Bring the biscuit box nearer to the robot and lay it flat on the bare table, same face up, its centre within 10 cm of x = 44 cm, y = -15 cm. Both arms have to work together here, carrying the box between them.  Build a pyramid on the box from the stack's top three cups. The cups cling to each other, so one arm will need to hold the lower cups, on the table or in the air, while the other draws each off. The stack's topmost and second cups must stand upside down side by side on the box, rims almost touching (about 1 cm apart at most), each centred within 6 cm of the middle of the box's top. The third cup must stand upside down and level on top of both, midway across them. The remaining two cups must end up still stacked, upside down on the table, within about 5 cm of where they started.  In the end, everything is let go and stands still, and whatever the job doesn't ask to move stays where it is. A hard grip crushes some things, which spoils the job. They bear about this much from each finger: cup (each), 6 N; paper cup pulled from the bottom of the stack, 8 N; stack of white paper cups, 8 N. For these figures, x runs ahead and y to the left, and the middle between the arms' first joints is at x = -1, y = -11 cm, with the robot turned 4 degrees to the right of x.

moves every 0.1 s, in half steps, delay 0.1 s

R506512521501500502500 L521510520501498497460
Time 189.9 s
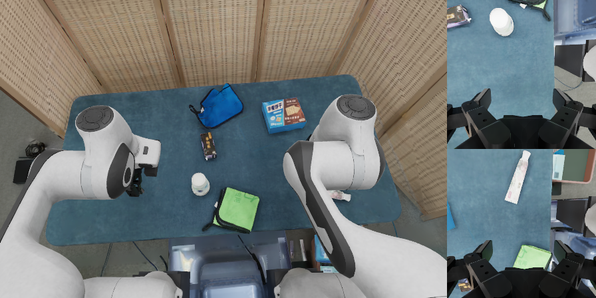C565 R558690320502600499503499400085e559603203 L434691317498600499497499400085e434604200

R512522540500498504500 L542520539503498497460
R518534560499498507500 L563530554502496495460
R518532555496496506500 L558532548500496494460
R518538562496496506500 L563536554498496494460
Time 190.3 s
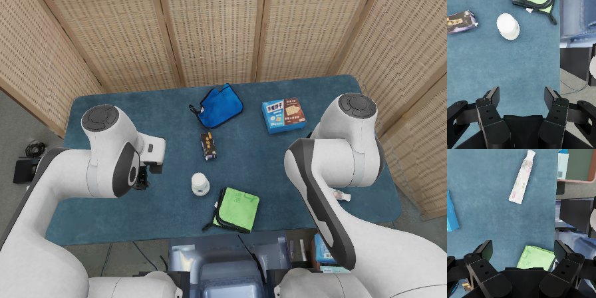C565 R559691324500600501504501400085e559602207 L438693321499600502497502400057e434603202

R519538568496496506500 L566538562497494493460
R520540576497496508500 L572538570499494492460
R517534562497496508500 L560532558498494494466
R517536564497496508500 L563536559498494494476
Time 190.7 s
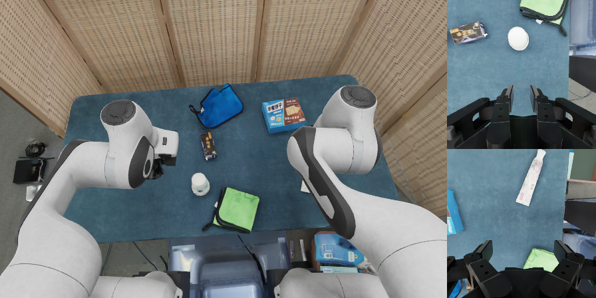C565 R562696332499600500505500400085e560599217 L447697328502600504498504400020e434600211

R516538567497496508500 L566536562497494493485
R517540575497496510500 L573538568499494492494
R514534561497496510500 L561534555498494494500
R515536565497496510500 L563536559498494494500
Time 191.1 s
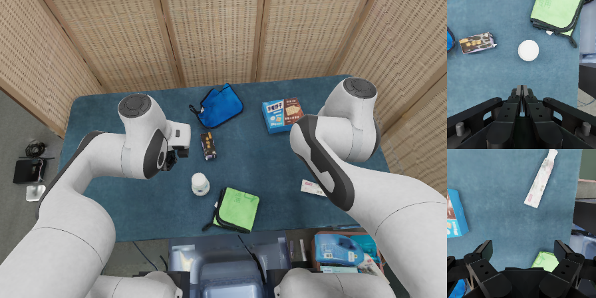C565 R564700339496600500506500400085e560597227 L454700335504600505500505400001e435597220

R515538569497496510500 L566538562499494492500
R517542575497496510500 L575540569499492492499
R513536564499496507500 L562536557499494492499
R514540566499496507500 L565538560497494493499
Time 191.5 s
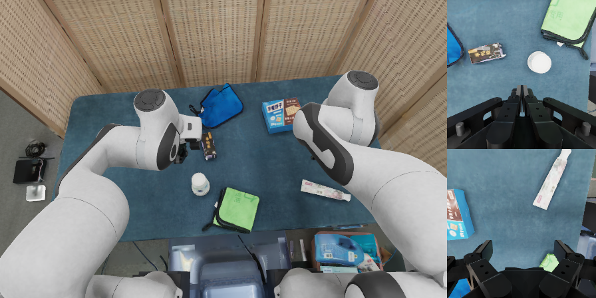C565 R566704347493600499507500400085e561596237 L462704342506600506501506400001e436596230

R515540569499496507500 L569540563499494492499
R518542577499496509500 L575542569499492492499
R515536565499496507500 L564538556500494494499
R516540567499496507500 L565540560499494492499
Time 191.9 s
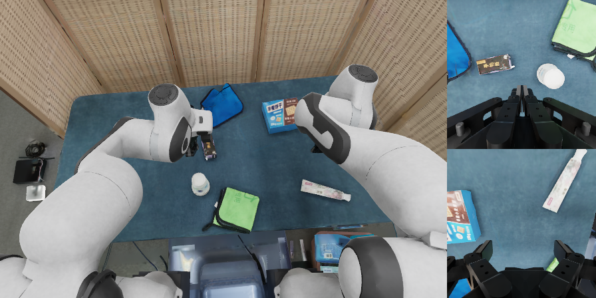C565 R568708356490600499509499400085e561597249 L471708351509599508503507400001e438596241

R518542571499496507500 L569540563499494492499
R518544577499496509500 L575542569499492492499
R517538564499496507500 L563538559500494494499
R521540567499496507500 L567540559500494494499
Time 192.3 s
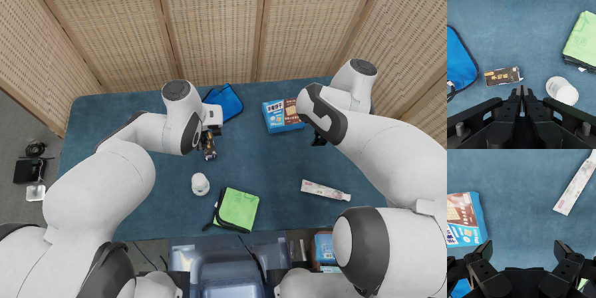C565 R570713364487599498510499401085e562599259 L479712358512599509505508401001e440598251

R520542570499496507500 L569542563500494494499
R520544576499496509500 L574544571501494491499
R517538562499496507500 L561538560500494494499
R520542565499496507500 L564542563500494494499
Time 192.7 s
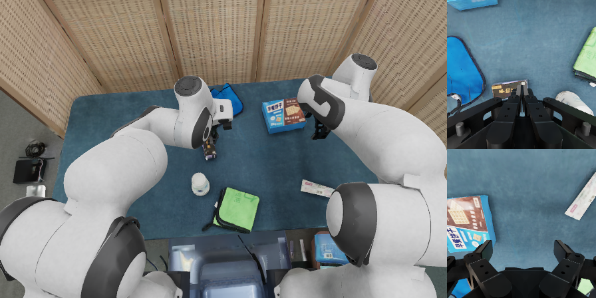C565 R573717373485599498511500401085e562602269 L488716365515598510507509401001e442600260

R519542568497496510500 L567544566500494494499
R519544574497494510500 L574546571501494493499
R516538560497496510500 L561540560500496496499
R514540561496496510500 L562544563500496496499
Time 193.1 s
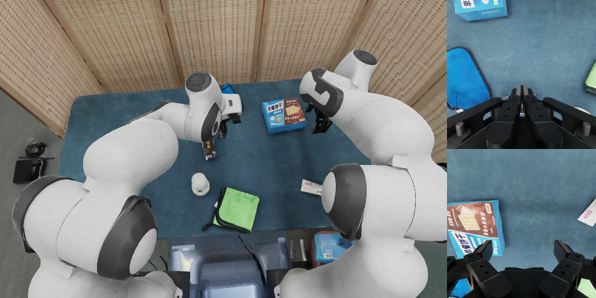C565 R576722381483599498513500401085e563607278 L496720373518598512510510401001e445604269

R513540564496494510500 L566544566502494495499
R514542572496494510500 L573546574502494495499
R511536560497494510500 L560540562503494497499
R512540562497496510500 L563544565501496497499
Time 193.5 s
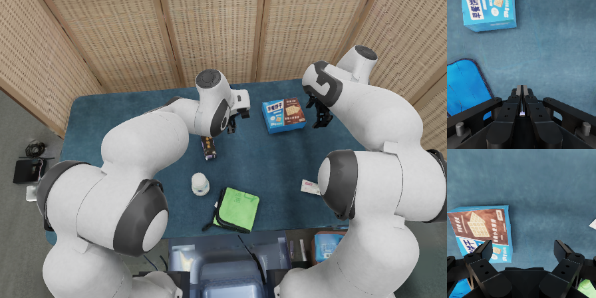C565 R578726389481598497514500401085e565612286 L504724380521597513512511401001e448609278

R512542566497496510500 L564546569503494497499
R512542573496494512500 L572548577502494495499
R509536561497494510500 L559542565503494497499
R511540565498494512500 L559546567503494497499
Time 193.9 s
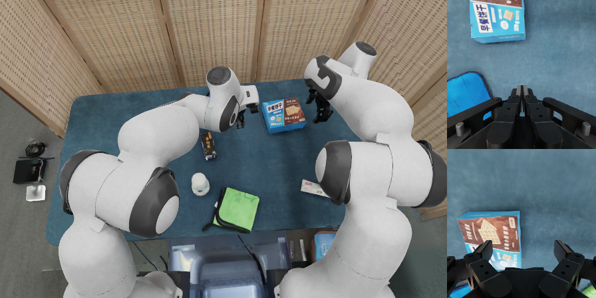C565 R580730397478598497515500401085e567619294 L513728387523596514514511402001e451615285

R512542566498496512500 L562546572503494497499
R513542570498496512500 L565546575503494497499
R512538562497496510500 L557542567503496497499
R511536558497496510500 L553542561504496499499
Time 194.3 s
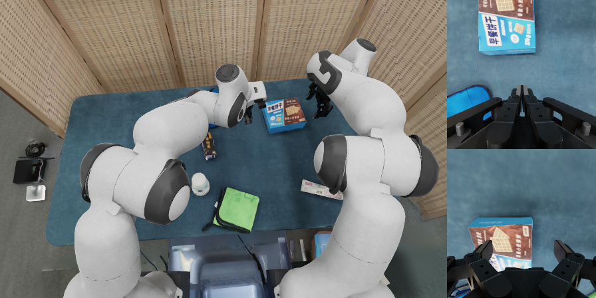C565 R582734404476597496516500401085e569626300 L520731394525595516516512402001e454621291

R506532553497496510500 L546540555
R504528548497496510500 L541534553502496499499
R504524542499496509500 L536530546
R502522536499496509500 L531528539502496499499
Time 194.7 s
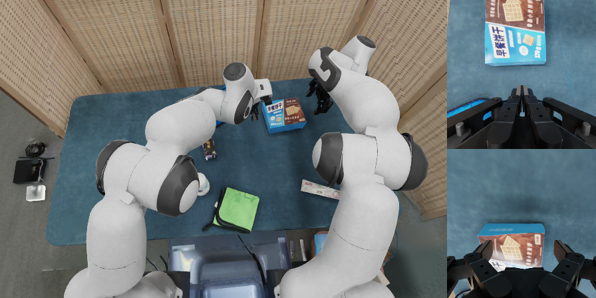C565 R584738411474596495517499402085e572635306 L527735401527595517517513402001e458628296

R501520530499496509500 L524526533
R500518526499496509500 L521526530
R501516523499496509500 L520524529
R501516523499496509500 L519524527
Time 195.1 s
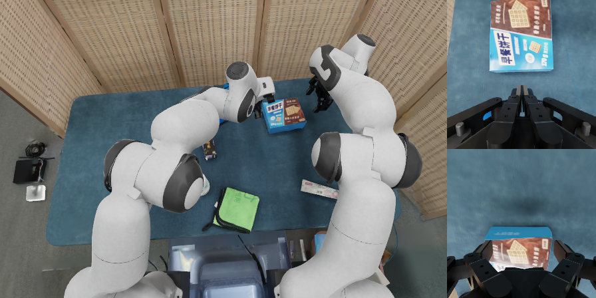C565 R585740415473596494518499402085e573640309 L530736404529594518518514403001e459632299

R500516522499498507500 L519524525499496503499
R499514518500498506500 L515522520
R497512514500498506500 L510520515
R495510509500498506500 L504518511
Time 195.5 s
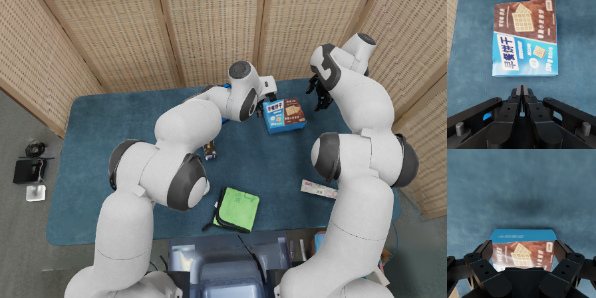C565 R586741417472596494519500402085e574643310 L532737406529594519518514403001e460635300

R494508507499498507500 L504516509
R495508504499498507500 L501516508
R495508504499498507500 L503514507
R497508503 L504510505
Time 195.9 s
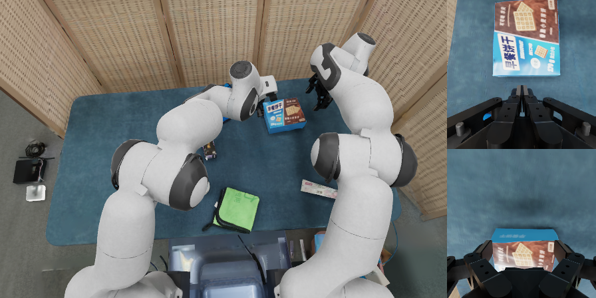C565 R586741417471596494519500402085e574644311 L533738407528594519519514403001e461636300

R499506503 L503506503
hold
hold
L497496499
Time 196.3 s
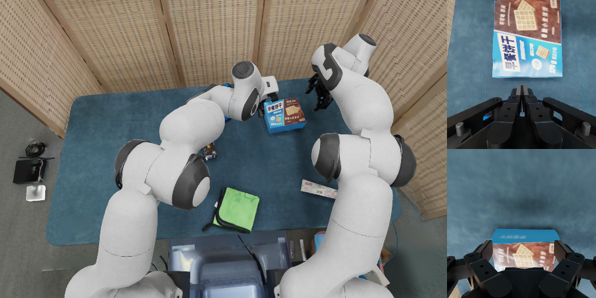C565 R586742418469595494519500402085e575646311 L533740408527594519519513403001e462638301

L497496499
L497498497
L499498496
L499498496
L499498496
L499498496
L499498496
R501522491499502498500 L501520497500502500499
R499544487499506498500 L505542496500506500499
R499564487 L506564498
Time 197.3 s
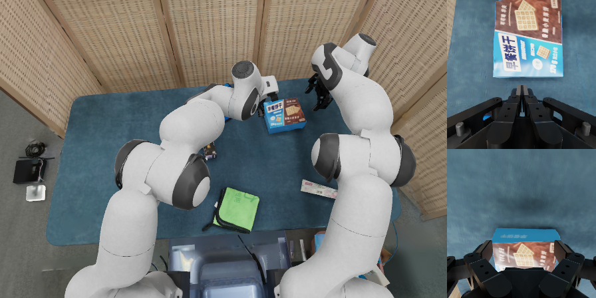C565 R585743418469595493520500402085e575647312 L533740408527594518519513403001e462638301

R499580492 L506580500
R497584499 L510586504
R496584501 L513584510505504496499
R493560505 L517558515507504495499
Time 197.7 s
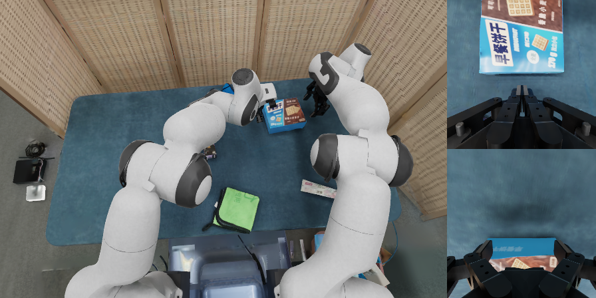C565 R585751416469595492518498402085e575648312 L532749406526595516519511402001e463641303

R491536506 L520534518507504497499
R483514507 L530512520507504497499
R476502505506500498500 L537500522507504497499
R471500503 L541500522507504497499
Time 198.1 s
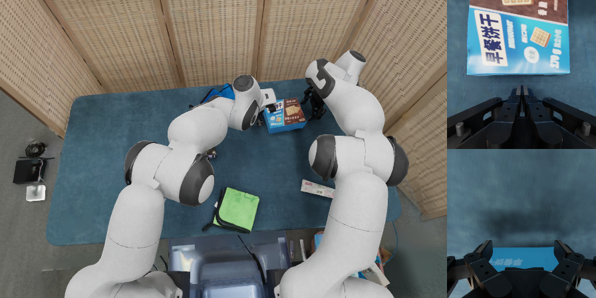C565 R584759415469595492518498402085e575652314 L534756406527595516518512402001e464646305

R468500500 L539504521
R477498496 L526508517
R485496495 L518510517
R489496494 L515510516
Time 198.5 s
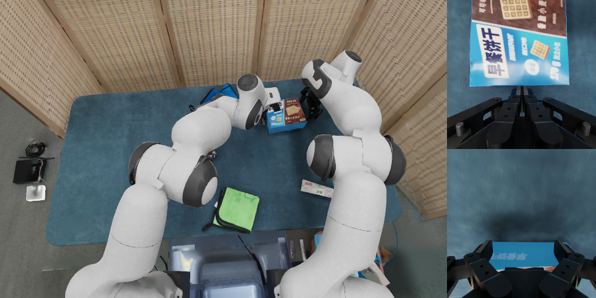C565 R581759416469595493519499402085e574652314 L538755407527595517517513402001e466647305

R489496494 L514510514
R489488494 L514502514
R489482494 L513494512
R489468494 L515478509
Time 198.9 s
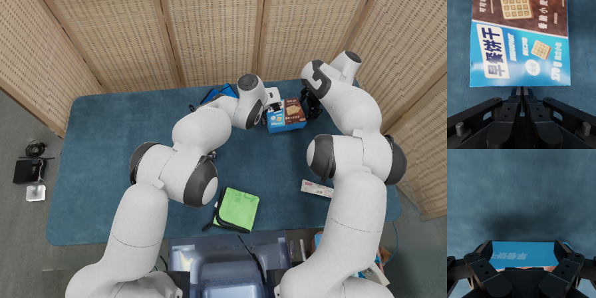C565 R581759416470595494518500402085e574651314 L538755407527595518517513402001e466648305

R491456493 L514462507
R490444491 L515446505
R491436489 L514432503
R490436485 L513426499
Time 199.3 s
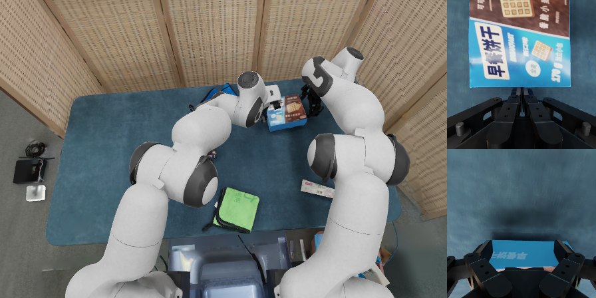C565 R581755417470595496518502402085e573648313 L538753409527595518517514402001e466648305

R490440480494502500500 L511426496
R489460478492502501500 L510444494
R489478478492502501500 L510462494
R489494478492502501500 L511478491
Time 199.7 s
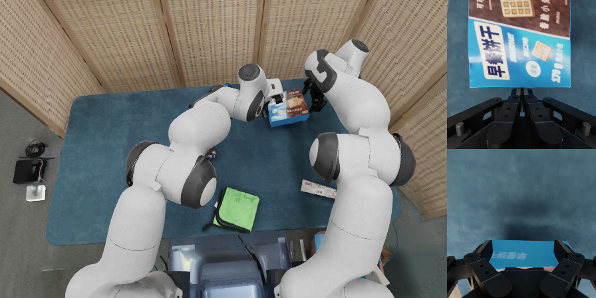C565 R581745418470595498518504402085e573643311 L538745410527595518517514402001e465644303

R489502478492502501500 L511486491
R489502478492500501500 L511486491
R488500481492500501500 L512486493
R489498483492500501500 L510486494
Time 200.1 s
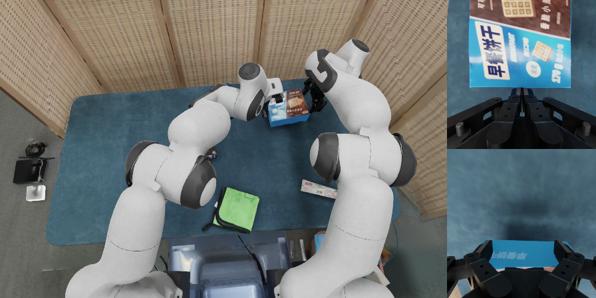C565 R581745417470595497517503402085e573643310 L538744409527595518517514402001e465644303

R488496486494500500500 L511484496
R487496490 L512486497
R488498492 L510488498
R488500492 L510492498
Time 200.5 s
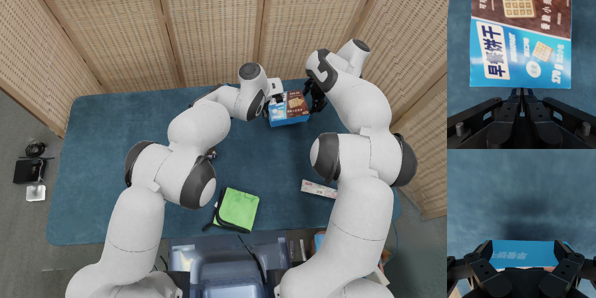C565 R581745416470595496516501401085e573642310 L538743409527595518517514402001e465643303

R488500492 L510494498
R488500492 L510494498
R489500494 L511494500
R489500494 L511492500
R489498494 L511492500
R489498494 L511492500
R489498494 L511492500
R489500494 L511492500
R489500494 L511494500
R478500483 L502494488
R469500472 L494494479
R455498458 L479492465
R445498449 L469490456
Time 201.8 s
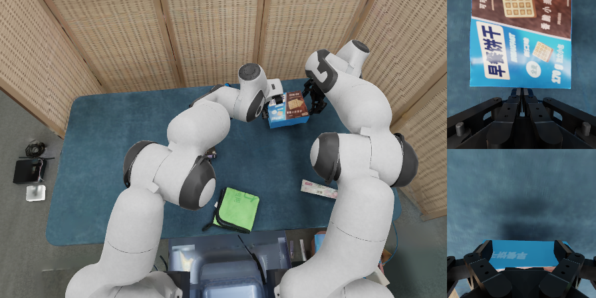C565 R580745414469595495516500401085e572641309 L537744407526595517516513402001e465641302

R431496435 L458488444
R422496424500500500500 L447488433502502495499
R428496430 L455486436501502493499
R426494424 L453484433503504492499
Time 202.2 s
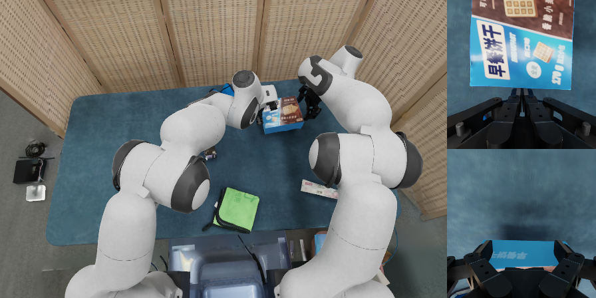C565 R573746407471595494516499401085e569634306 L530744400525595517517513402001e462634299

R425494422 L452482429503506492499
R434494432 L460484438503506492499
R430494427503502503500 L456484434503506492499
R427494426 L453482433505506491499
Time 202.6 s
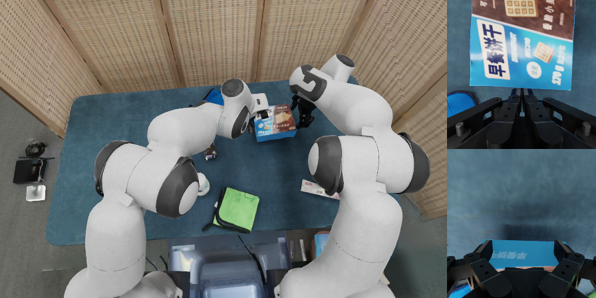C565 R566746399471595493516498401085e566626301 L523744392525596516517512402001e457627295

R433496436 L461484440505504491499
R429494432 L457484436506504493499
R427494430 L456484434506504493499
R435494440 L463482441506506493499
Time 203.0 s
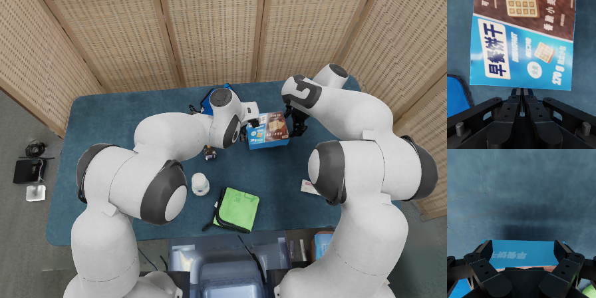C565 R559746389470595494515498401085e564620295 L515744383526595516516512402001e453620290

R429494436504502500500 L458482439504506494499
R426492433 L455482436505506496499
R434492443 L462482444507504495499
R430492440 L459484441507504495499
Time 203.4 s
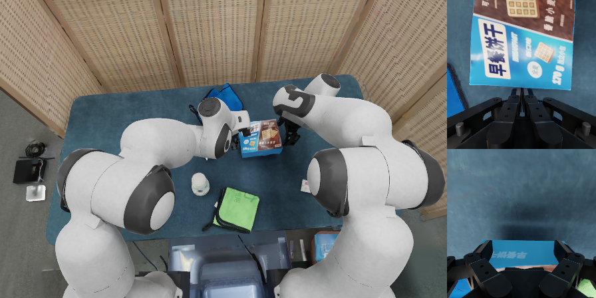C565 R550746378470595494514498401085e561614289 L506744373526595515515511402001e448614285

R427492437 L457484437507506495499
R433492445 L463484446507506495499
R430504444504500500500 L460496443507506495499
R429514442 L458506444507504497499
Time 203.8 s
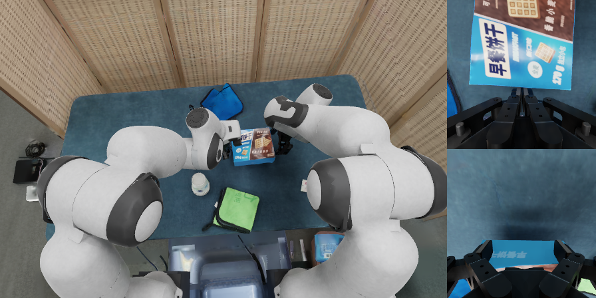C565 R542746369470595494513498401085e558610284 L499744364527595515514511402001e444610280

R440536457 L471528456506504498499
R452554472 L484546470506504498499
R467566492 L499558487506504498499
R478574509 L511568500505504496499
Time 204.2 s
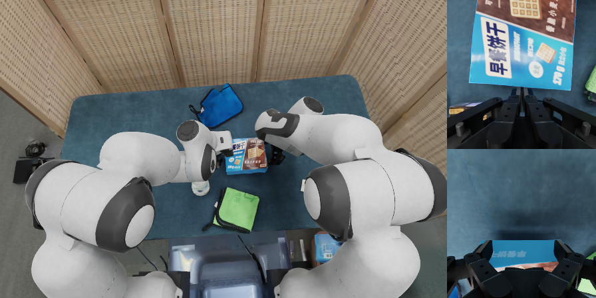C565 R536751360470595494512498401085e557609282 L492749356527595516514512402001e442608278

R482560520505498502500 L516556508504504494499
R484542526505496502500 L520540511504504494499
R495524530508494503500 L510522513504504494499
R503512535508494503500 L500512511502504495499
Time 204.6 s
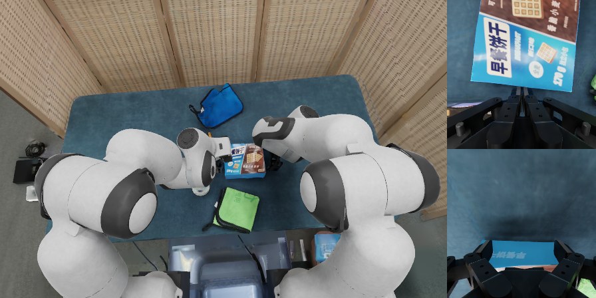C565 R536758358471595493510496401085e556611285 L491755355527595517514513402001e441611283

R513504538508494503500 L487506510502504495499
R525500540508496503500 L475504508
R526472539508496503500 L472478505
R528446538507496501500 L473454502
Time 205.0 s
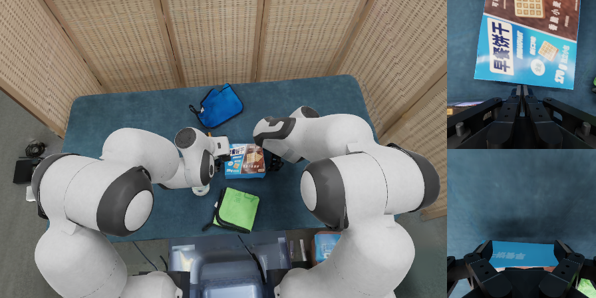C565 R537758358470595494511497401085e556611285 L490754356528594517514514402001e439611283

R524404538507496501500 L479416496
R524372538507496501500 L480384489
R521392535506498500500 L481404484
R521426530 L479438480499504503499
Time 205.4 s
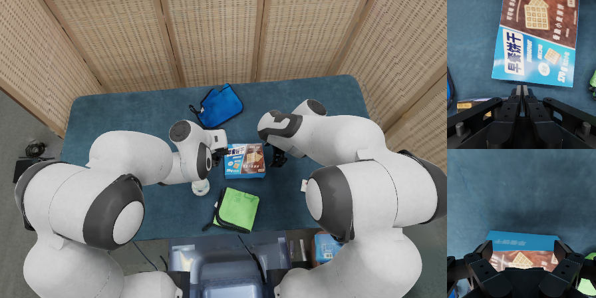C565 R538748359469595494513498401085e557608280 L490744359530594518515514402001e438607277

R521466526 L478478477497504503499
R521494520 L478504477495504504499
R521504520 L481514480494504502499
R522504523 L482514483
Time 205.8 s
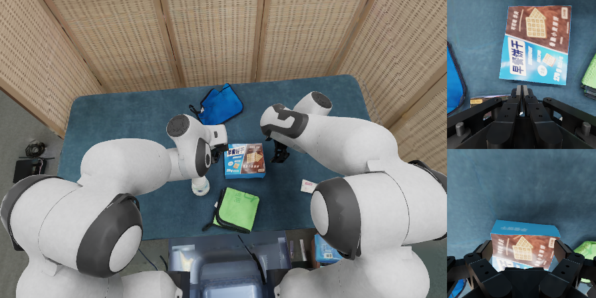C565 R538741360468595495513499401085e558604274 L489737358529594519514515402001e439603269

R519502525 L485510489
R512500525 L489504494
R505502524 L497500497
R500504517
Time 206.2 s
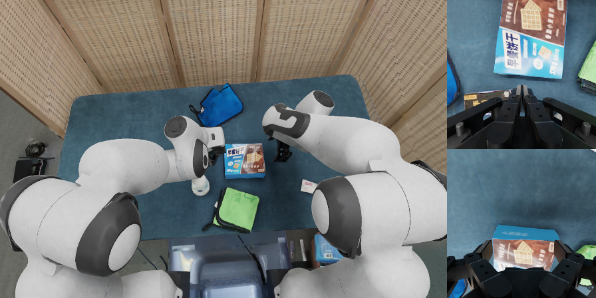C565 R540740361469595495513499401085e558605274 L487739356528594517513514402001e438603269

R497506510 L504498500
R497506503 L503498501
R498504501
hold
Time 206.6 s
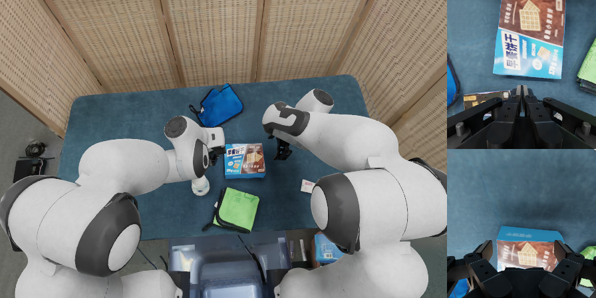C565 R541741363470595496513500401085e558605276 L487739356529594517512514402001e438603269

hold
R497496499
R497496499
R497496499
R497496499
R497496499
R499498498
R499498498
hold
R481484490 L481484484500500500540
R465470482 L463468467501500497540
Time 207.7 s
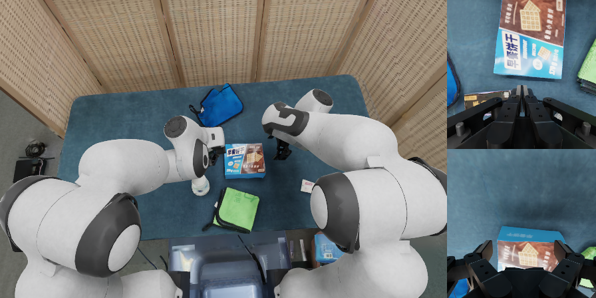C565 R540741363470595496513500401085e558605276 L487738356529594517513514402003e438603268

R448458473 L444452452502500499540
R456462470 L449460454501500502540
R452460461 L443462443502498495540
R449462454499500496500 L440468438502498484540
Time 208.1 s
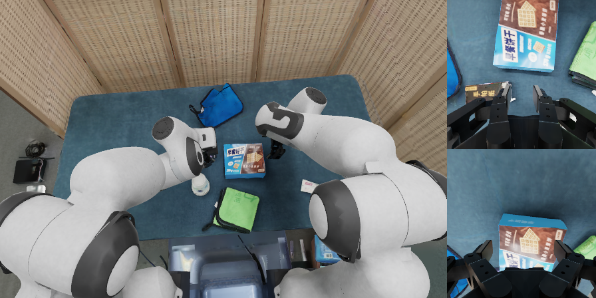C565 R533737362469595497513501401085e556604273 L481733352532593517514513402036e440600260

R448464452 L437472435503498480540
R435468446498498494500 L431480437505496474536
R427472443499498492500 L431484442505494470527
R438478447499498492500 L443490450504496473518
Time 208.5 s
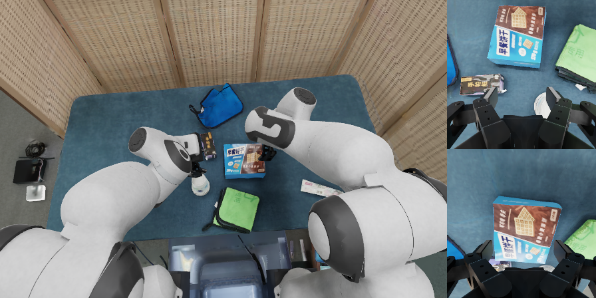C565 R524732358471596497514501401085e554602267 L474729345544588518517512402071e443597249

R435484446502498488500 L446494453503496471509
R434490449503498486500 L451498453502494467500
R443494454502500488500 L458500459502494469500
R437496452502500488500 L454502456502494467500
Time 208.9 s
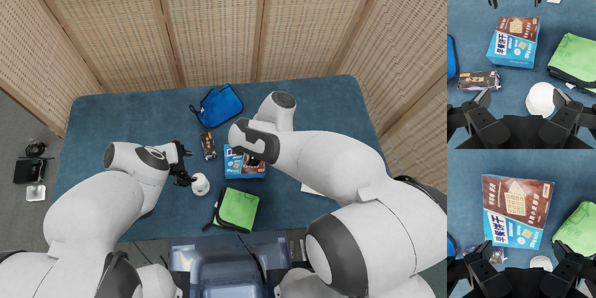C565 R512730352476597496515500401085e552600263 L467728339558579521522510403085e442597243

R436496453504500488500 L453504454501494465500
R444496458504500488500 L458504459501494470500
R439496456503498486500 L457510457500494468500
R434496455503498486500 L459514456501494465500
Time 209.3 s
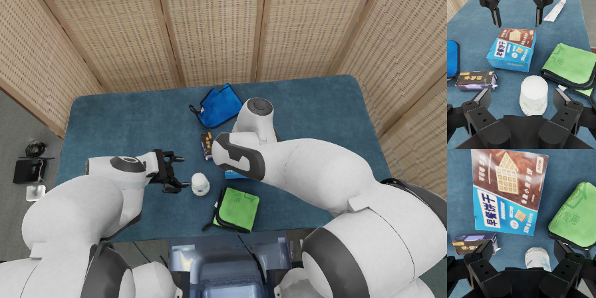C565 R501730346482598497517500401085e549600261 L460727334570567524526508404085e439596243

R443496460502500488500 L465520460500494468500
R437496461502500488500 L465536462499494466500
R433496462502500488500 L468550463500496461500
R442494468502500488500 L474552467498496464500
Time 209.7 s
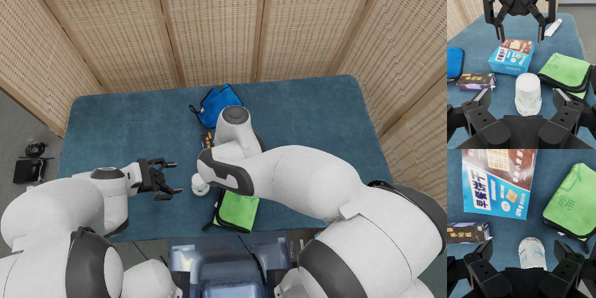C565 R491729340489599498518500402085e547600259 L455726329579553529530506405085e434597247

R437496467502498488500 L481578473497498467500
R438500469499498487500 L488596481498500468500
R439502471499498487500 L495606487499502470500
R457506479496500491500 L497590493497504477500
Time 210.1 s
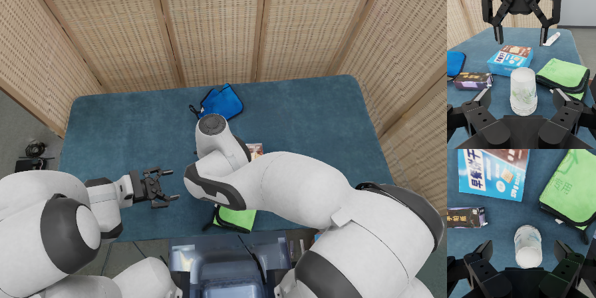C565 R481728335494600502519503402085e545600258 L452733325586540532533504406085e423600258

R469518487494500491500 L501586497496504480500
R482528492494502491500 L502576499498504484500
R488532496494502491500 L504570499497504486500
R488532496493502494500 L503564497497504488500
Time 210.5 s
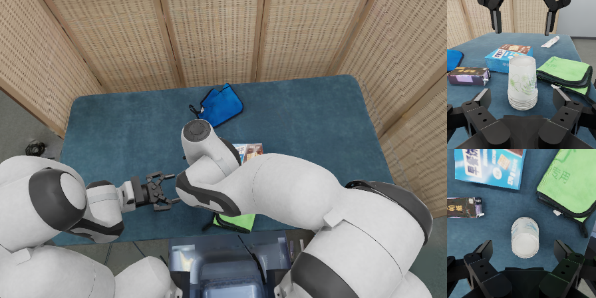C565 R475728332497600502520503402085e543600259 L452742325589532532533503406085e411608271

R488528496494500496500 L504558494496502491500
R488524498496500495500 L503550492496502491500
R490522497 L503546490497502493500
R490520497 L503542490497502493500
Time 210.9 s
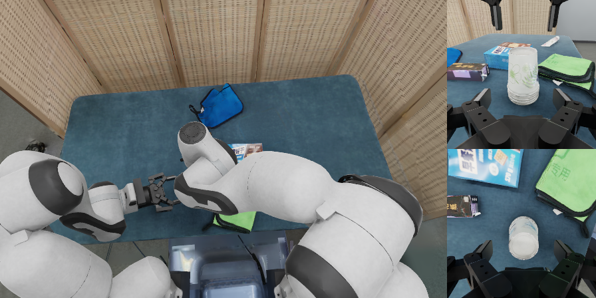C565 R474731331499600501520502402085e542601261 L453748326590529532533502406085e406613278

R490520497 L503542490497502493500
R489520500 L503540490497502493500
R492518501 L503536490495502493500
R493516503 L503530490496502495500
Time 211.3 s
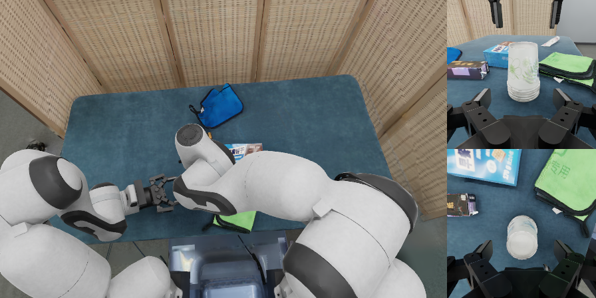C565 R473732331499600501520501402085e541602262 L453750326591527533533503406085e404616280

R494512502 L502524488494502496500
R495512504 L502520488495502498500
R497510503 L502518488495502498500
R497510503 L502518488495502498500
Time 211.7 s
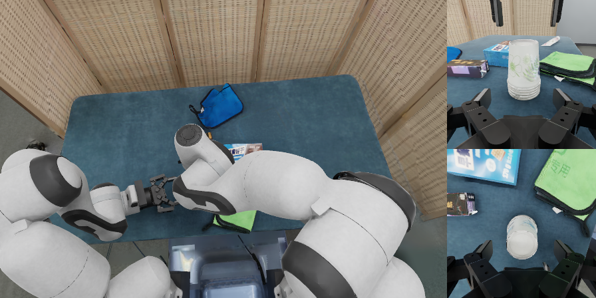C565 R472733331500600501520501402085e541602263 L453752326591526533533502406085e402618282

R497510503 L502518488
R497508503 L501514491
R499504503 L501510493
L500504496
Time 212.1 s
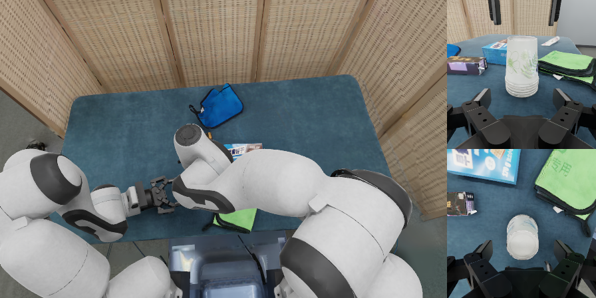C565 R472734331500600500520500402085e540603264 L453754325591526532533500406085e401620283

hold
hold
hold
hold
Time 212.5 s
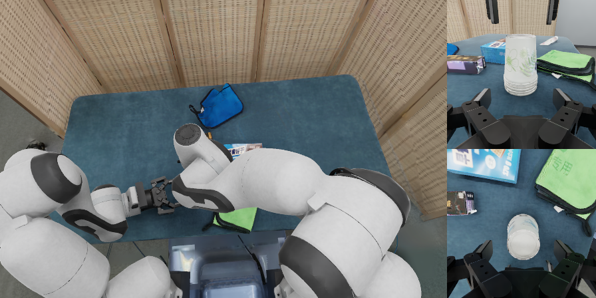C565 R472735331500600500520500402085e540603265 L453755325591526531533500405085e401621284

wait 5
R497512497 L521504509
R491526495 L544512517
R491540495 L562518525
R492552497 L574526528
R495548498 L560528521
R497548499 L553530520
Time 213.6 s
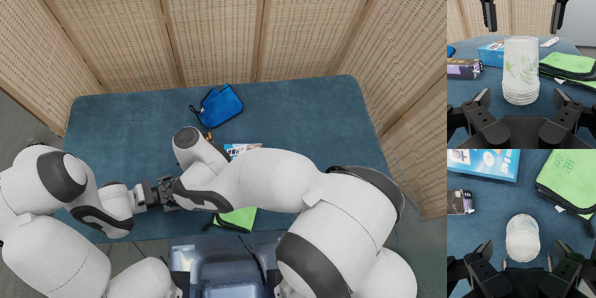C565 R471737331501600501520501402085e539604266 L459754327592525531532500405085e403621285

R498544501 L542530520
R498540501 L539528521
R497530499 L531526518
R496528500 L528524517
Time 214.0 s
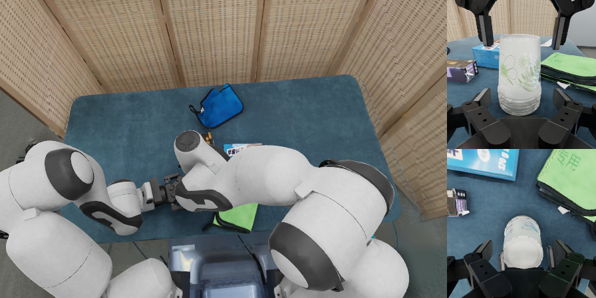C565 R471743331501600500520500402085e537606270 L466756329592526530531499405085e405622288

R496524500 L526524516
R496524500 L526524516
R496524501 L528524515
R496526501 L529524514
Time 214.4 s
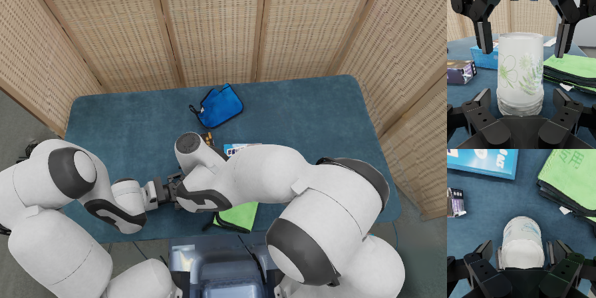C565 R471746330501600500520500402085e536607271 L468757330592525530531499405085e406624290

R496526501 L529524514
R496522501 L524522512
R496518500 L517520510
R496512501 L513518510
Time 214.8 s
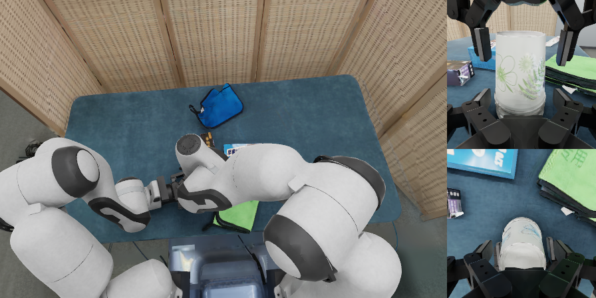C565 R471748330501600500520500402085e535608273 L471758331592525530531499405085e406624291

R496510501 L510518509
R496508501 L510516509
R496508501 L510516509
R496508501 L509514507
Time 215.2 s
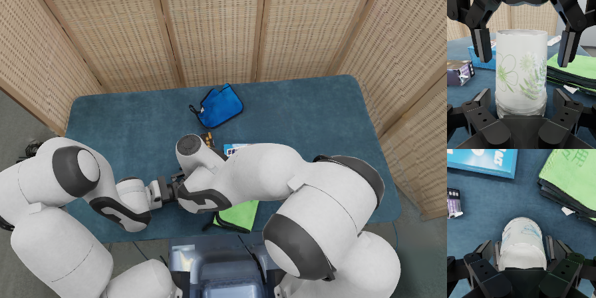C565 R471748330501600500520500402085e535608273 L471758331592526530531499405085e406625291

R498506501 L508512503
R498504501 L503506503
hold
hold
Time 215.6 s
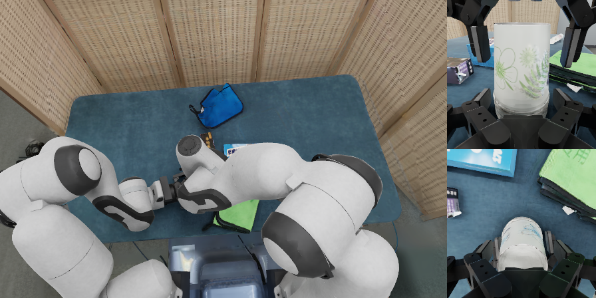C565 R471749330500600500520500402085e535608274 L473760332591526531532500405085e406626293

hold
hold
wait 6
R502500499499498498476
R502500499499498498476
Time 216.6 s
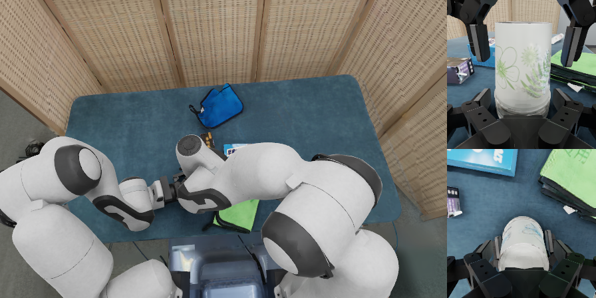C565 R470749331500600500520500402083e535608274 L473761332591526531532500405085e406627293

R502500499499498498479
R502500499499500498488
hold
hold
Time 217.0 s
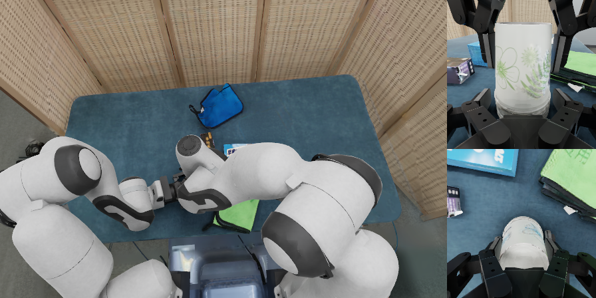C565 R471749331500600501520501402061e535608274 L473760332591526531532500405085e406627293

hold
L500500496
hold
hold
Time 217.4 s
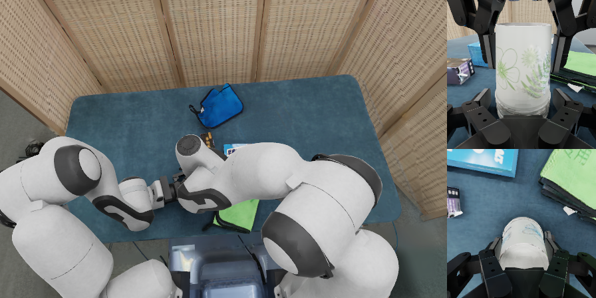C565 R471749331500600500520500402061e535608274 L472760332591526531532500405085e406626293

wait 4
R500498500
R501496502
R503496501
R503494501
R503494501
R503494501
R501494502
R501494502
R501494502
R502494499
R502494499
R502496499
R502496499
R502496499
R502496499
R502496499
R502496499
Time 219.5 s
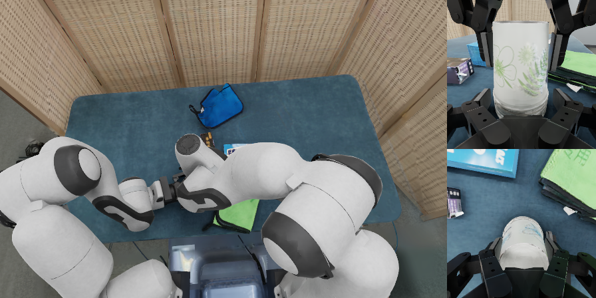C565 R471749331501600500520500402061e535608274 L472760332591526531532500405085e406626293

hold
hold
hold
R501502497
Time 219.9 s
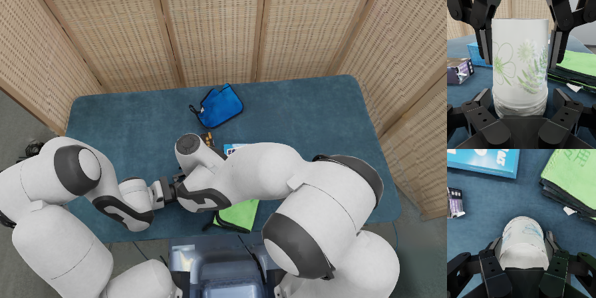C565 R471748331501600500520500402061e535608273 L472760332591526531532500405085e406626293

hold
L500500500500500500486
L500500500500500500486
L500500500500500500490
hold
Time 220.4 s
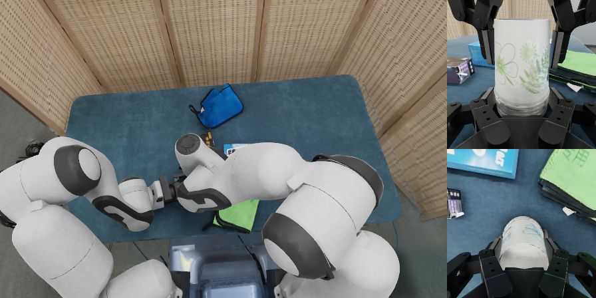C565 R471748331501600500520500402061e535608273 L472760332591526531533500405071e406626293

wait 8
R500498500
R500494500
R500490500
R500486500
R500480500
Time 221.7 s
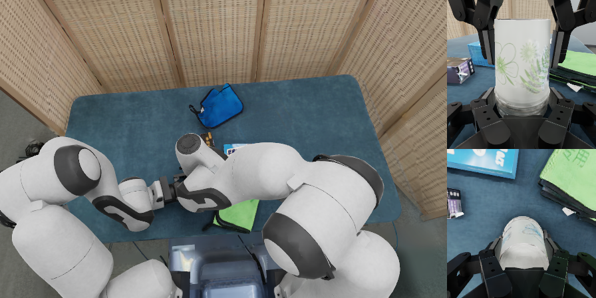C565 R471748331501600500520500402061e535608273 L472760332591526531533500405071e406626293

R498474501
R498464501
R497454499
R499434498
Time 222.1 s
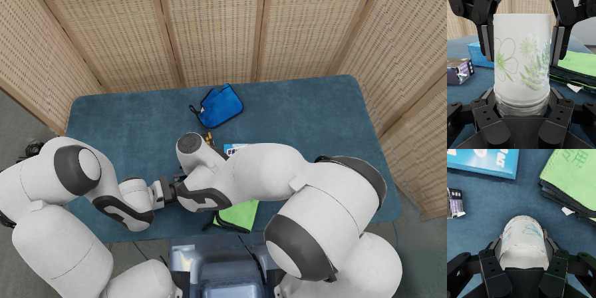C565 R471747331500600500520500402061e536607273 L473760332591526531532500405071e406626293

R501426497
R503432497
R503438497
R505448496
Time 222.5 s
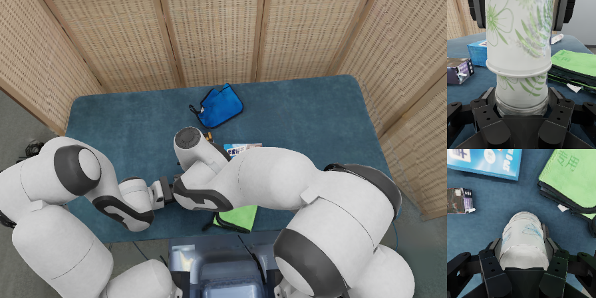C565 R470737332499600501520501402061e539604267 L473760332591526531532500405071e406626293

R505458496
R505464496
R503470497
R501474497
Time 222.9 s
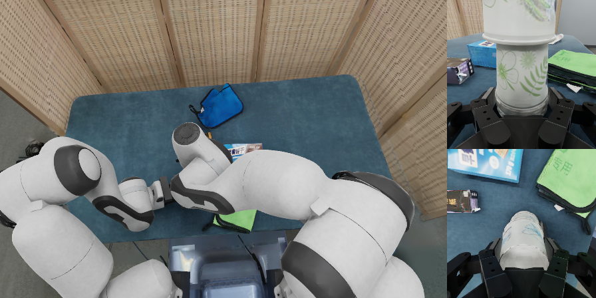C565 R471731331499600501520502402061e540602263 L473760332591526531532500405071e406626293

R501474497
R501474497
R499474498
R499480498
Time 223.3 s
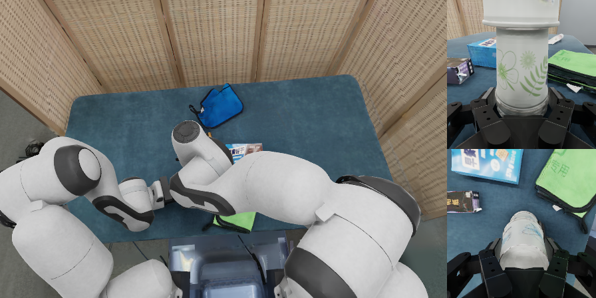C565 R471729331499600501520502402061e541601261 L473760332591526531532500405071e406626293

R497484499
R497490499
R497492499
R497494499
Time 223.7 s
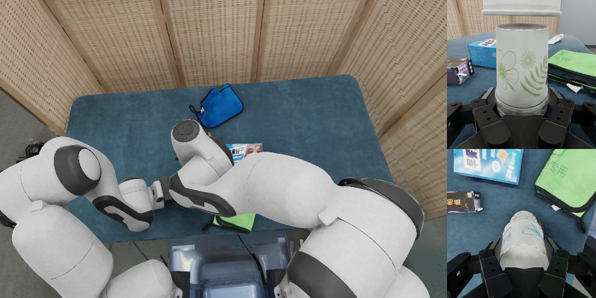C565 R471727331499600502520502402061e542601260 L473760332591526531532500405071e406626293

R497494499
R498494501
R497494503
R497498503
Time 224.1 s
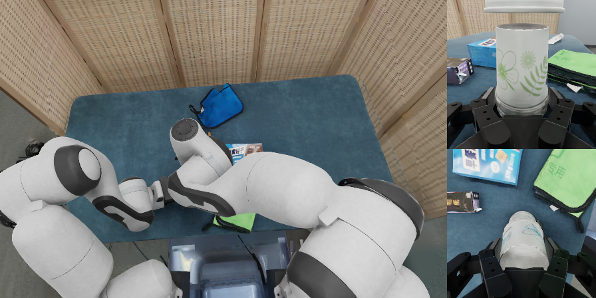C565 R471727331500600501520500402061e542601260 L473760332591526531532500405071e406626293

hold
hold
hold
hold
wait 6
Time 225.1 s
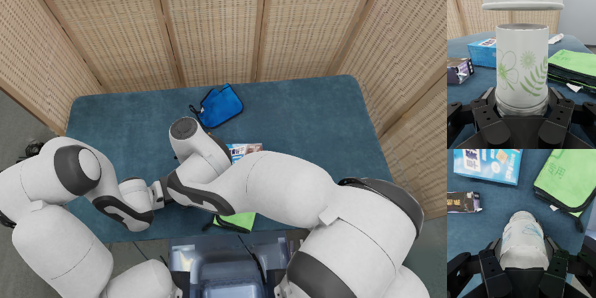C565 R471726331501600500520500402061e542601260 L472760332591526531532500405071e406626293

hold
hold
hold
hold
R526498516 L499500503500500500514
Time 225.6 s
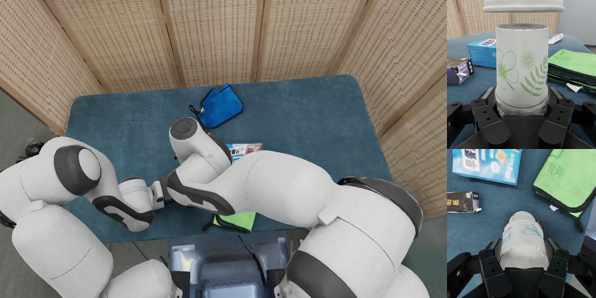C565 R471726331501600500520500402061e542601260 L472760332591526531532500405071e406626293

R552498528 L499500503500500500514
R573500537 L499500503500500500510
R590500541 L500500500
R597498538501500502500
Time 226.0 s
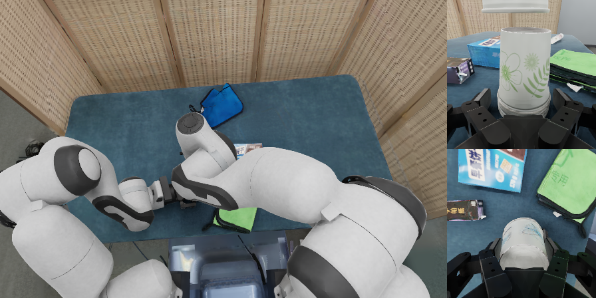C565 R477727335501600500519499402061e543601261 L472760332591526531532500405085e406626293

R595496533
R594492531503502501500
R594490531503504503500
R590490531505504502500
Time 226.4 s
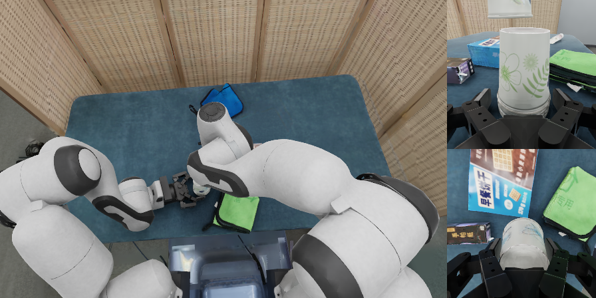C565 R490728343501600498517498401061e546601262 L472760332591526531532500405085e406626293

R592490530505506502500
R593490532504508500500
R589490529503510501500
R590490531503510501500
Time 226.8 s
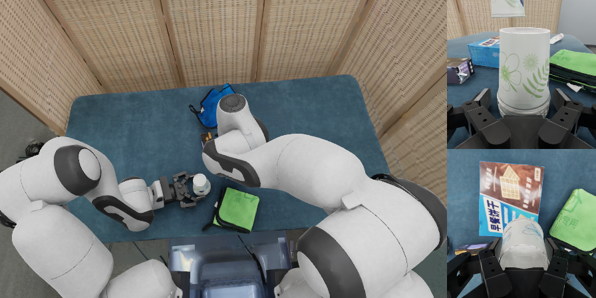C565 R503727349501600498512498401061e548600262 L472760332591526531532500405085e406626293

R591492532503510501500
R586490532503510501500
R580508532503508501500
R570522530503508503500
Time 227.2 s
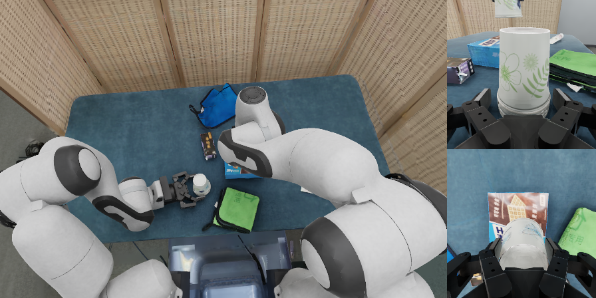C565 R516728355501600498505498400061e551601264 L472760332591526531532500405085e406626293

R551528525503504503500
R529544514
R513550506
R502550499
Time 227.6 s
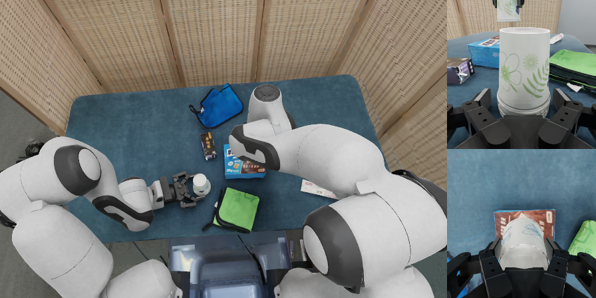C565 R524731359500600499501499400061e552601267 L472760332591526531532500405085e406626293

R501544497
R503532497
R505524496
R505520496
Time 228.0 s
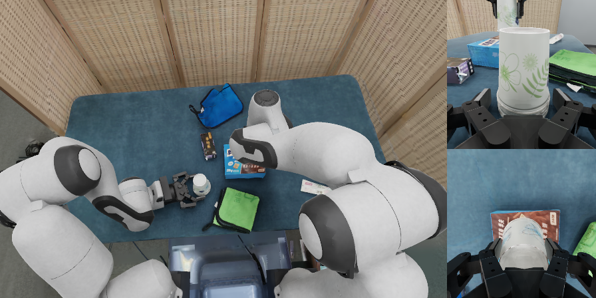C565 R524737359500600498501498400061e551603271 L472760332591526531532500405085e406626293

R506518493
R505520491
R507522491
R507518491
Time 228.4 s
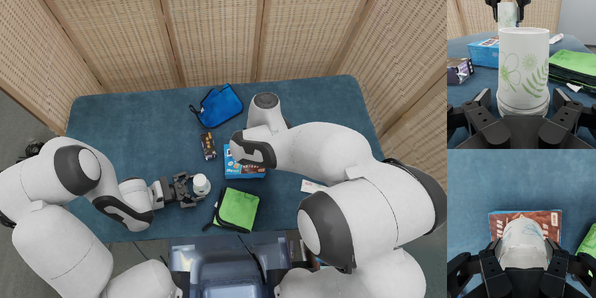C565 R523740359499600498501498400061e551604272 L472760332591526531532500405085e406626293

R506514493
R507508495
R507504497
R507502497
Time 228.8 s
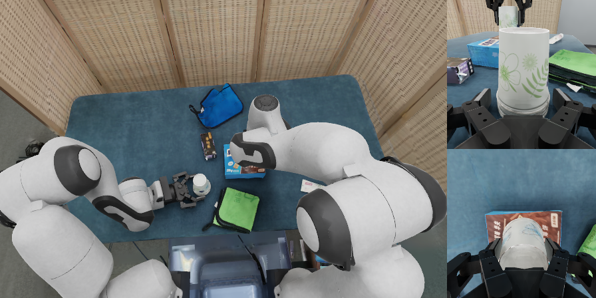C565 R523741358499600498501498400061e551604273 L472760332591526531532500405085e406626293

R507502497
R507502495
R505500496
R502498495
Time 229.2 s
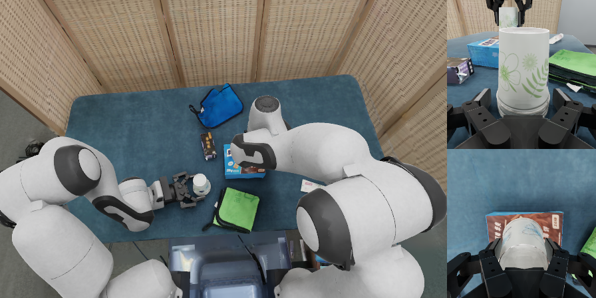C565 R524742358499600500502500400061e551604273 L472760332591526531532500405085e406626293

R502498495
R502496495
R502496495
R502496495
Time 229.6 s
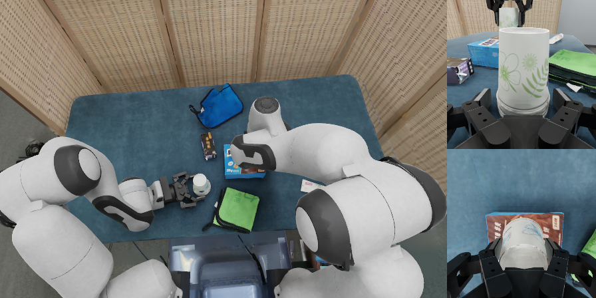C565 R524742358500600500503500400061e551604273 L472760332591526531532500405085e406626293

R501496497
hold
hold
hold
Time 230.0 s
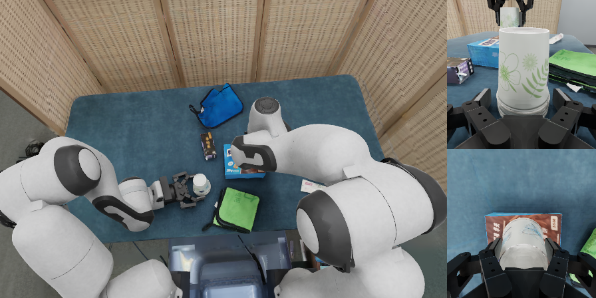C565 R524742357500600500503500400061e551604272 L472760332591526531532500405085e406626293

hold
R500498500499502498525
R500498500499502498525
R498498501500502500521
R498498501500502500513
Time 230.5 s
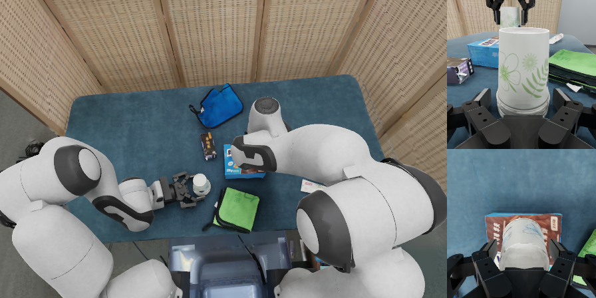C565 R524742357500600500503500400072e551604272 L472760332591526531532500405085e406626293

hold
hold
hold
hold
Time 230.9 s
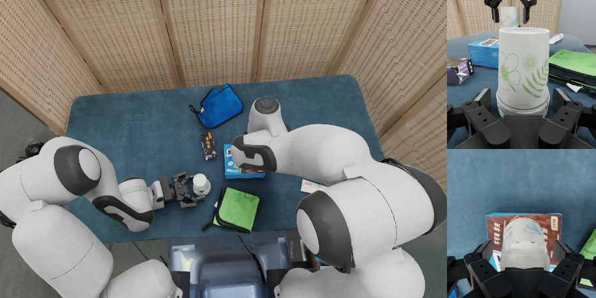C565 R524742358500600500503500400085e551604272 L472760332591526531532500405085e406626293

hold
hold
hold
hold
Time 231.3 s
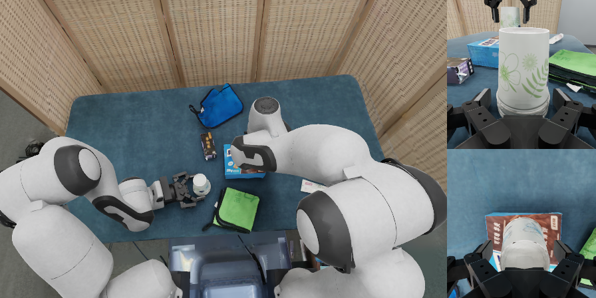C565 R524742358500600500502500400085e551604272 L472760332591526531532500405085e406626293

R500458500
R500414500
R483382494
R464366485501496502500
R436402470501494502500
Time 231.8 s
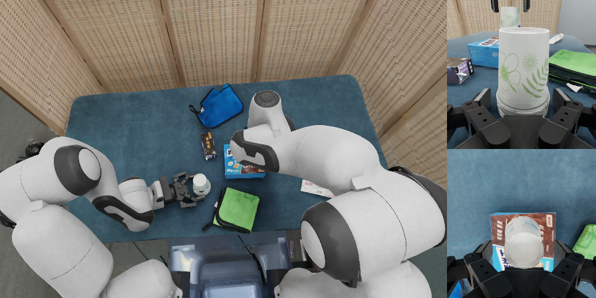C565 R524732357501600500502500400085e552602266 L472760332591526531532500405085e406626293

R416444456500492504500
R404482450499492503500
R427506458497494503500
R432514459497494503500
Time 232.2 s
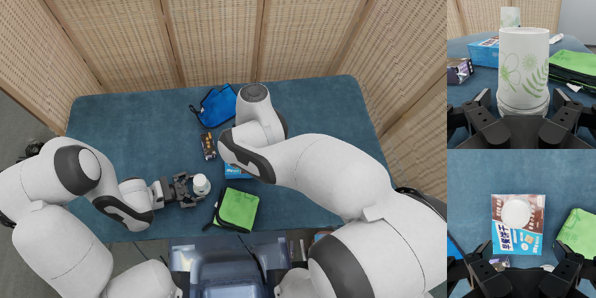C565 R513721352502600501507501400085e551599257 L472760332591526531532500405085e406626293

R432512459497494503500
R420508457500494504500
R432506465
R427504463500496504500
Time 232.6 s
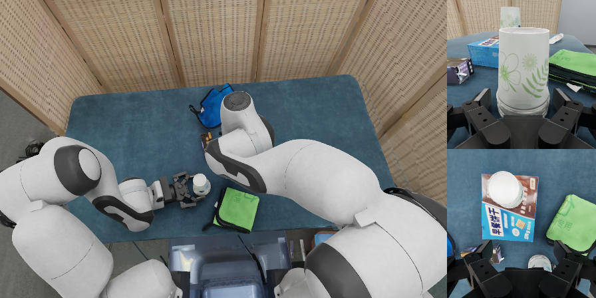C565 R503722347502600500511500401085e550599256 L472760332591526531532500405085e406626293

R424504462500494504500
R416504458500494504500
R431504468500494504500
R428504466500494504500
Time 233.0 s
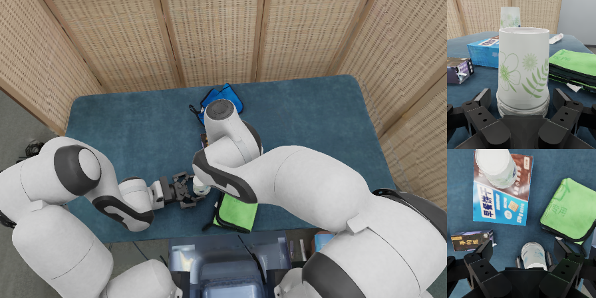C565 R494722342502600500513500401085e548599255 L472760332591526531532500405085e406626293

R425506468500494504500
R412506464500494504500
R425506474500494504500
R426526478499494503500
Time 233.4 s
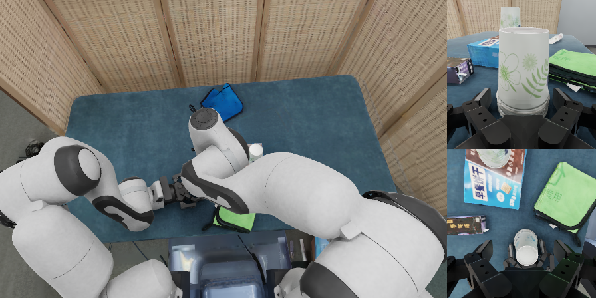C565 R485721335502600501517500401085e546599254 L472760332591526531532500405085e406626293

R430548481497494503500
R434560486497494503500
R447582498
R462598507
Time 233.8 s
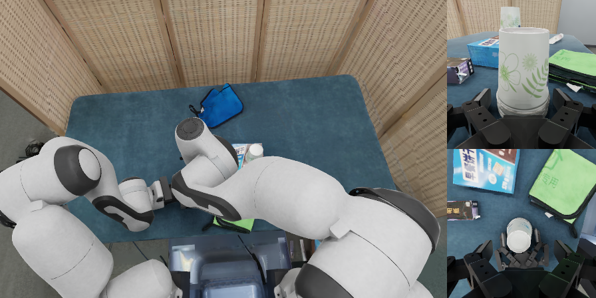C565 R476725329502600500520500402085e544600256 L472760332591526531532500405085e406626293

R473592513
R478590515
R482580514
R483570516
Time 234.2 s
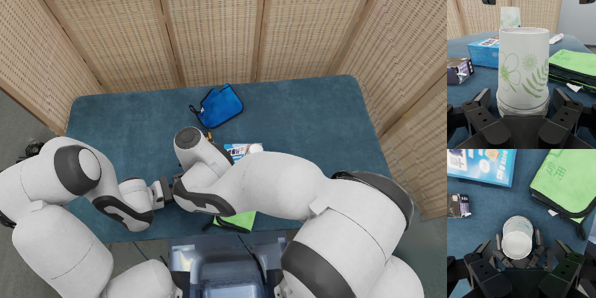C565 R473735328502600499521499402085e540602263 L472760332591526531532500405085e406626293

R484552513
R484546513
R482540514
R482538514
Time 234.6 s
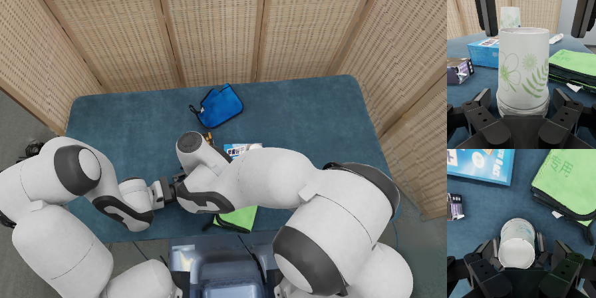C565 R474743329502600499521499402085e538605269 L472760332591526531532500405085e406626293

R483538511
R483536511
R484536513
R484536513
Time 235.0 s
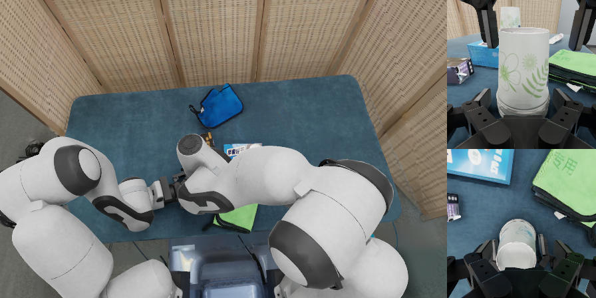C565 R474746329502600499521499402085e537606270 L472760332591526531532500405085e406626293

R484532513
R482528514
R481522512
R482518514
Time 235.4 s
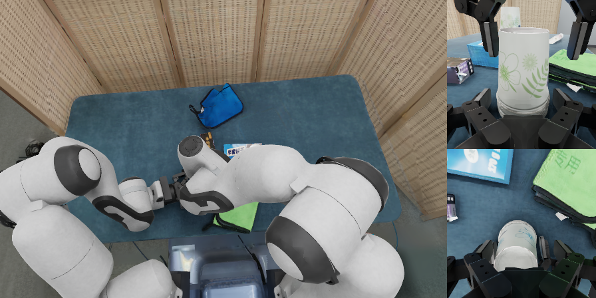C565 R474748329502600499521499402085e536607272 L472760332591526531532500405085e406626293

R482516514
R484516513
R484516513
R487516510
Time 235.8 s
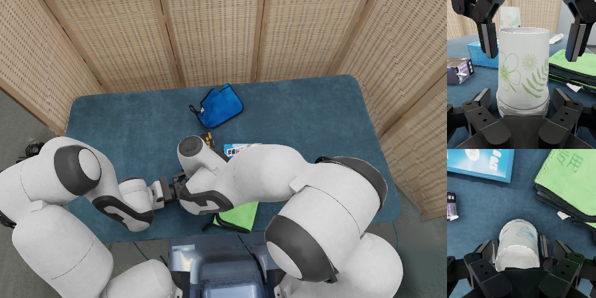C565 R473749329501600500521499402085e536607273 L472760332591526531532500405085e406626293

R490512506
R495506504
hold
hold
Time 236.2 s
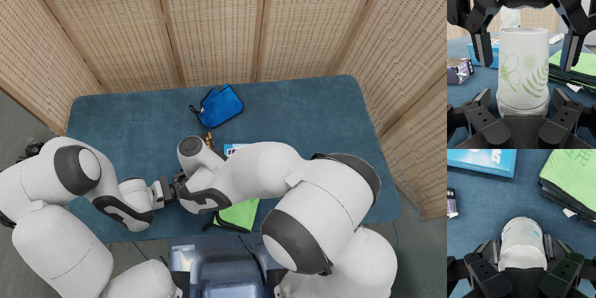C565 R471751330500600499521499402085e535609275 L472760332591526531532500405085e406626293

R502494499
R502496499
R503496497
R503496497
R503496497
R503496497
R503496497
R503496497
R504496499502500499474
R504496499502500499474
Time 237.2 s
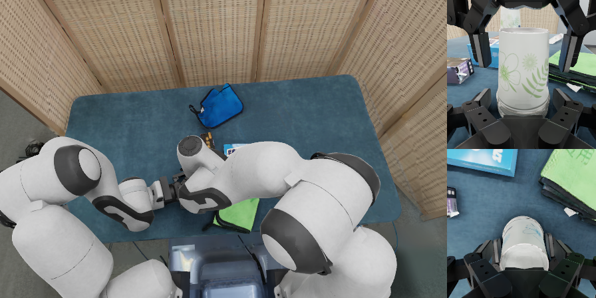C565 R471751330500600500521500402083e535609275 L472760332591526531532500405085e406626293

R504496499500500500478
R503498497500500500487
R505498496
R503500497
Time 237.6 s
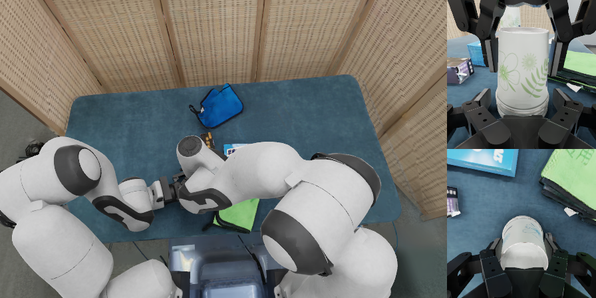C565 R471750331500600500521500402059e535609275 L472760332591526531532500405085e406626293

hold
hold
hold
hold
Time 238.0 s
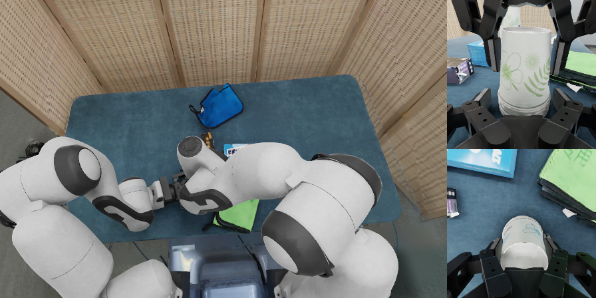C565 R472750330500600500521500402059e535609274 L472760332591526531532500405085e406626293

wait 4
R498496501
R496490501500502500500
R496484501
R494480500
R496484500
R497488497
R498494494
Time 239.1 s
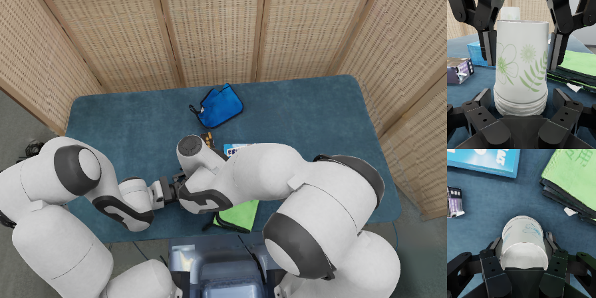C565 R471748331499600501521502402059e535608273 L472760332591526531532500405085e406626293

R499496492
R500498494
R499498496
hold
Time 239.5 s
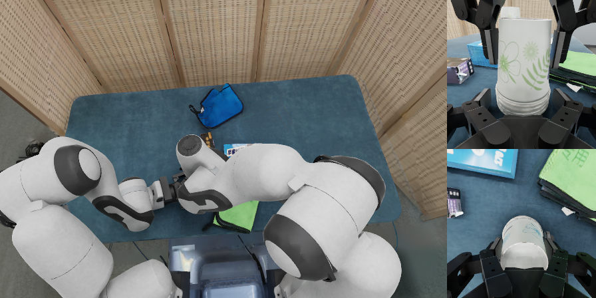C565 R471748330500600501520501402059e536608273 L472760332591526531532500405085e406626293

hold
hold
hold
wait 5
L500500500500500500486
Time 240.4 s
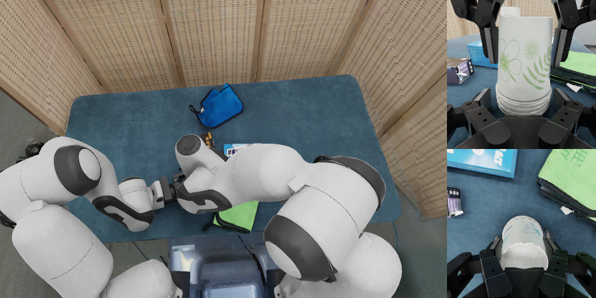C565 R471748330500600500520500402059e536608273 L472760332591526531532500405085e406626293

L500500500500500500486
L500500500500500500490
hold
hold
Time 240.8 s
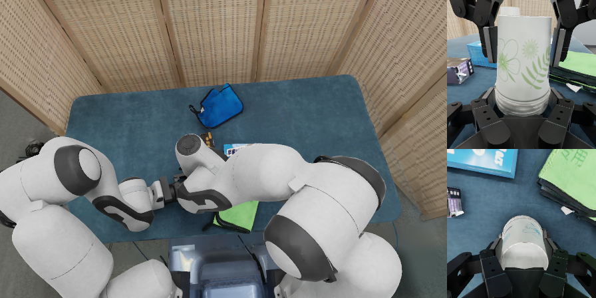C565 R471747330500600500520500402059e536608273 L472760332591526531532500405071e406626293

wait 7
R500500500
R500498500
R500494500
R500490500
R500484500
R500478500
R500466500
R500454500
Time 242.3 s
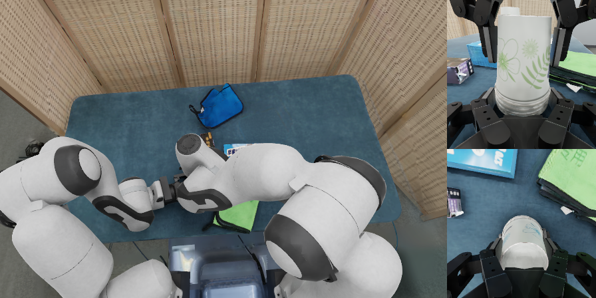C565 R471747330500600500520500402059e536607272 L472760332591526531532500405071e406626293

R500430500
R500416500
R502420499
R506426500
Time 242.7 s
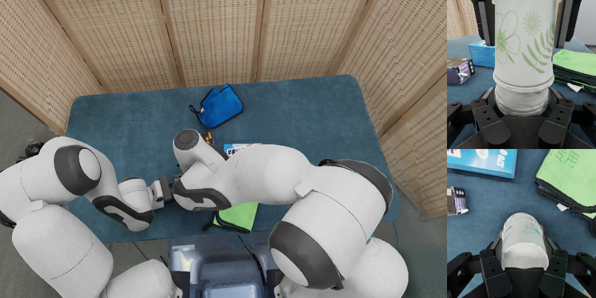C565 R470741330500600499519499402059e537606270 L472760332591526531532500405071e406626293

R508436499
R509444501
R509452501
R509458501
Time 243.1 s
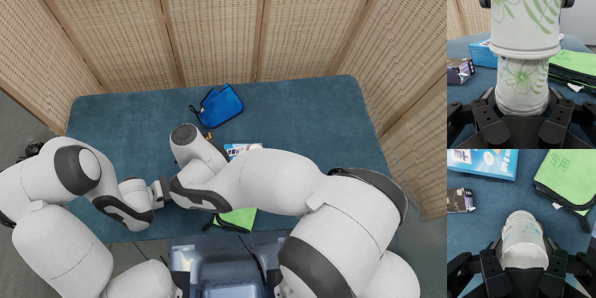C565 R470733330501600499519499402059e539603265 L472760332591526531532500405071e406626293

R507462501
R507464501
R505462502
R504462500
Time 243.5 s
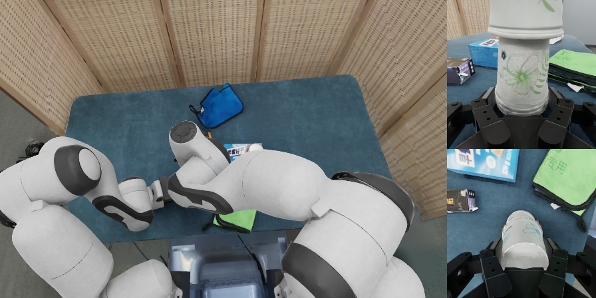C565 R470730330501600499519499402059e540602263 L472760332591526531532500405071e406626293

R504468500
R506474500
R507480501
R507484501
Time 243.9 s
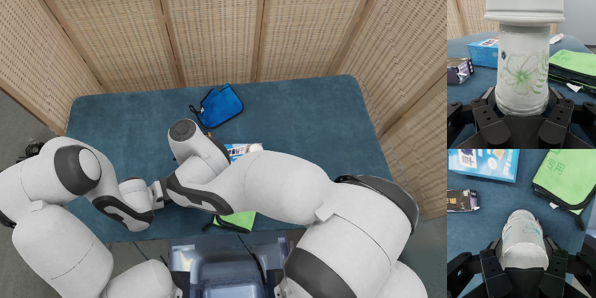C565 R470728330501600499519499402059e541601261 L472760332591526531532500405071e406626293

R507484501
R507484501
R506486500
R504488500
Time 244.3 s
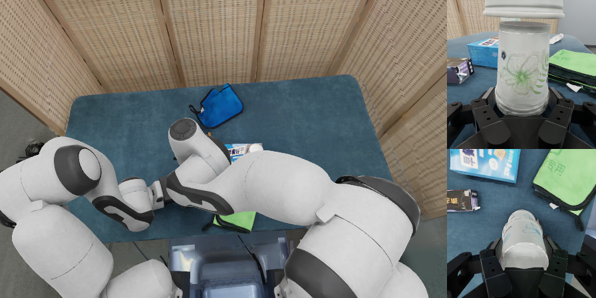C565 R470727330500600499520499402059e541601261 L472760332591526531532500405071e406626293

R504494499
R504500499
R503504497
R503504497
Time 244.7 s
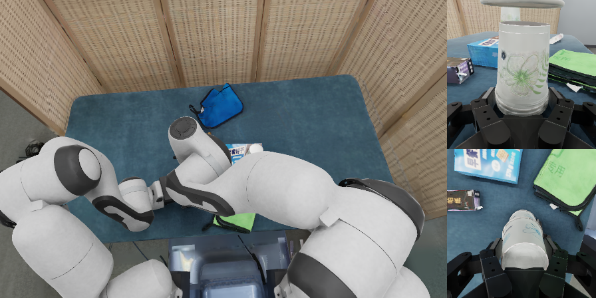C565 R470725331500600500521500402059e542601259 L472760332591526531532500405071e406626293

R502504499
hold
hold
hold
R522500521 L501500502500500500514
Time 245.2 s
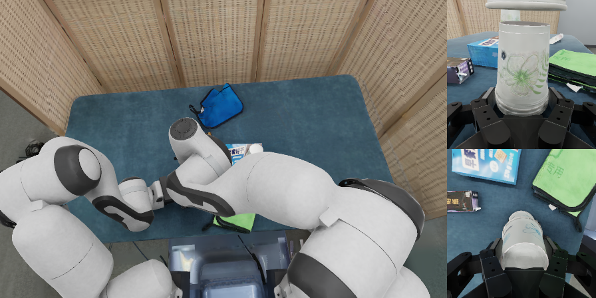C565 R471726330501600500521500402059e542601259 L472760332591526531532500405071e406626293

R546500540 L501500502500500500514
R567500555 L501500502500500500511
R558500548
R559500550501504502500
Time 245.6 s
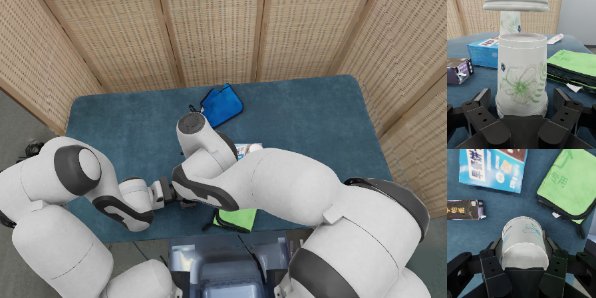C565 R477726335501600500520500402059e543601260 L473760332591526531532500405085e406626293

R557500550501506502500
R563500554501506502500
R549500547
R549500551500510500500
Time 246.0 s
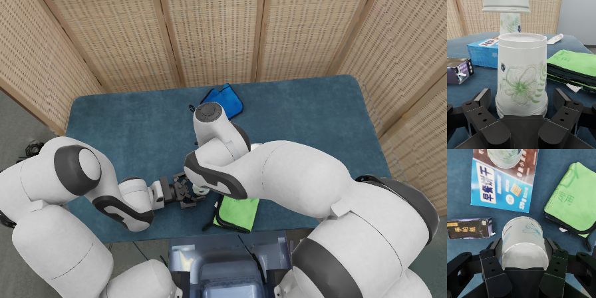C565 R487726343500600499517499402059e545601261 L473760332591526531532500405085e406626293

R547502559500514500500
R552502570500518500500
R539502560500516500500
R536528557500516500500
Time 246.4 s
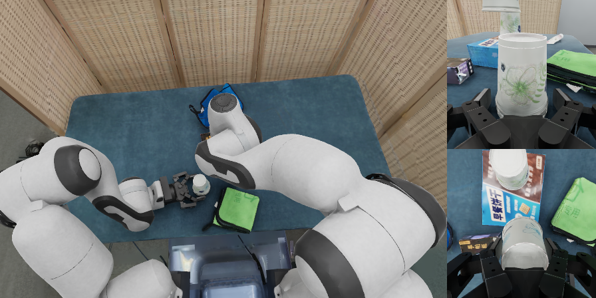C565 R496725350500600500510500401059e547601263 L473760332591526531532500405085e406626293

R527550552498514501500
R519560546498512501500
R509570539500510500500
R499568530500506500500
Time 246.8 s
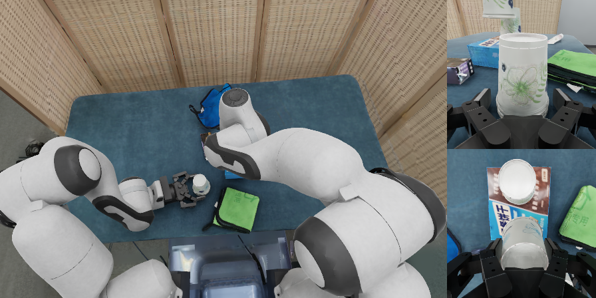C565 R502729355500600500504500400059e547602266 L472760332591526531532500405085e406626293

R493564525
R491556521
R493546520
R497538519
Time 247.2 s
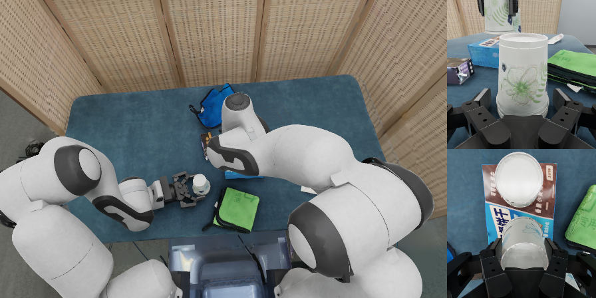C565 R503736355499600499503499400059e547604271 L472760332591526531532500405085e406626293

R502532516
R506528515
R510528513
R511530511
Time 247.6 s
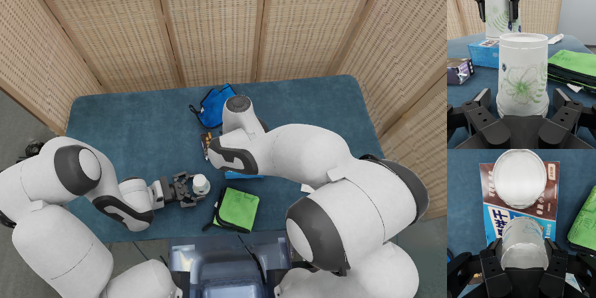C565 R503739356499600499502499400059e546605273 L472760332591526531532500405085e406626293

R508526510
R506524510
R503520512
R501518513
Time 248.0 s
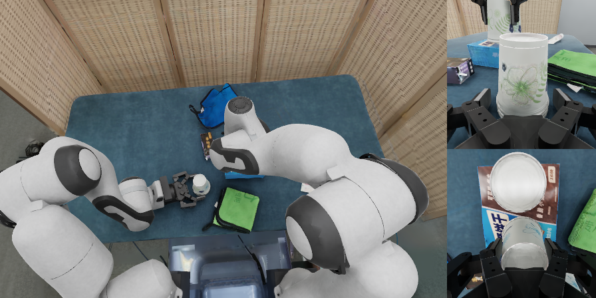C565 R505740356499600499502499400059e546605274 L472760332591526531532500405085e406626293

R500516511
R500516511
R499516509
R499512507
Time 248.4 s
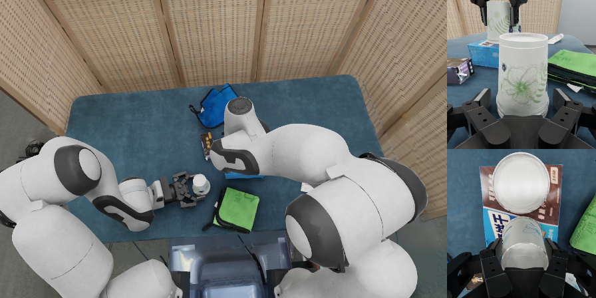C565 R505741356499600500503500400059e546606274 L472760332591526531532500405085e406626293

R497506508
R496500506
R496498506
R498498505
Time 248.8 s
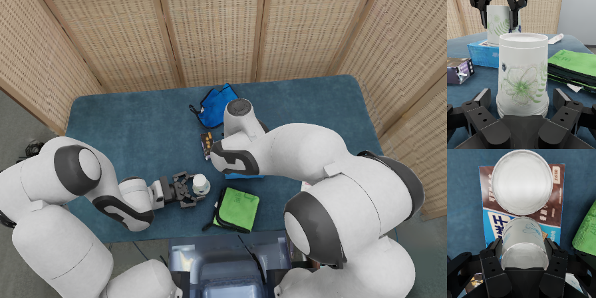C565 R505742357500600500502500400059e546606275 L472760332591526531532500405085e406626293

hold
hold
hold
hold
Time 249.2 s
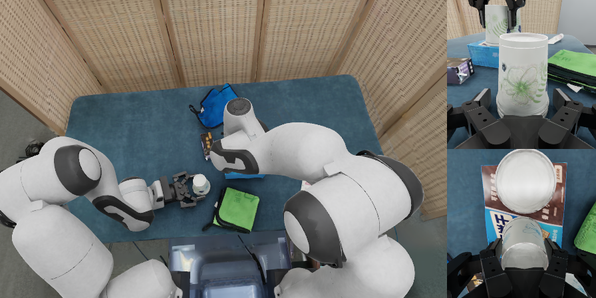C565 R505742357500600500502500400059e546606276 L472760332591526531532500405085e406626293

hold
R501500497499500498526
R501500497499500498526
R501500497499500498523
R499498498500500500514
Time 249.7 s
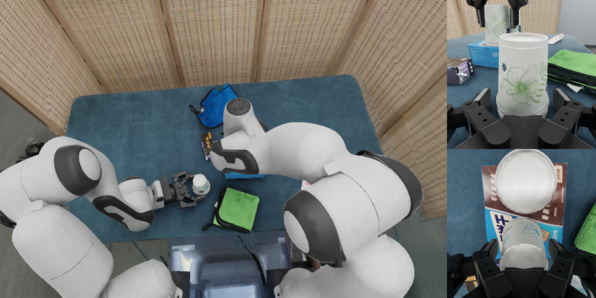C565 R505742357500600500502500400071e546606276 L472760332591526531532500405085e406626293

R499498498500500500506
hold
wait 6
R499456498
R499414498
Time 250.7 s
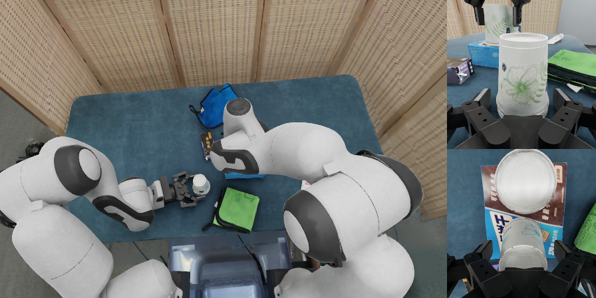C565 R505742357500600500502500400085e546606275 L472760332591526531532500405085e406626293

R487382488500498500500
R472362474501496502500
R450394451499492503500
R434434434499488503500
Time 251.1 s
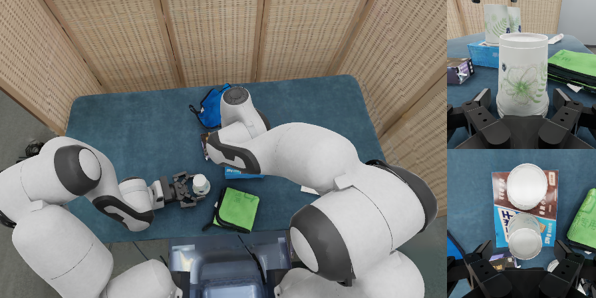C565 R504731358502600500502500400085e547603270 L472760332591526531532500405085e406626293

R424474425499486503500
R446498440497492503500
R449506439497492503500
R449506439497492503500
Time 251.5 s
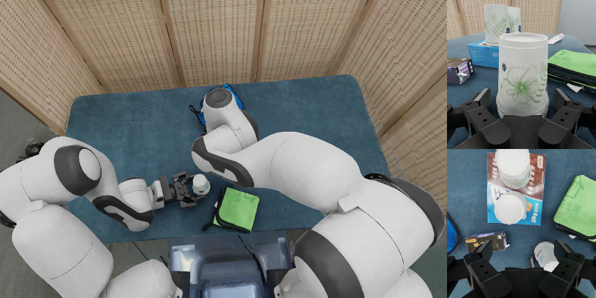C565 R493722351502600501509501400085e546601262 L472760332591526531532500405085e406626293

R439502434499492503500
R452498444500494504500
R448498441500494504500
R446500440500492504500
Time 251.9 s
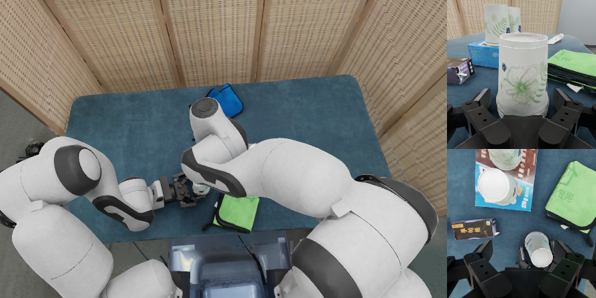C565 R484723343502600500514500401085e545601261 L472760332591526531532500405085e406626293

R439502434501490504500
R440528438501492504500
R450552445501494504500
R465562460501496504500
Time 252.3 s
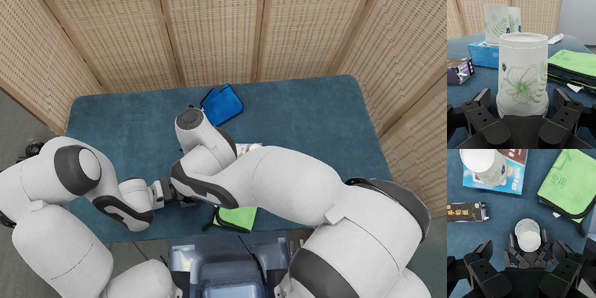C565 R476723335502600499518499402085e543601260 L472760332591526531532500405085e406626293

R481582480
R491594495
R496584501
R499580503
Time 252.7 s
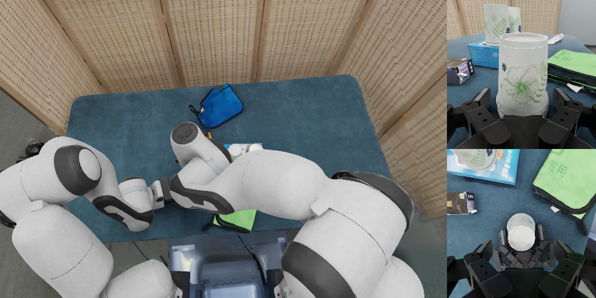C565 R472732330502600500520499402085e540602263 L472760332591526531532500405085e406626293

R497570503
R497560503
R497544503
R496538501
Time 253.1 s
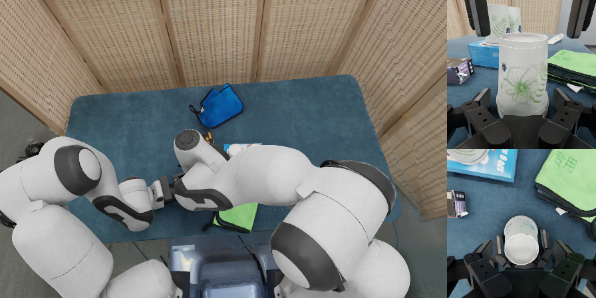C565 R472743330502600499520499402085e537606270 L472760332591526531532500405085e406626293

R497532503
R497530503
R496530501
R496530501
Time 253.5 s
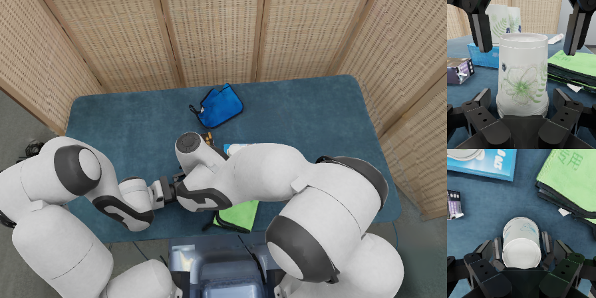C565 R472747330502600499520499402085e536607272 L472760332591526531532500405085e406626293

R496530501
R496530501
R497524503
R495518504
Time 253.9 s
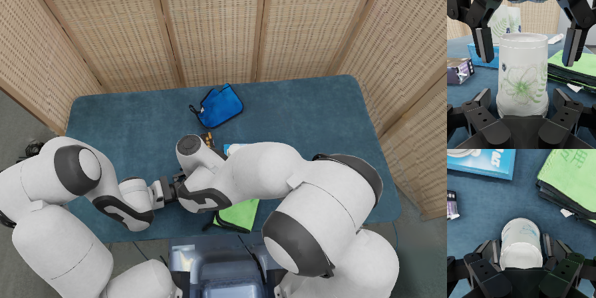C565 R472750330502600499520499402085e535608274 L472760332591526531532500405085e406626293

R495512504
R495508504
R495508504
R495508504
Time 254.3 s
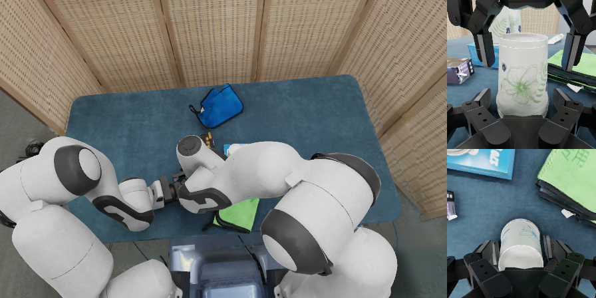C565 R472751330502600499520498402085e535609275 L472760332591526531532500405085e406626293

R496508501
R498506501
R499504498
hold
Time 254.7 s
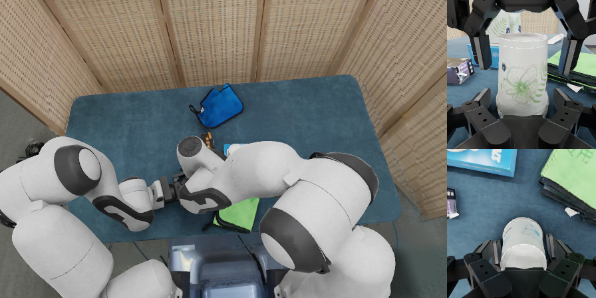C565 R471752331500600500520500402085e534609275 L472760332591526531532500405085e406626293

hold
hold
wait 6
R502498499500500500472
R502498499500500500472
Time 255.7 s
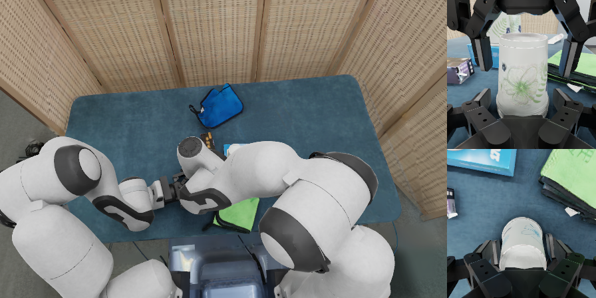C565 R471752330500600500520500402083e534610276 L472760332591526531532500405085e406626293

R502498499500500500476
R503498501500500500485
R503496501500500500494
hold
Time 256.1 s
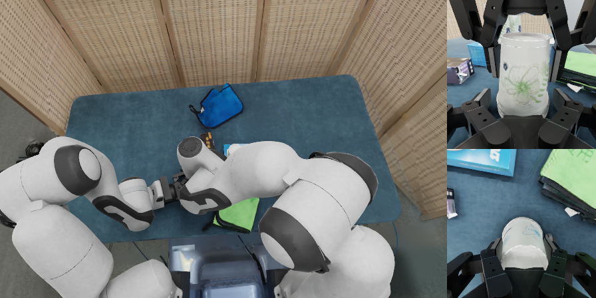C565 R471752330500600500520500402057e534610276 L472760332591526531532500405085e406626293

hold
hold
hold
hold
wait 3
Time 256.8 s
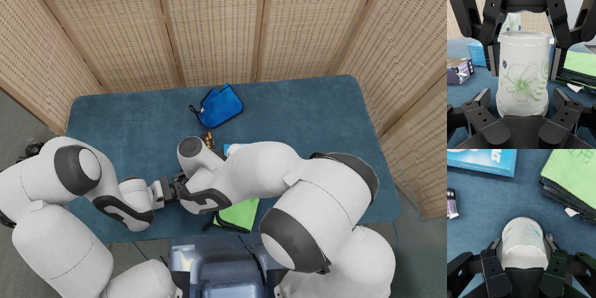C565 R471752331500600500520500402057e534609275 L472760332591526531532500405085e406626293

hold
R500494500
R498484501
R498476501
R498472501
R499478498
R498484494
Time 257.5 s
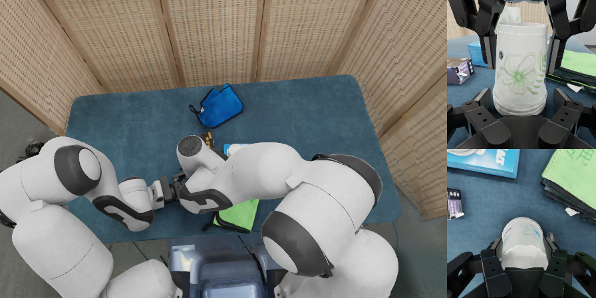C565 R471749332500600502520502402057e535608274 L472760332591526531532500405085e406626293

R497492493
R496498491
R496500491
R496500491
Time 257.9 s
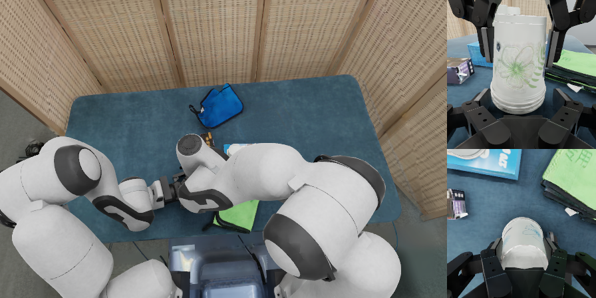C565 R471748332500600502519502402057e536608273 L472760332591526531532500405085e406626293

R497500493
hold
hold
hold
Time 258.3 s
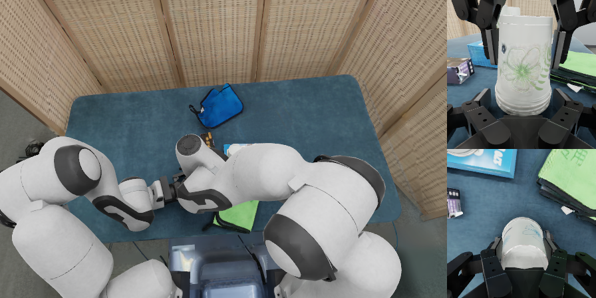C565 R471748330500600500519500402057e536608273 L472760332591526531532500405085e406626293

R499498503
hold
hold
hold
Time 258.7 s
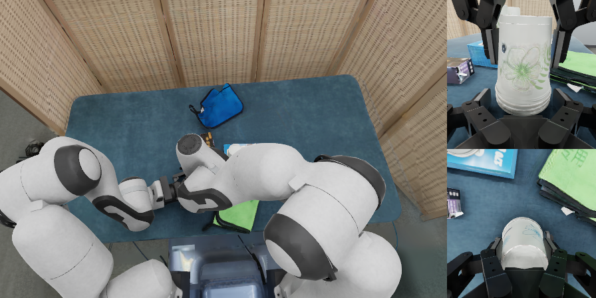C565 R471748331500600500520500402057e536608273 L472760332591526531532500405085e406626293

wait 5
L499500498500500500486
L499500498500500500486
L499500498500500500490
hold
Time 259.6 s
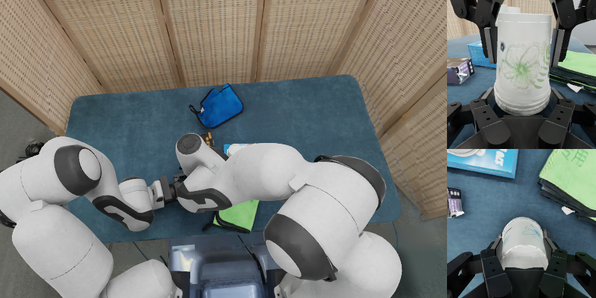C565 R471747331500600500520500402057e536608273 L472760332591526531532500405071e406626293

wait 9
R498498501
R498496501
R498492501
R498488501
R498482501
R500476500
R501466502
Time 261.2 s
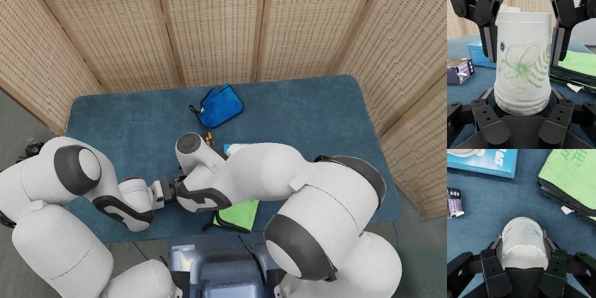C565 R471747331500600499519499402057e536607273 L472760332591526531532500405071e406626293

R501456502
R503438501
R503428501
R504434500
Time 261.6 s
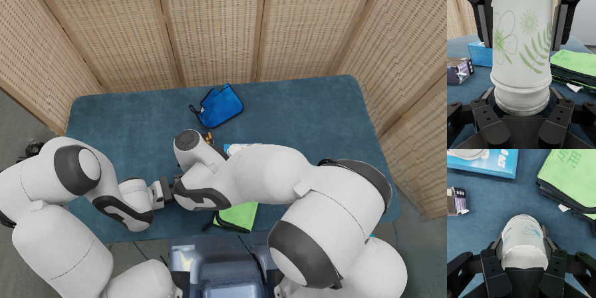C565 R470742331500600499519499402057e537606270 L472760332591526531533500405071e406626293

R506438500
R508448499
R510458498
R509464501
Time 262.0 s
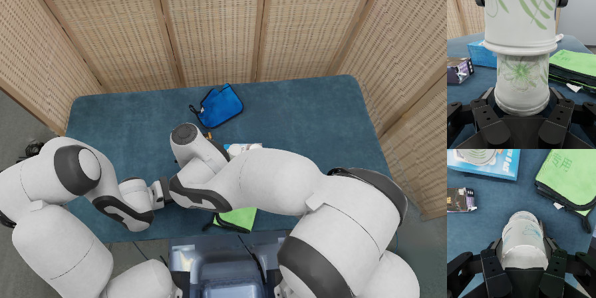C565 R470733331500600500519500402057e539603265 L472760332591526531533499405071e406626293

R509470501
R509474501
R507476501
R507476501
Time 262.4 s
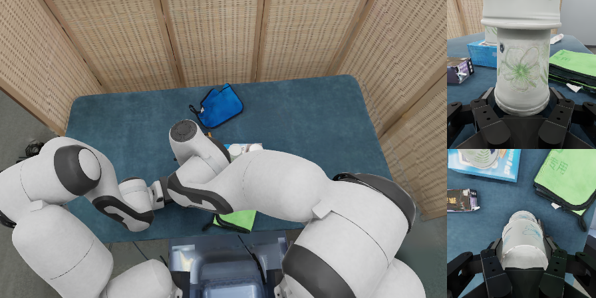C565 R470729331500600500520500402057e541602262 L472760332591526531533499405071e406626293

R507476501
R507480501
R507486501
R507492501
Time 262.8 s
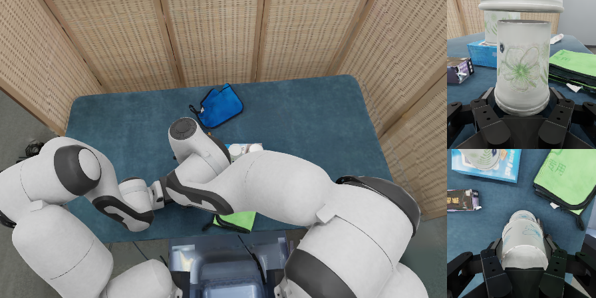C565 R470727331500600500520500402057e541601261 L472760332591526531533499405071e406626293

R506494500
R506496500
R506496500
R506496500
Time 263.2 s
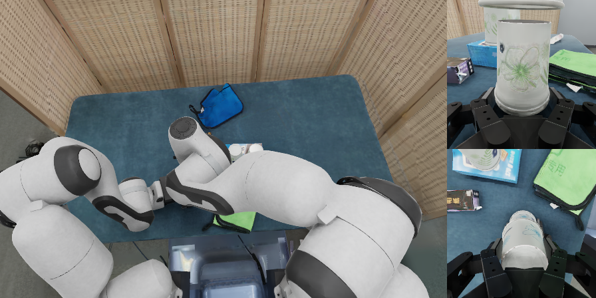C565 R470726331500600500520500402057e541601260 L472760332591526531532500405071e406626293

R504498499
hold
hold
R503502497
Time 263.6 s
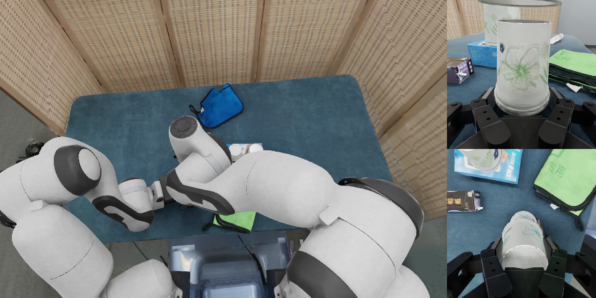C565 R471725331500600500520500402057e542601260 L472760332591526531532500405071e406626293

hold
hold
hold
hold
hold
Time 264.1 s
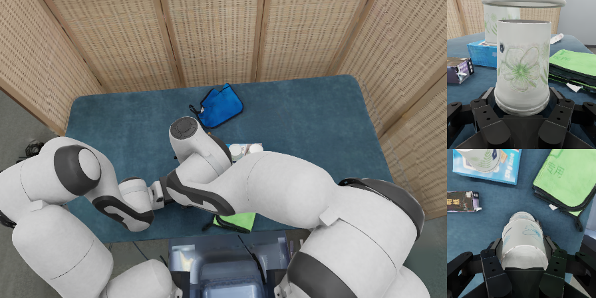C565 R471726331500600500520500402057e542601260 L472760332591526531532500405071e406626293

hold
R521486515 L501498502500500500514
R544472530 L501498502500500500514
R564460541 L501498502500500500510
R557466533
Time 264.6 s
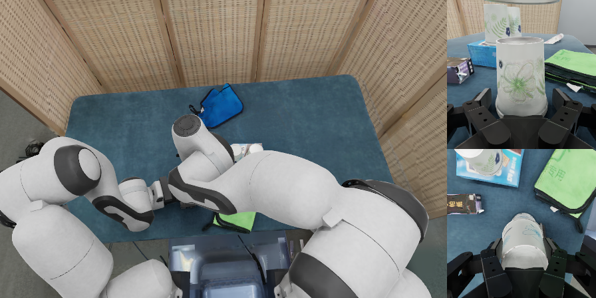C565 R474724333500600500520500402057e543600259 L472760332591526531532500405084e406626293

R561466534
R563468533
R571466536499502498500
R557474529
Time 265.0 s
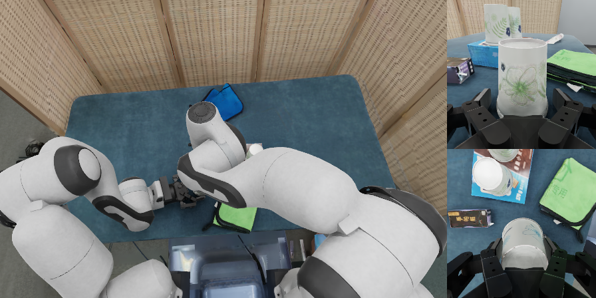C565 R483719339500600500520500402057e546599256 L472760332591526531532500405085e406626293

R560478532499506498500
R564482535497508499500
R573484542497508499500
R557488535498506501500
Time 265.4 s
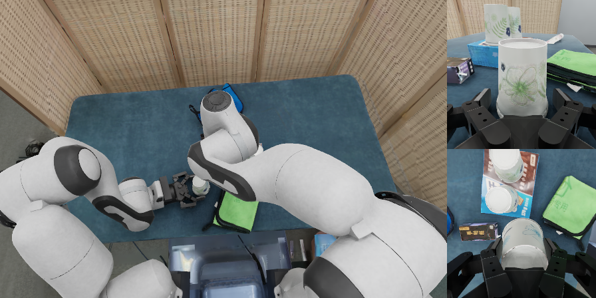C565 R492715344500600501516501401057e548598254 L472760332591526531532500405085e406626293

R559492539498510501500 L485494495
R560496543498512501500 L470490489
R569496548499514498500 L455486484
R553498541499512498500 L459486484
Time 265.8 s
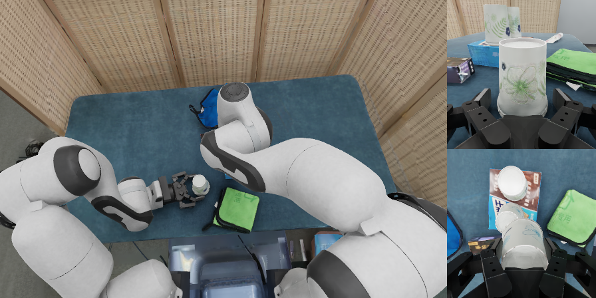C565 R501714349500600501512501401057e550598254 L472760332591527531532501405085e406626292

R555508545499512498500 L449480480
R556520548497512499500 L443474476
R548524545497510499500 L449474475
R531538535497506499500 L442460474497496497500
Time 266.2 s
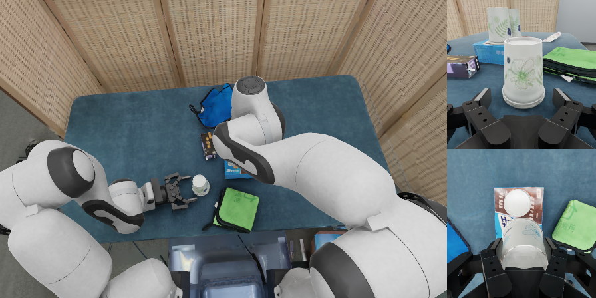C565 R512714354500600501504501400057e552598255 L463759329591527531531502405085e404624289

R512546523 L441452472496498495500
R496548517 L446448472
R493540516 L452446476
R493528514 L462448481
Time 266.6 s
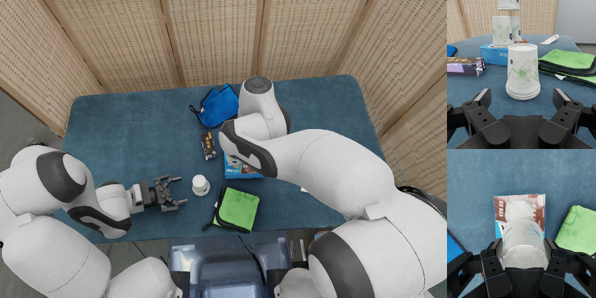C565 R516718356500600499502499400057e552599258 L456755327591527531531502405085e403621285

R493520516 L473452481
R493514516 L480458482
R493512516 L482464483
R495512515 L485470484
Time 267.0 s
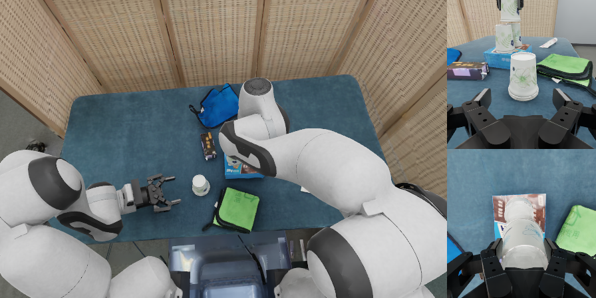C565 R515720356499600499502499400057e552599259 L450748325591527531531502405085e404616279

R494512513 L486474486
R496510510 L487474488
R497506510 L487476488
R499502509 L488478487
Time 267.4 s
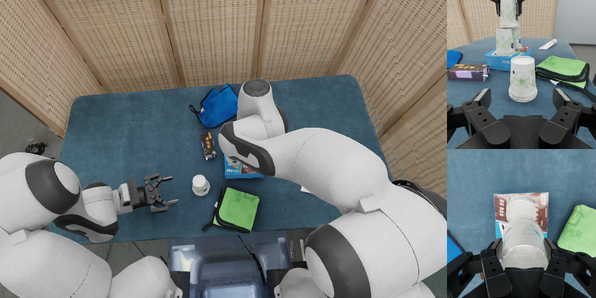C565 R515721356499600499502499400057e551599260 L449746325591527531531502405085e405613277

R500498506 L491482489
R501496504 L496486489
L496488491
L498490490
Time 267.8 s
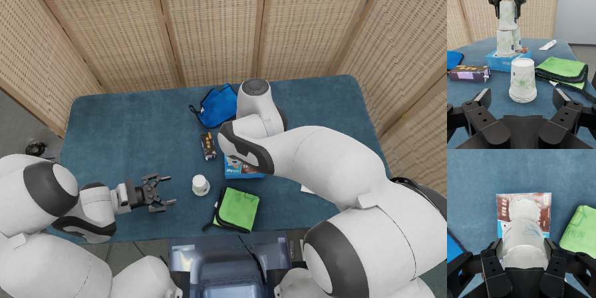C565 R515722358500600500503500400057e551600262 L448744324591527531531502405085e405612275

R500498496 L499492492
R500500496 L499492492
R500500496 L497494493
R502500495 L498494494
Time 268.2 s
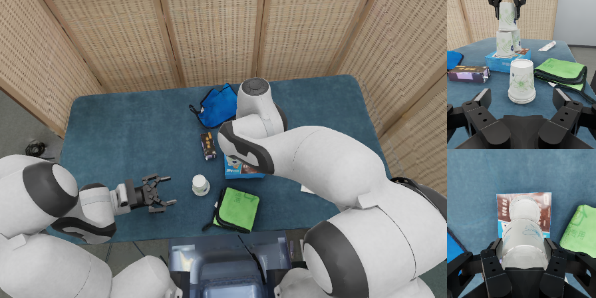C565 R514721358500600500502500400057e551600262 L448744324592526531532500405085e405612275

R502500495 L497496499
R502500495 L500498500
R502500495
R502500495
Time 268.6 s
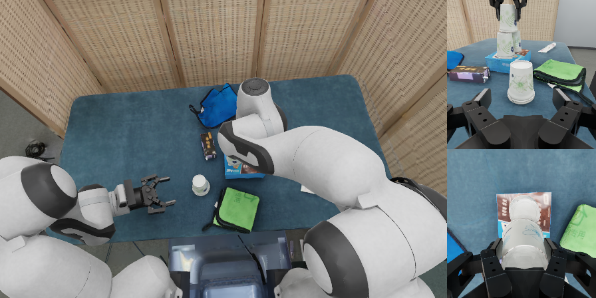C565 R514721358500600500502500400057e551600262 L447743323591526531532499405085e405611274

R503500497
R501498497
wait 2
R501498497502500499528
R502498499502500499528
R501498497500500500524
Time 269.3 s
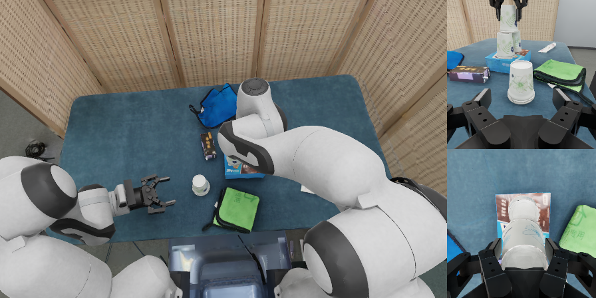C565 R515722358500600500502500400061e551600262 L447743323591526531532499405085e405611274

R499498498500500500516
R499498498500500500507
hold
hold
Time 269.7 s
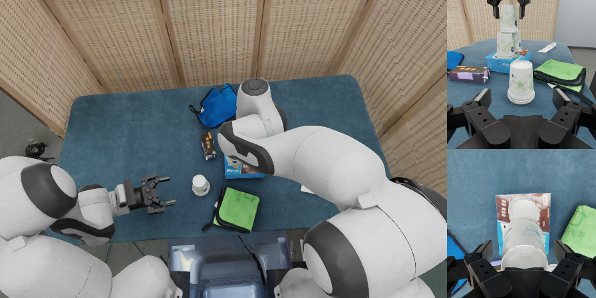C565 R515721358500600500502500400085e551600261 L447743323592526531532499405085e405611274

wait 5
R499468498
R499438498
R498408501
R498388505
R494384507
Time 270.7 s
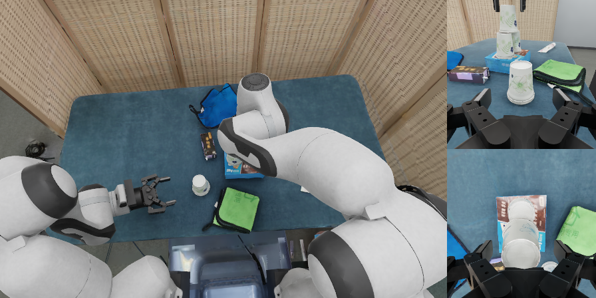C565 R515714357502600499502499400085e552599257 L447743323592526531532499405085e406611274

R493386505
R491422506
R490458506
R490488506
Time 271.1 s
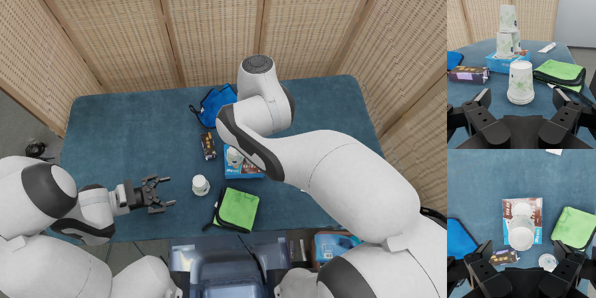C565 R516699357503600501502501400085e553597250 L447743323592526531532499405085e406611274

R490504506496500506500
R488508507496500506500
R490506508
R494506511
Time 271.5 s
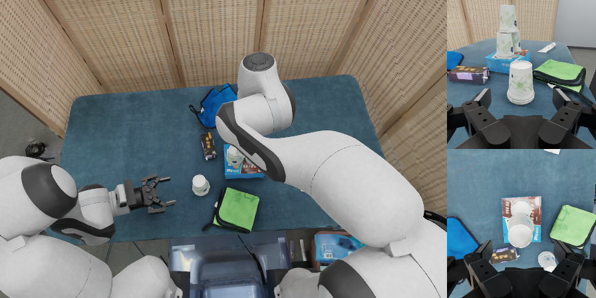C565 R515697356501600500501500400085e554597249 L447743323592526531532499405085e406611274

R496502510
R497500510
R500498506
R503498503
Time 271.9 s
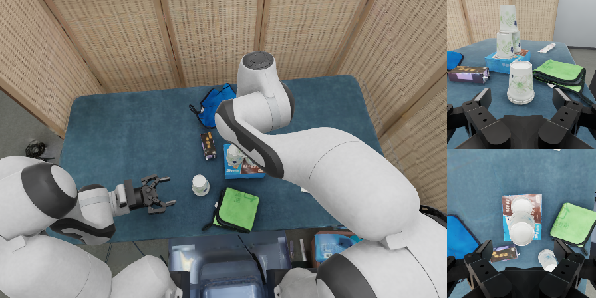C565 R514698357500600500501500400085e553597251 L447743323592526531532499405085e406611274

R504498500
R506498498
R504500499
hold
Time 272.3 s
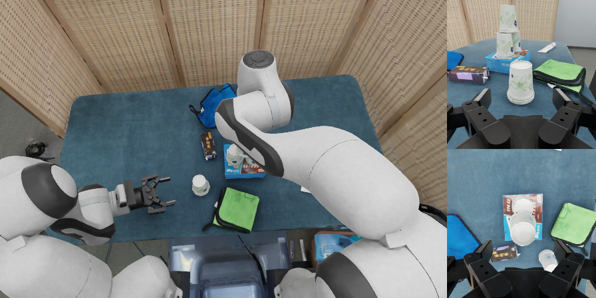C565 R514698358500600500502500400085e553597251 L447743323592526531532499405085e406611274

hold
hold
hold
hold
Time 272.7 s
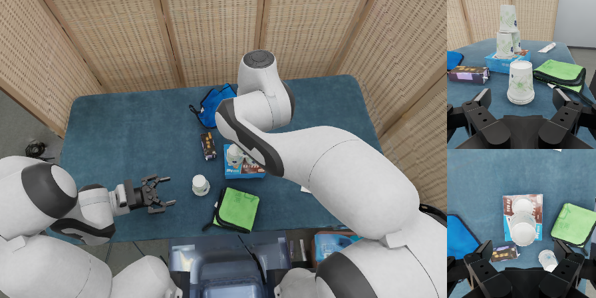C565 R515698358500600499502499400085e553597251 L447743323592526531532499405085e406611274

hold
hold
hold
hold
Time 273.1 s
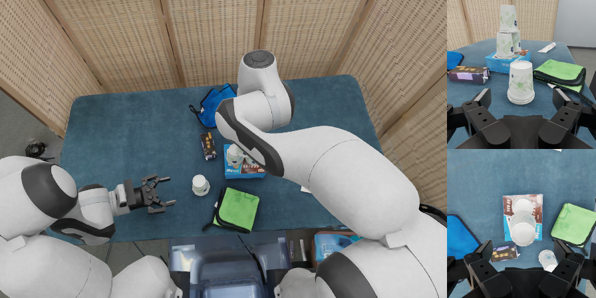C565 R515698358500600499502499400085e553597251 L447743323592526531532499405085e406611274

hold
hold
hold
hold
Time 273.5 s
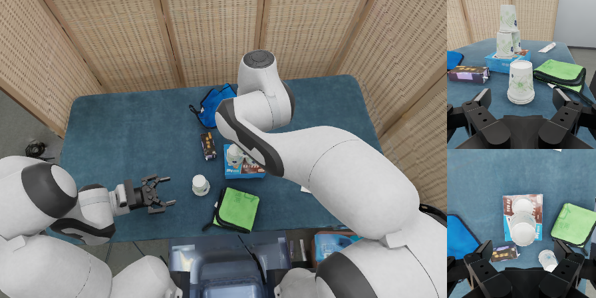C565 R515698358500600499502499400085e553597251 L447743323592526531532499405085e405612274

done
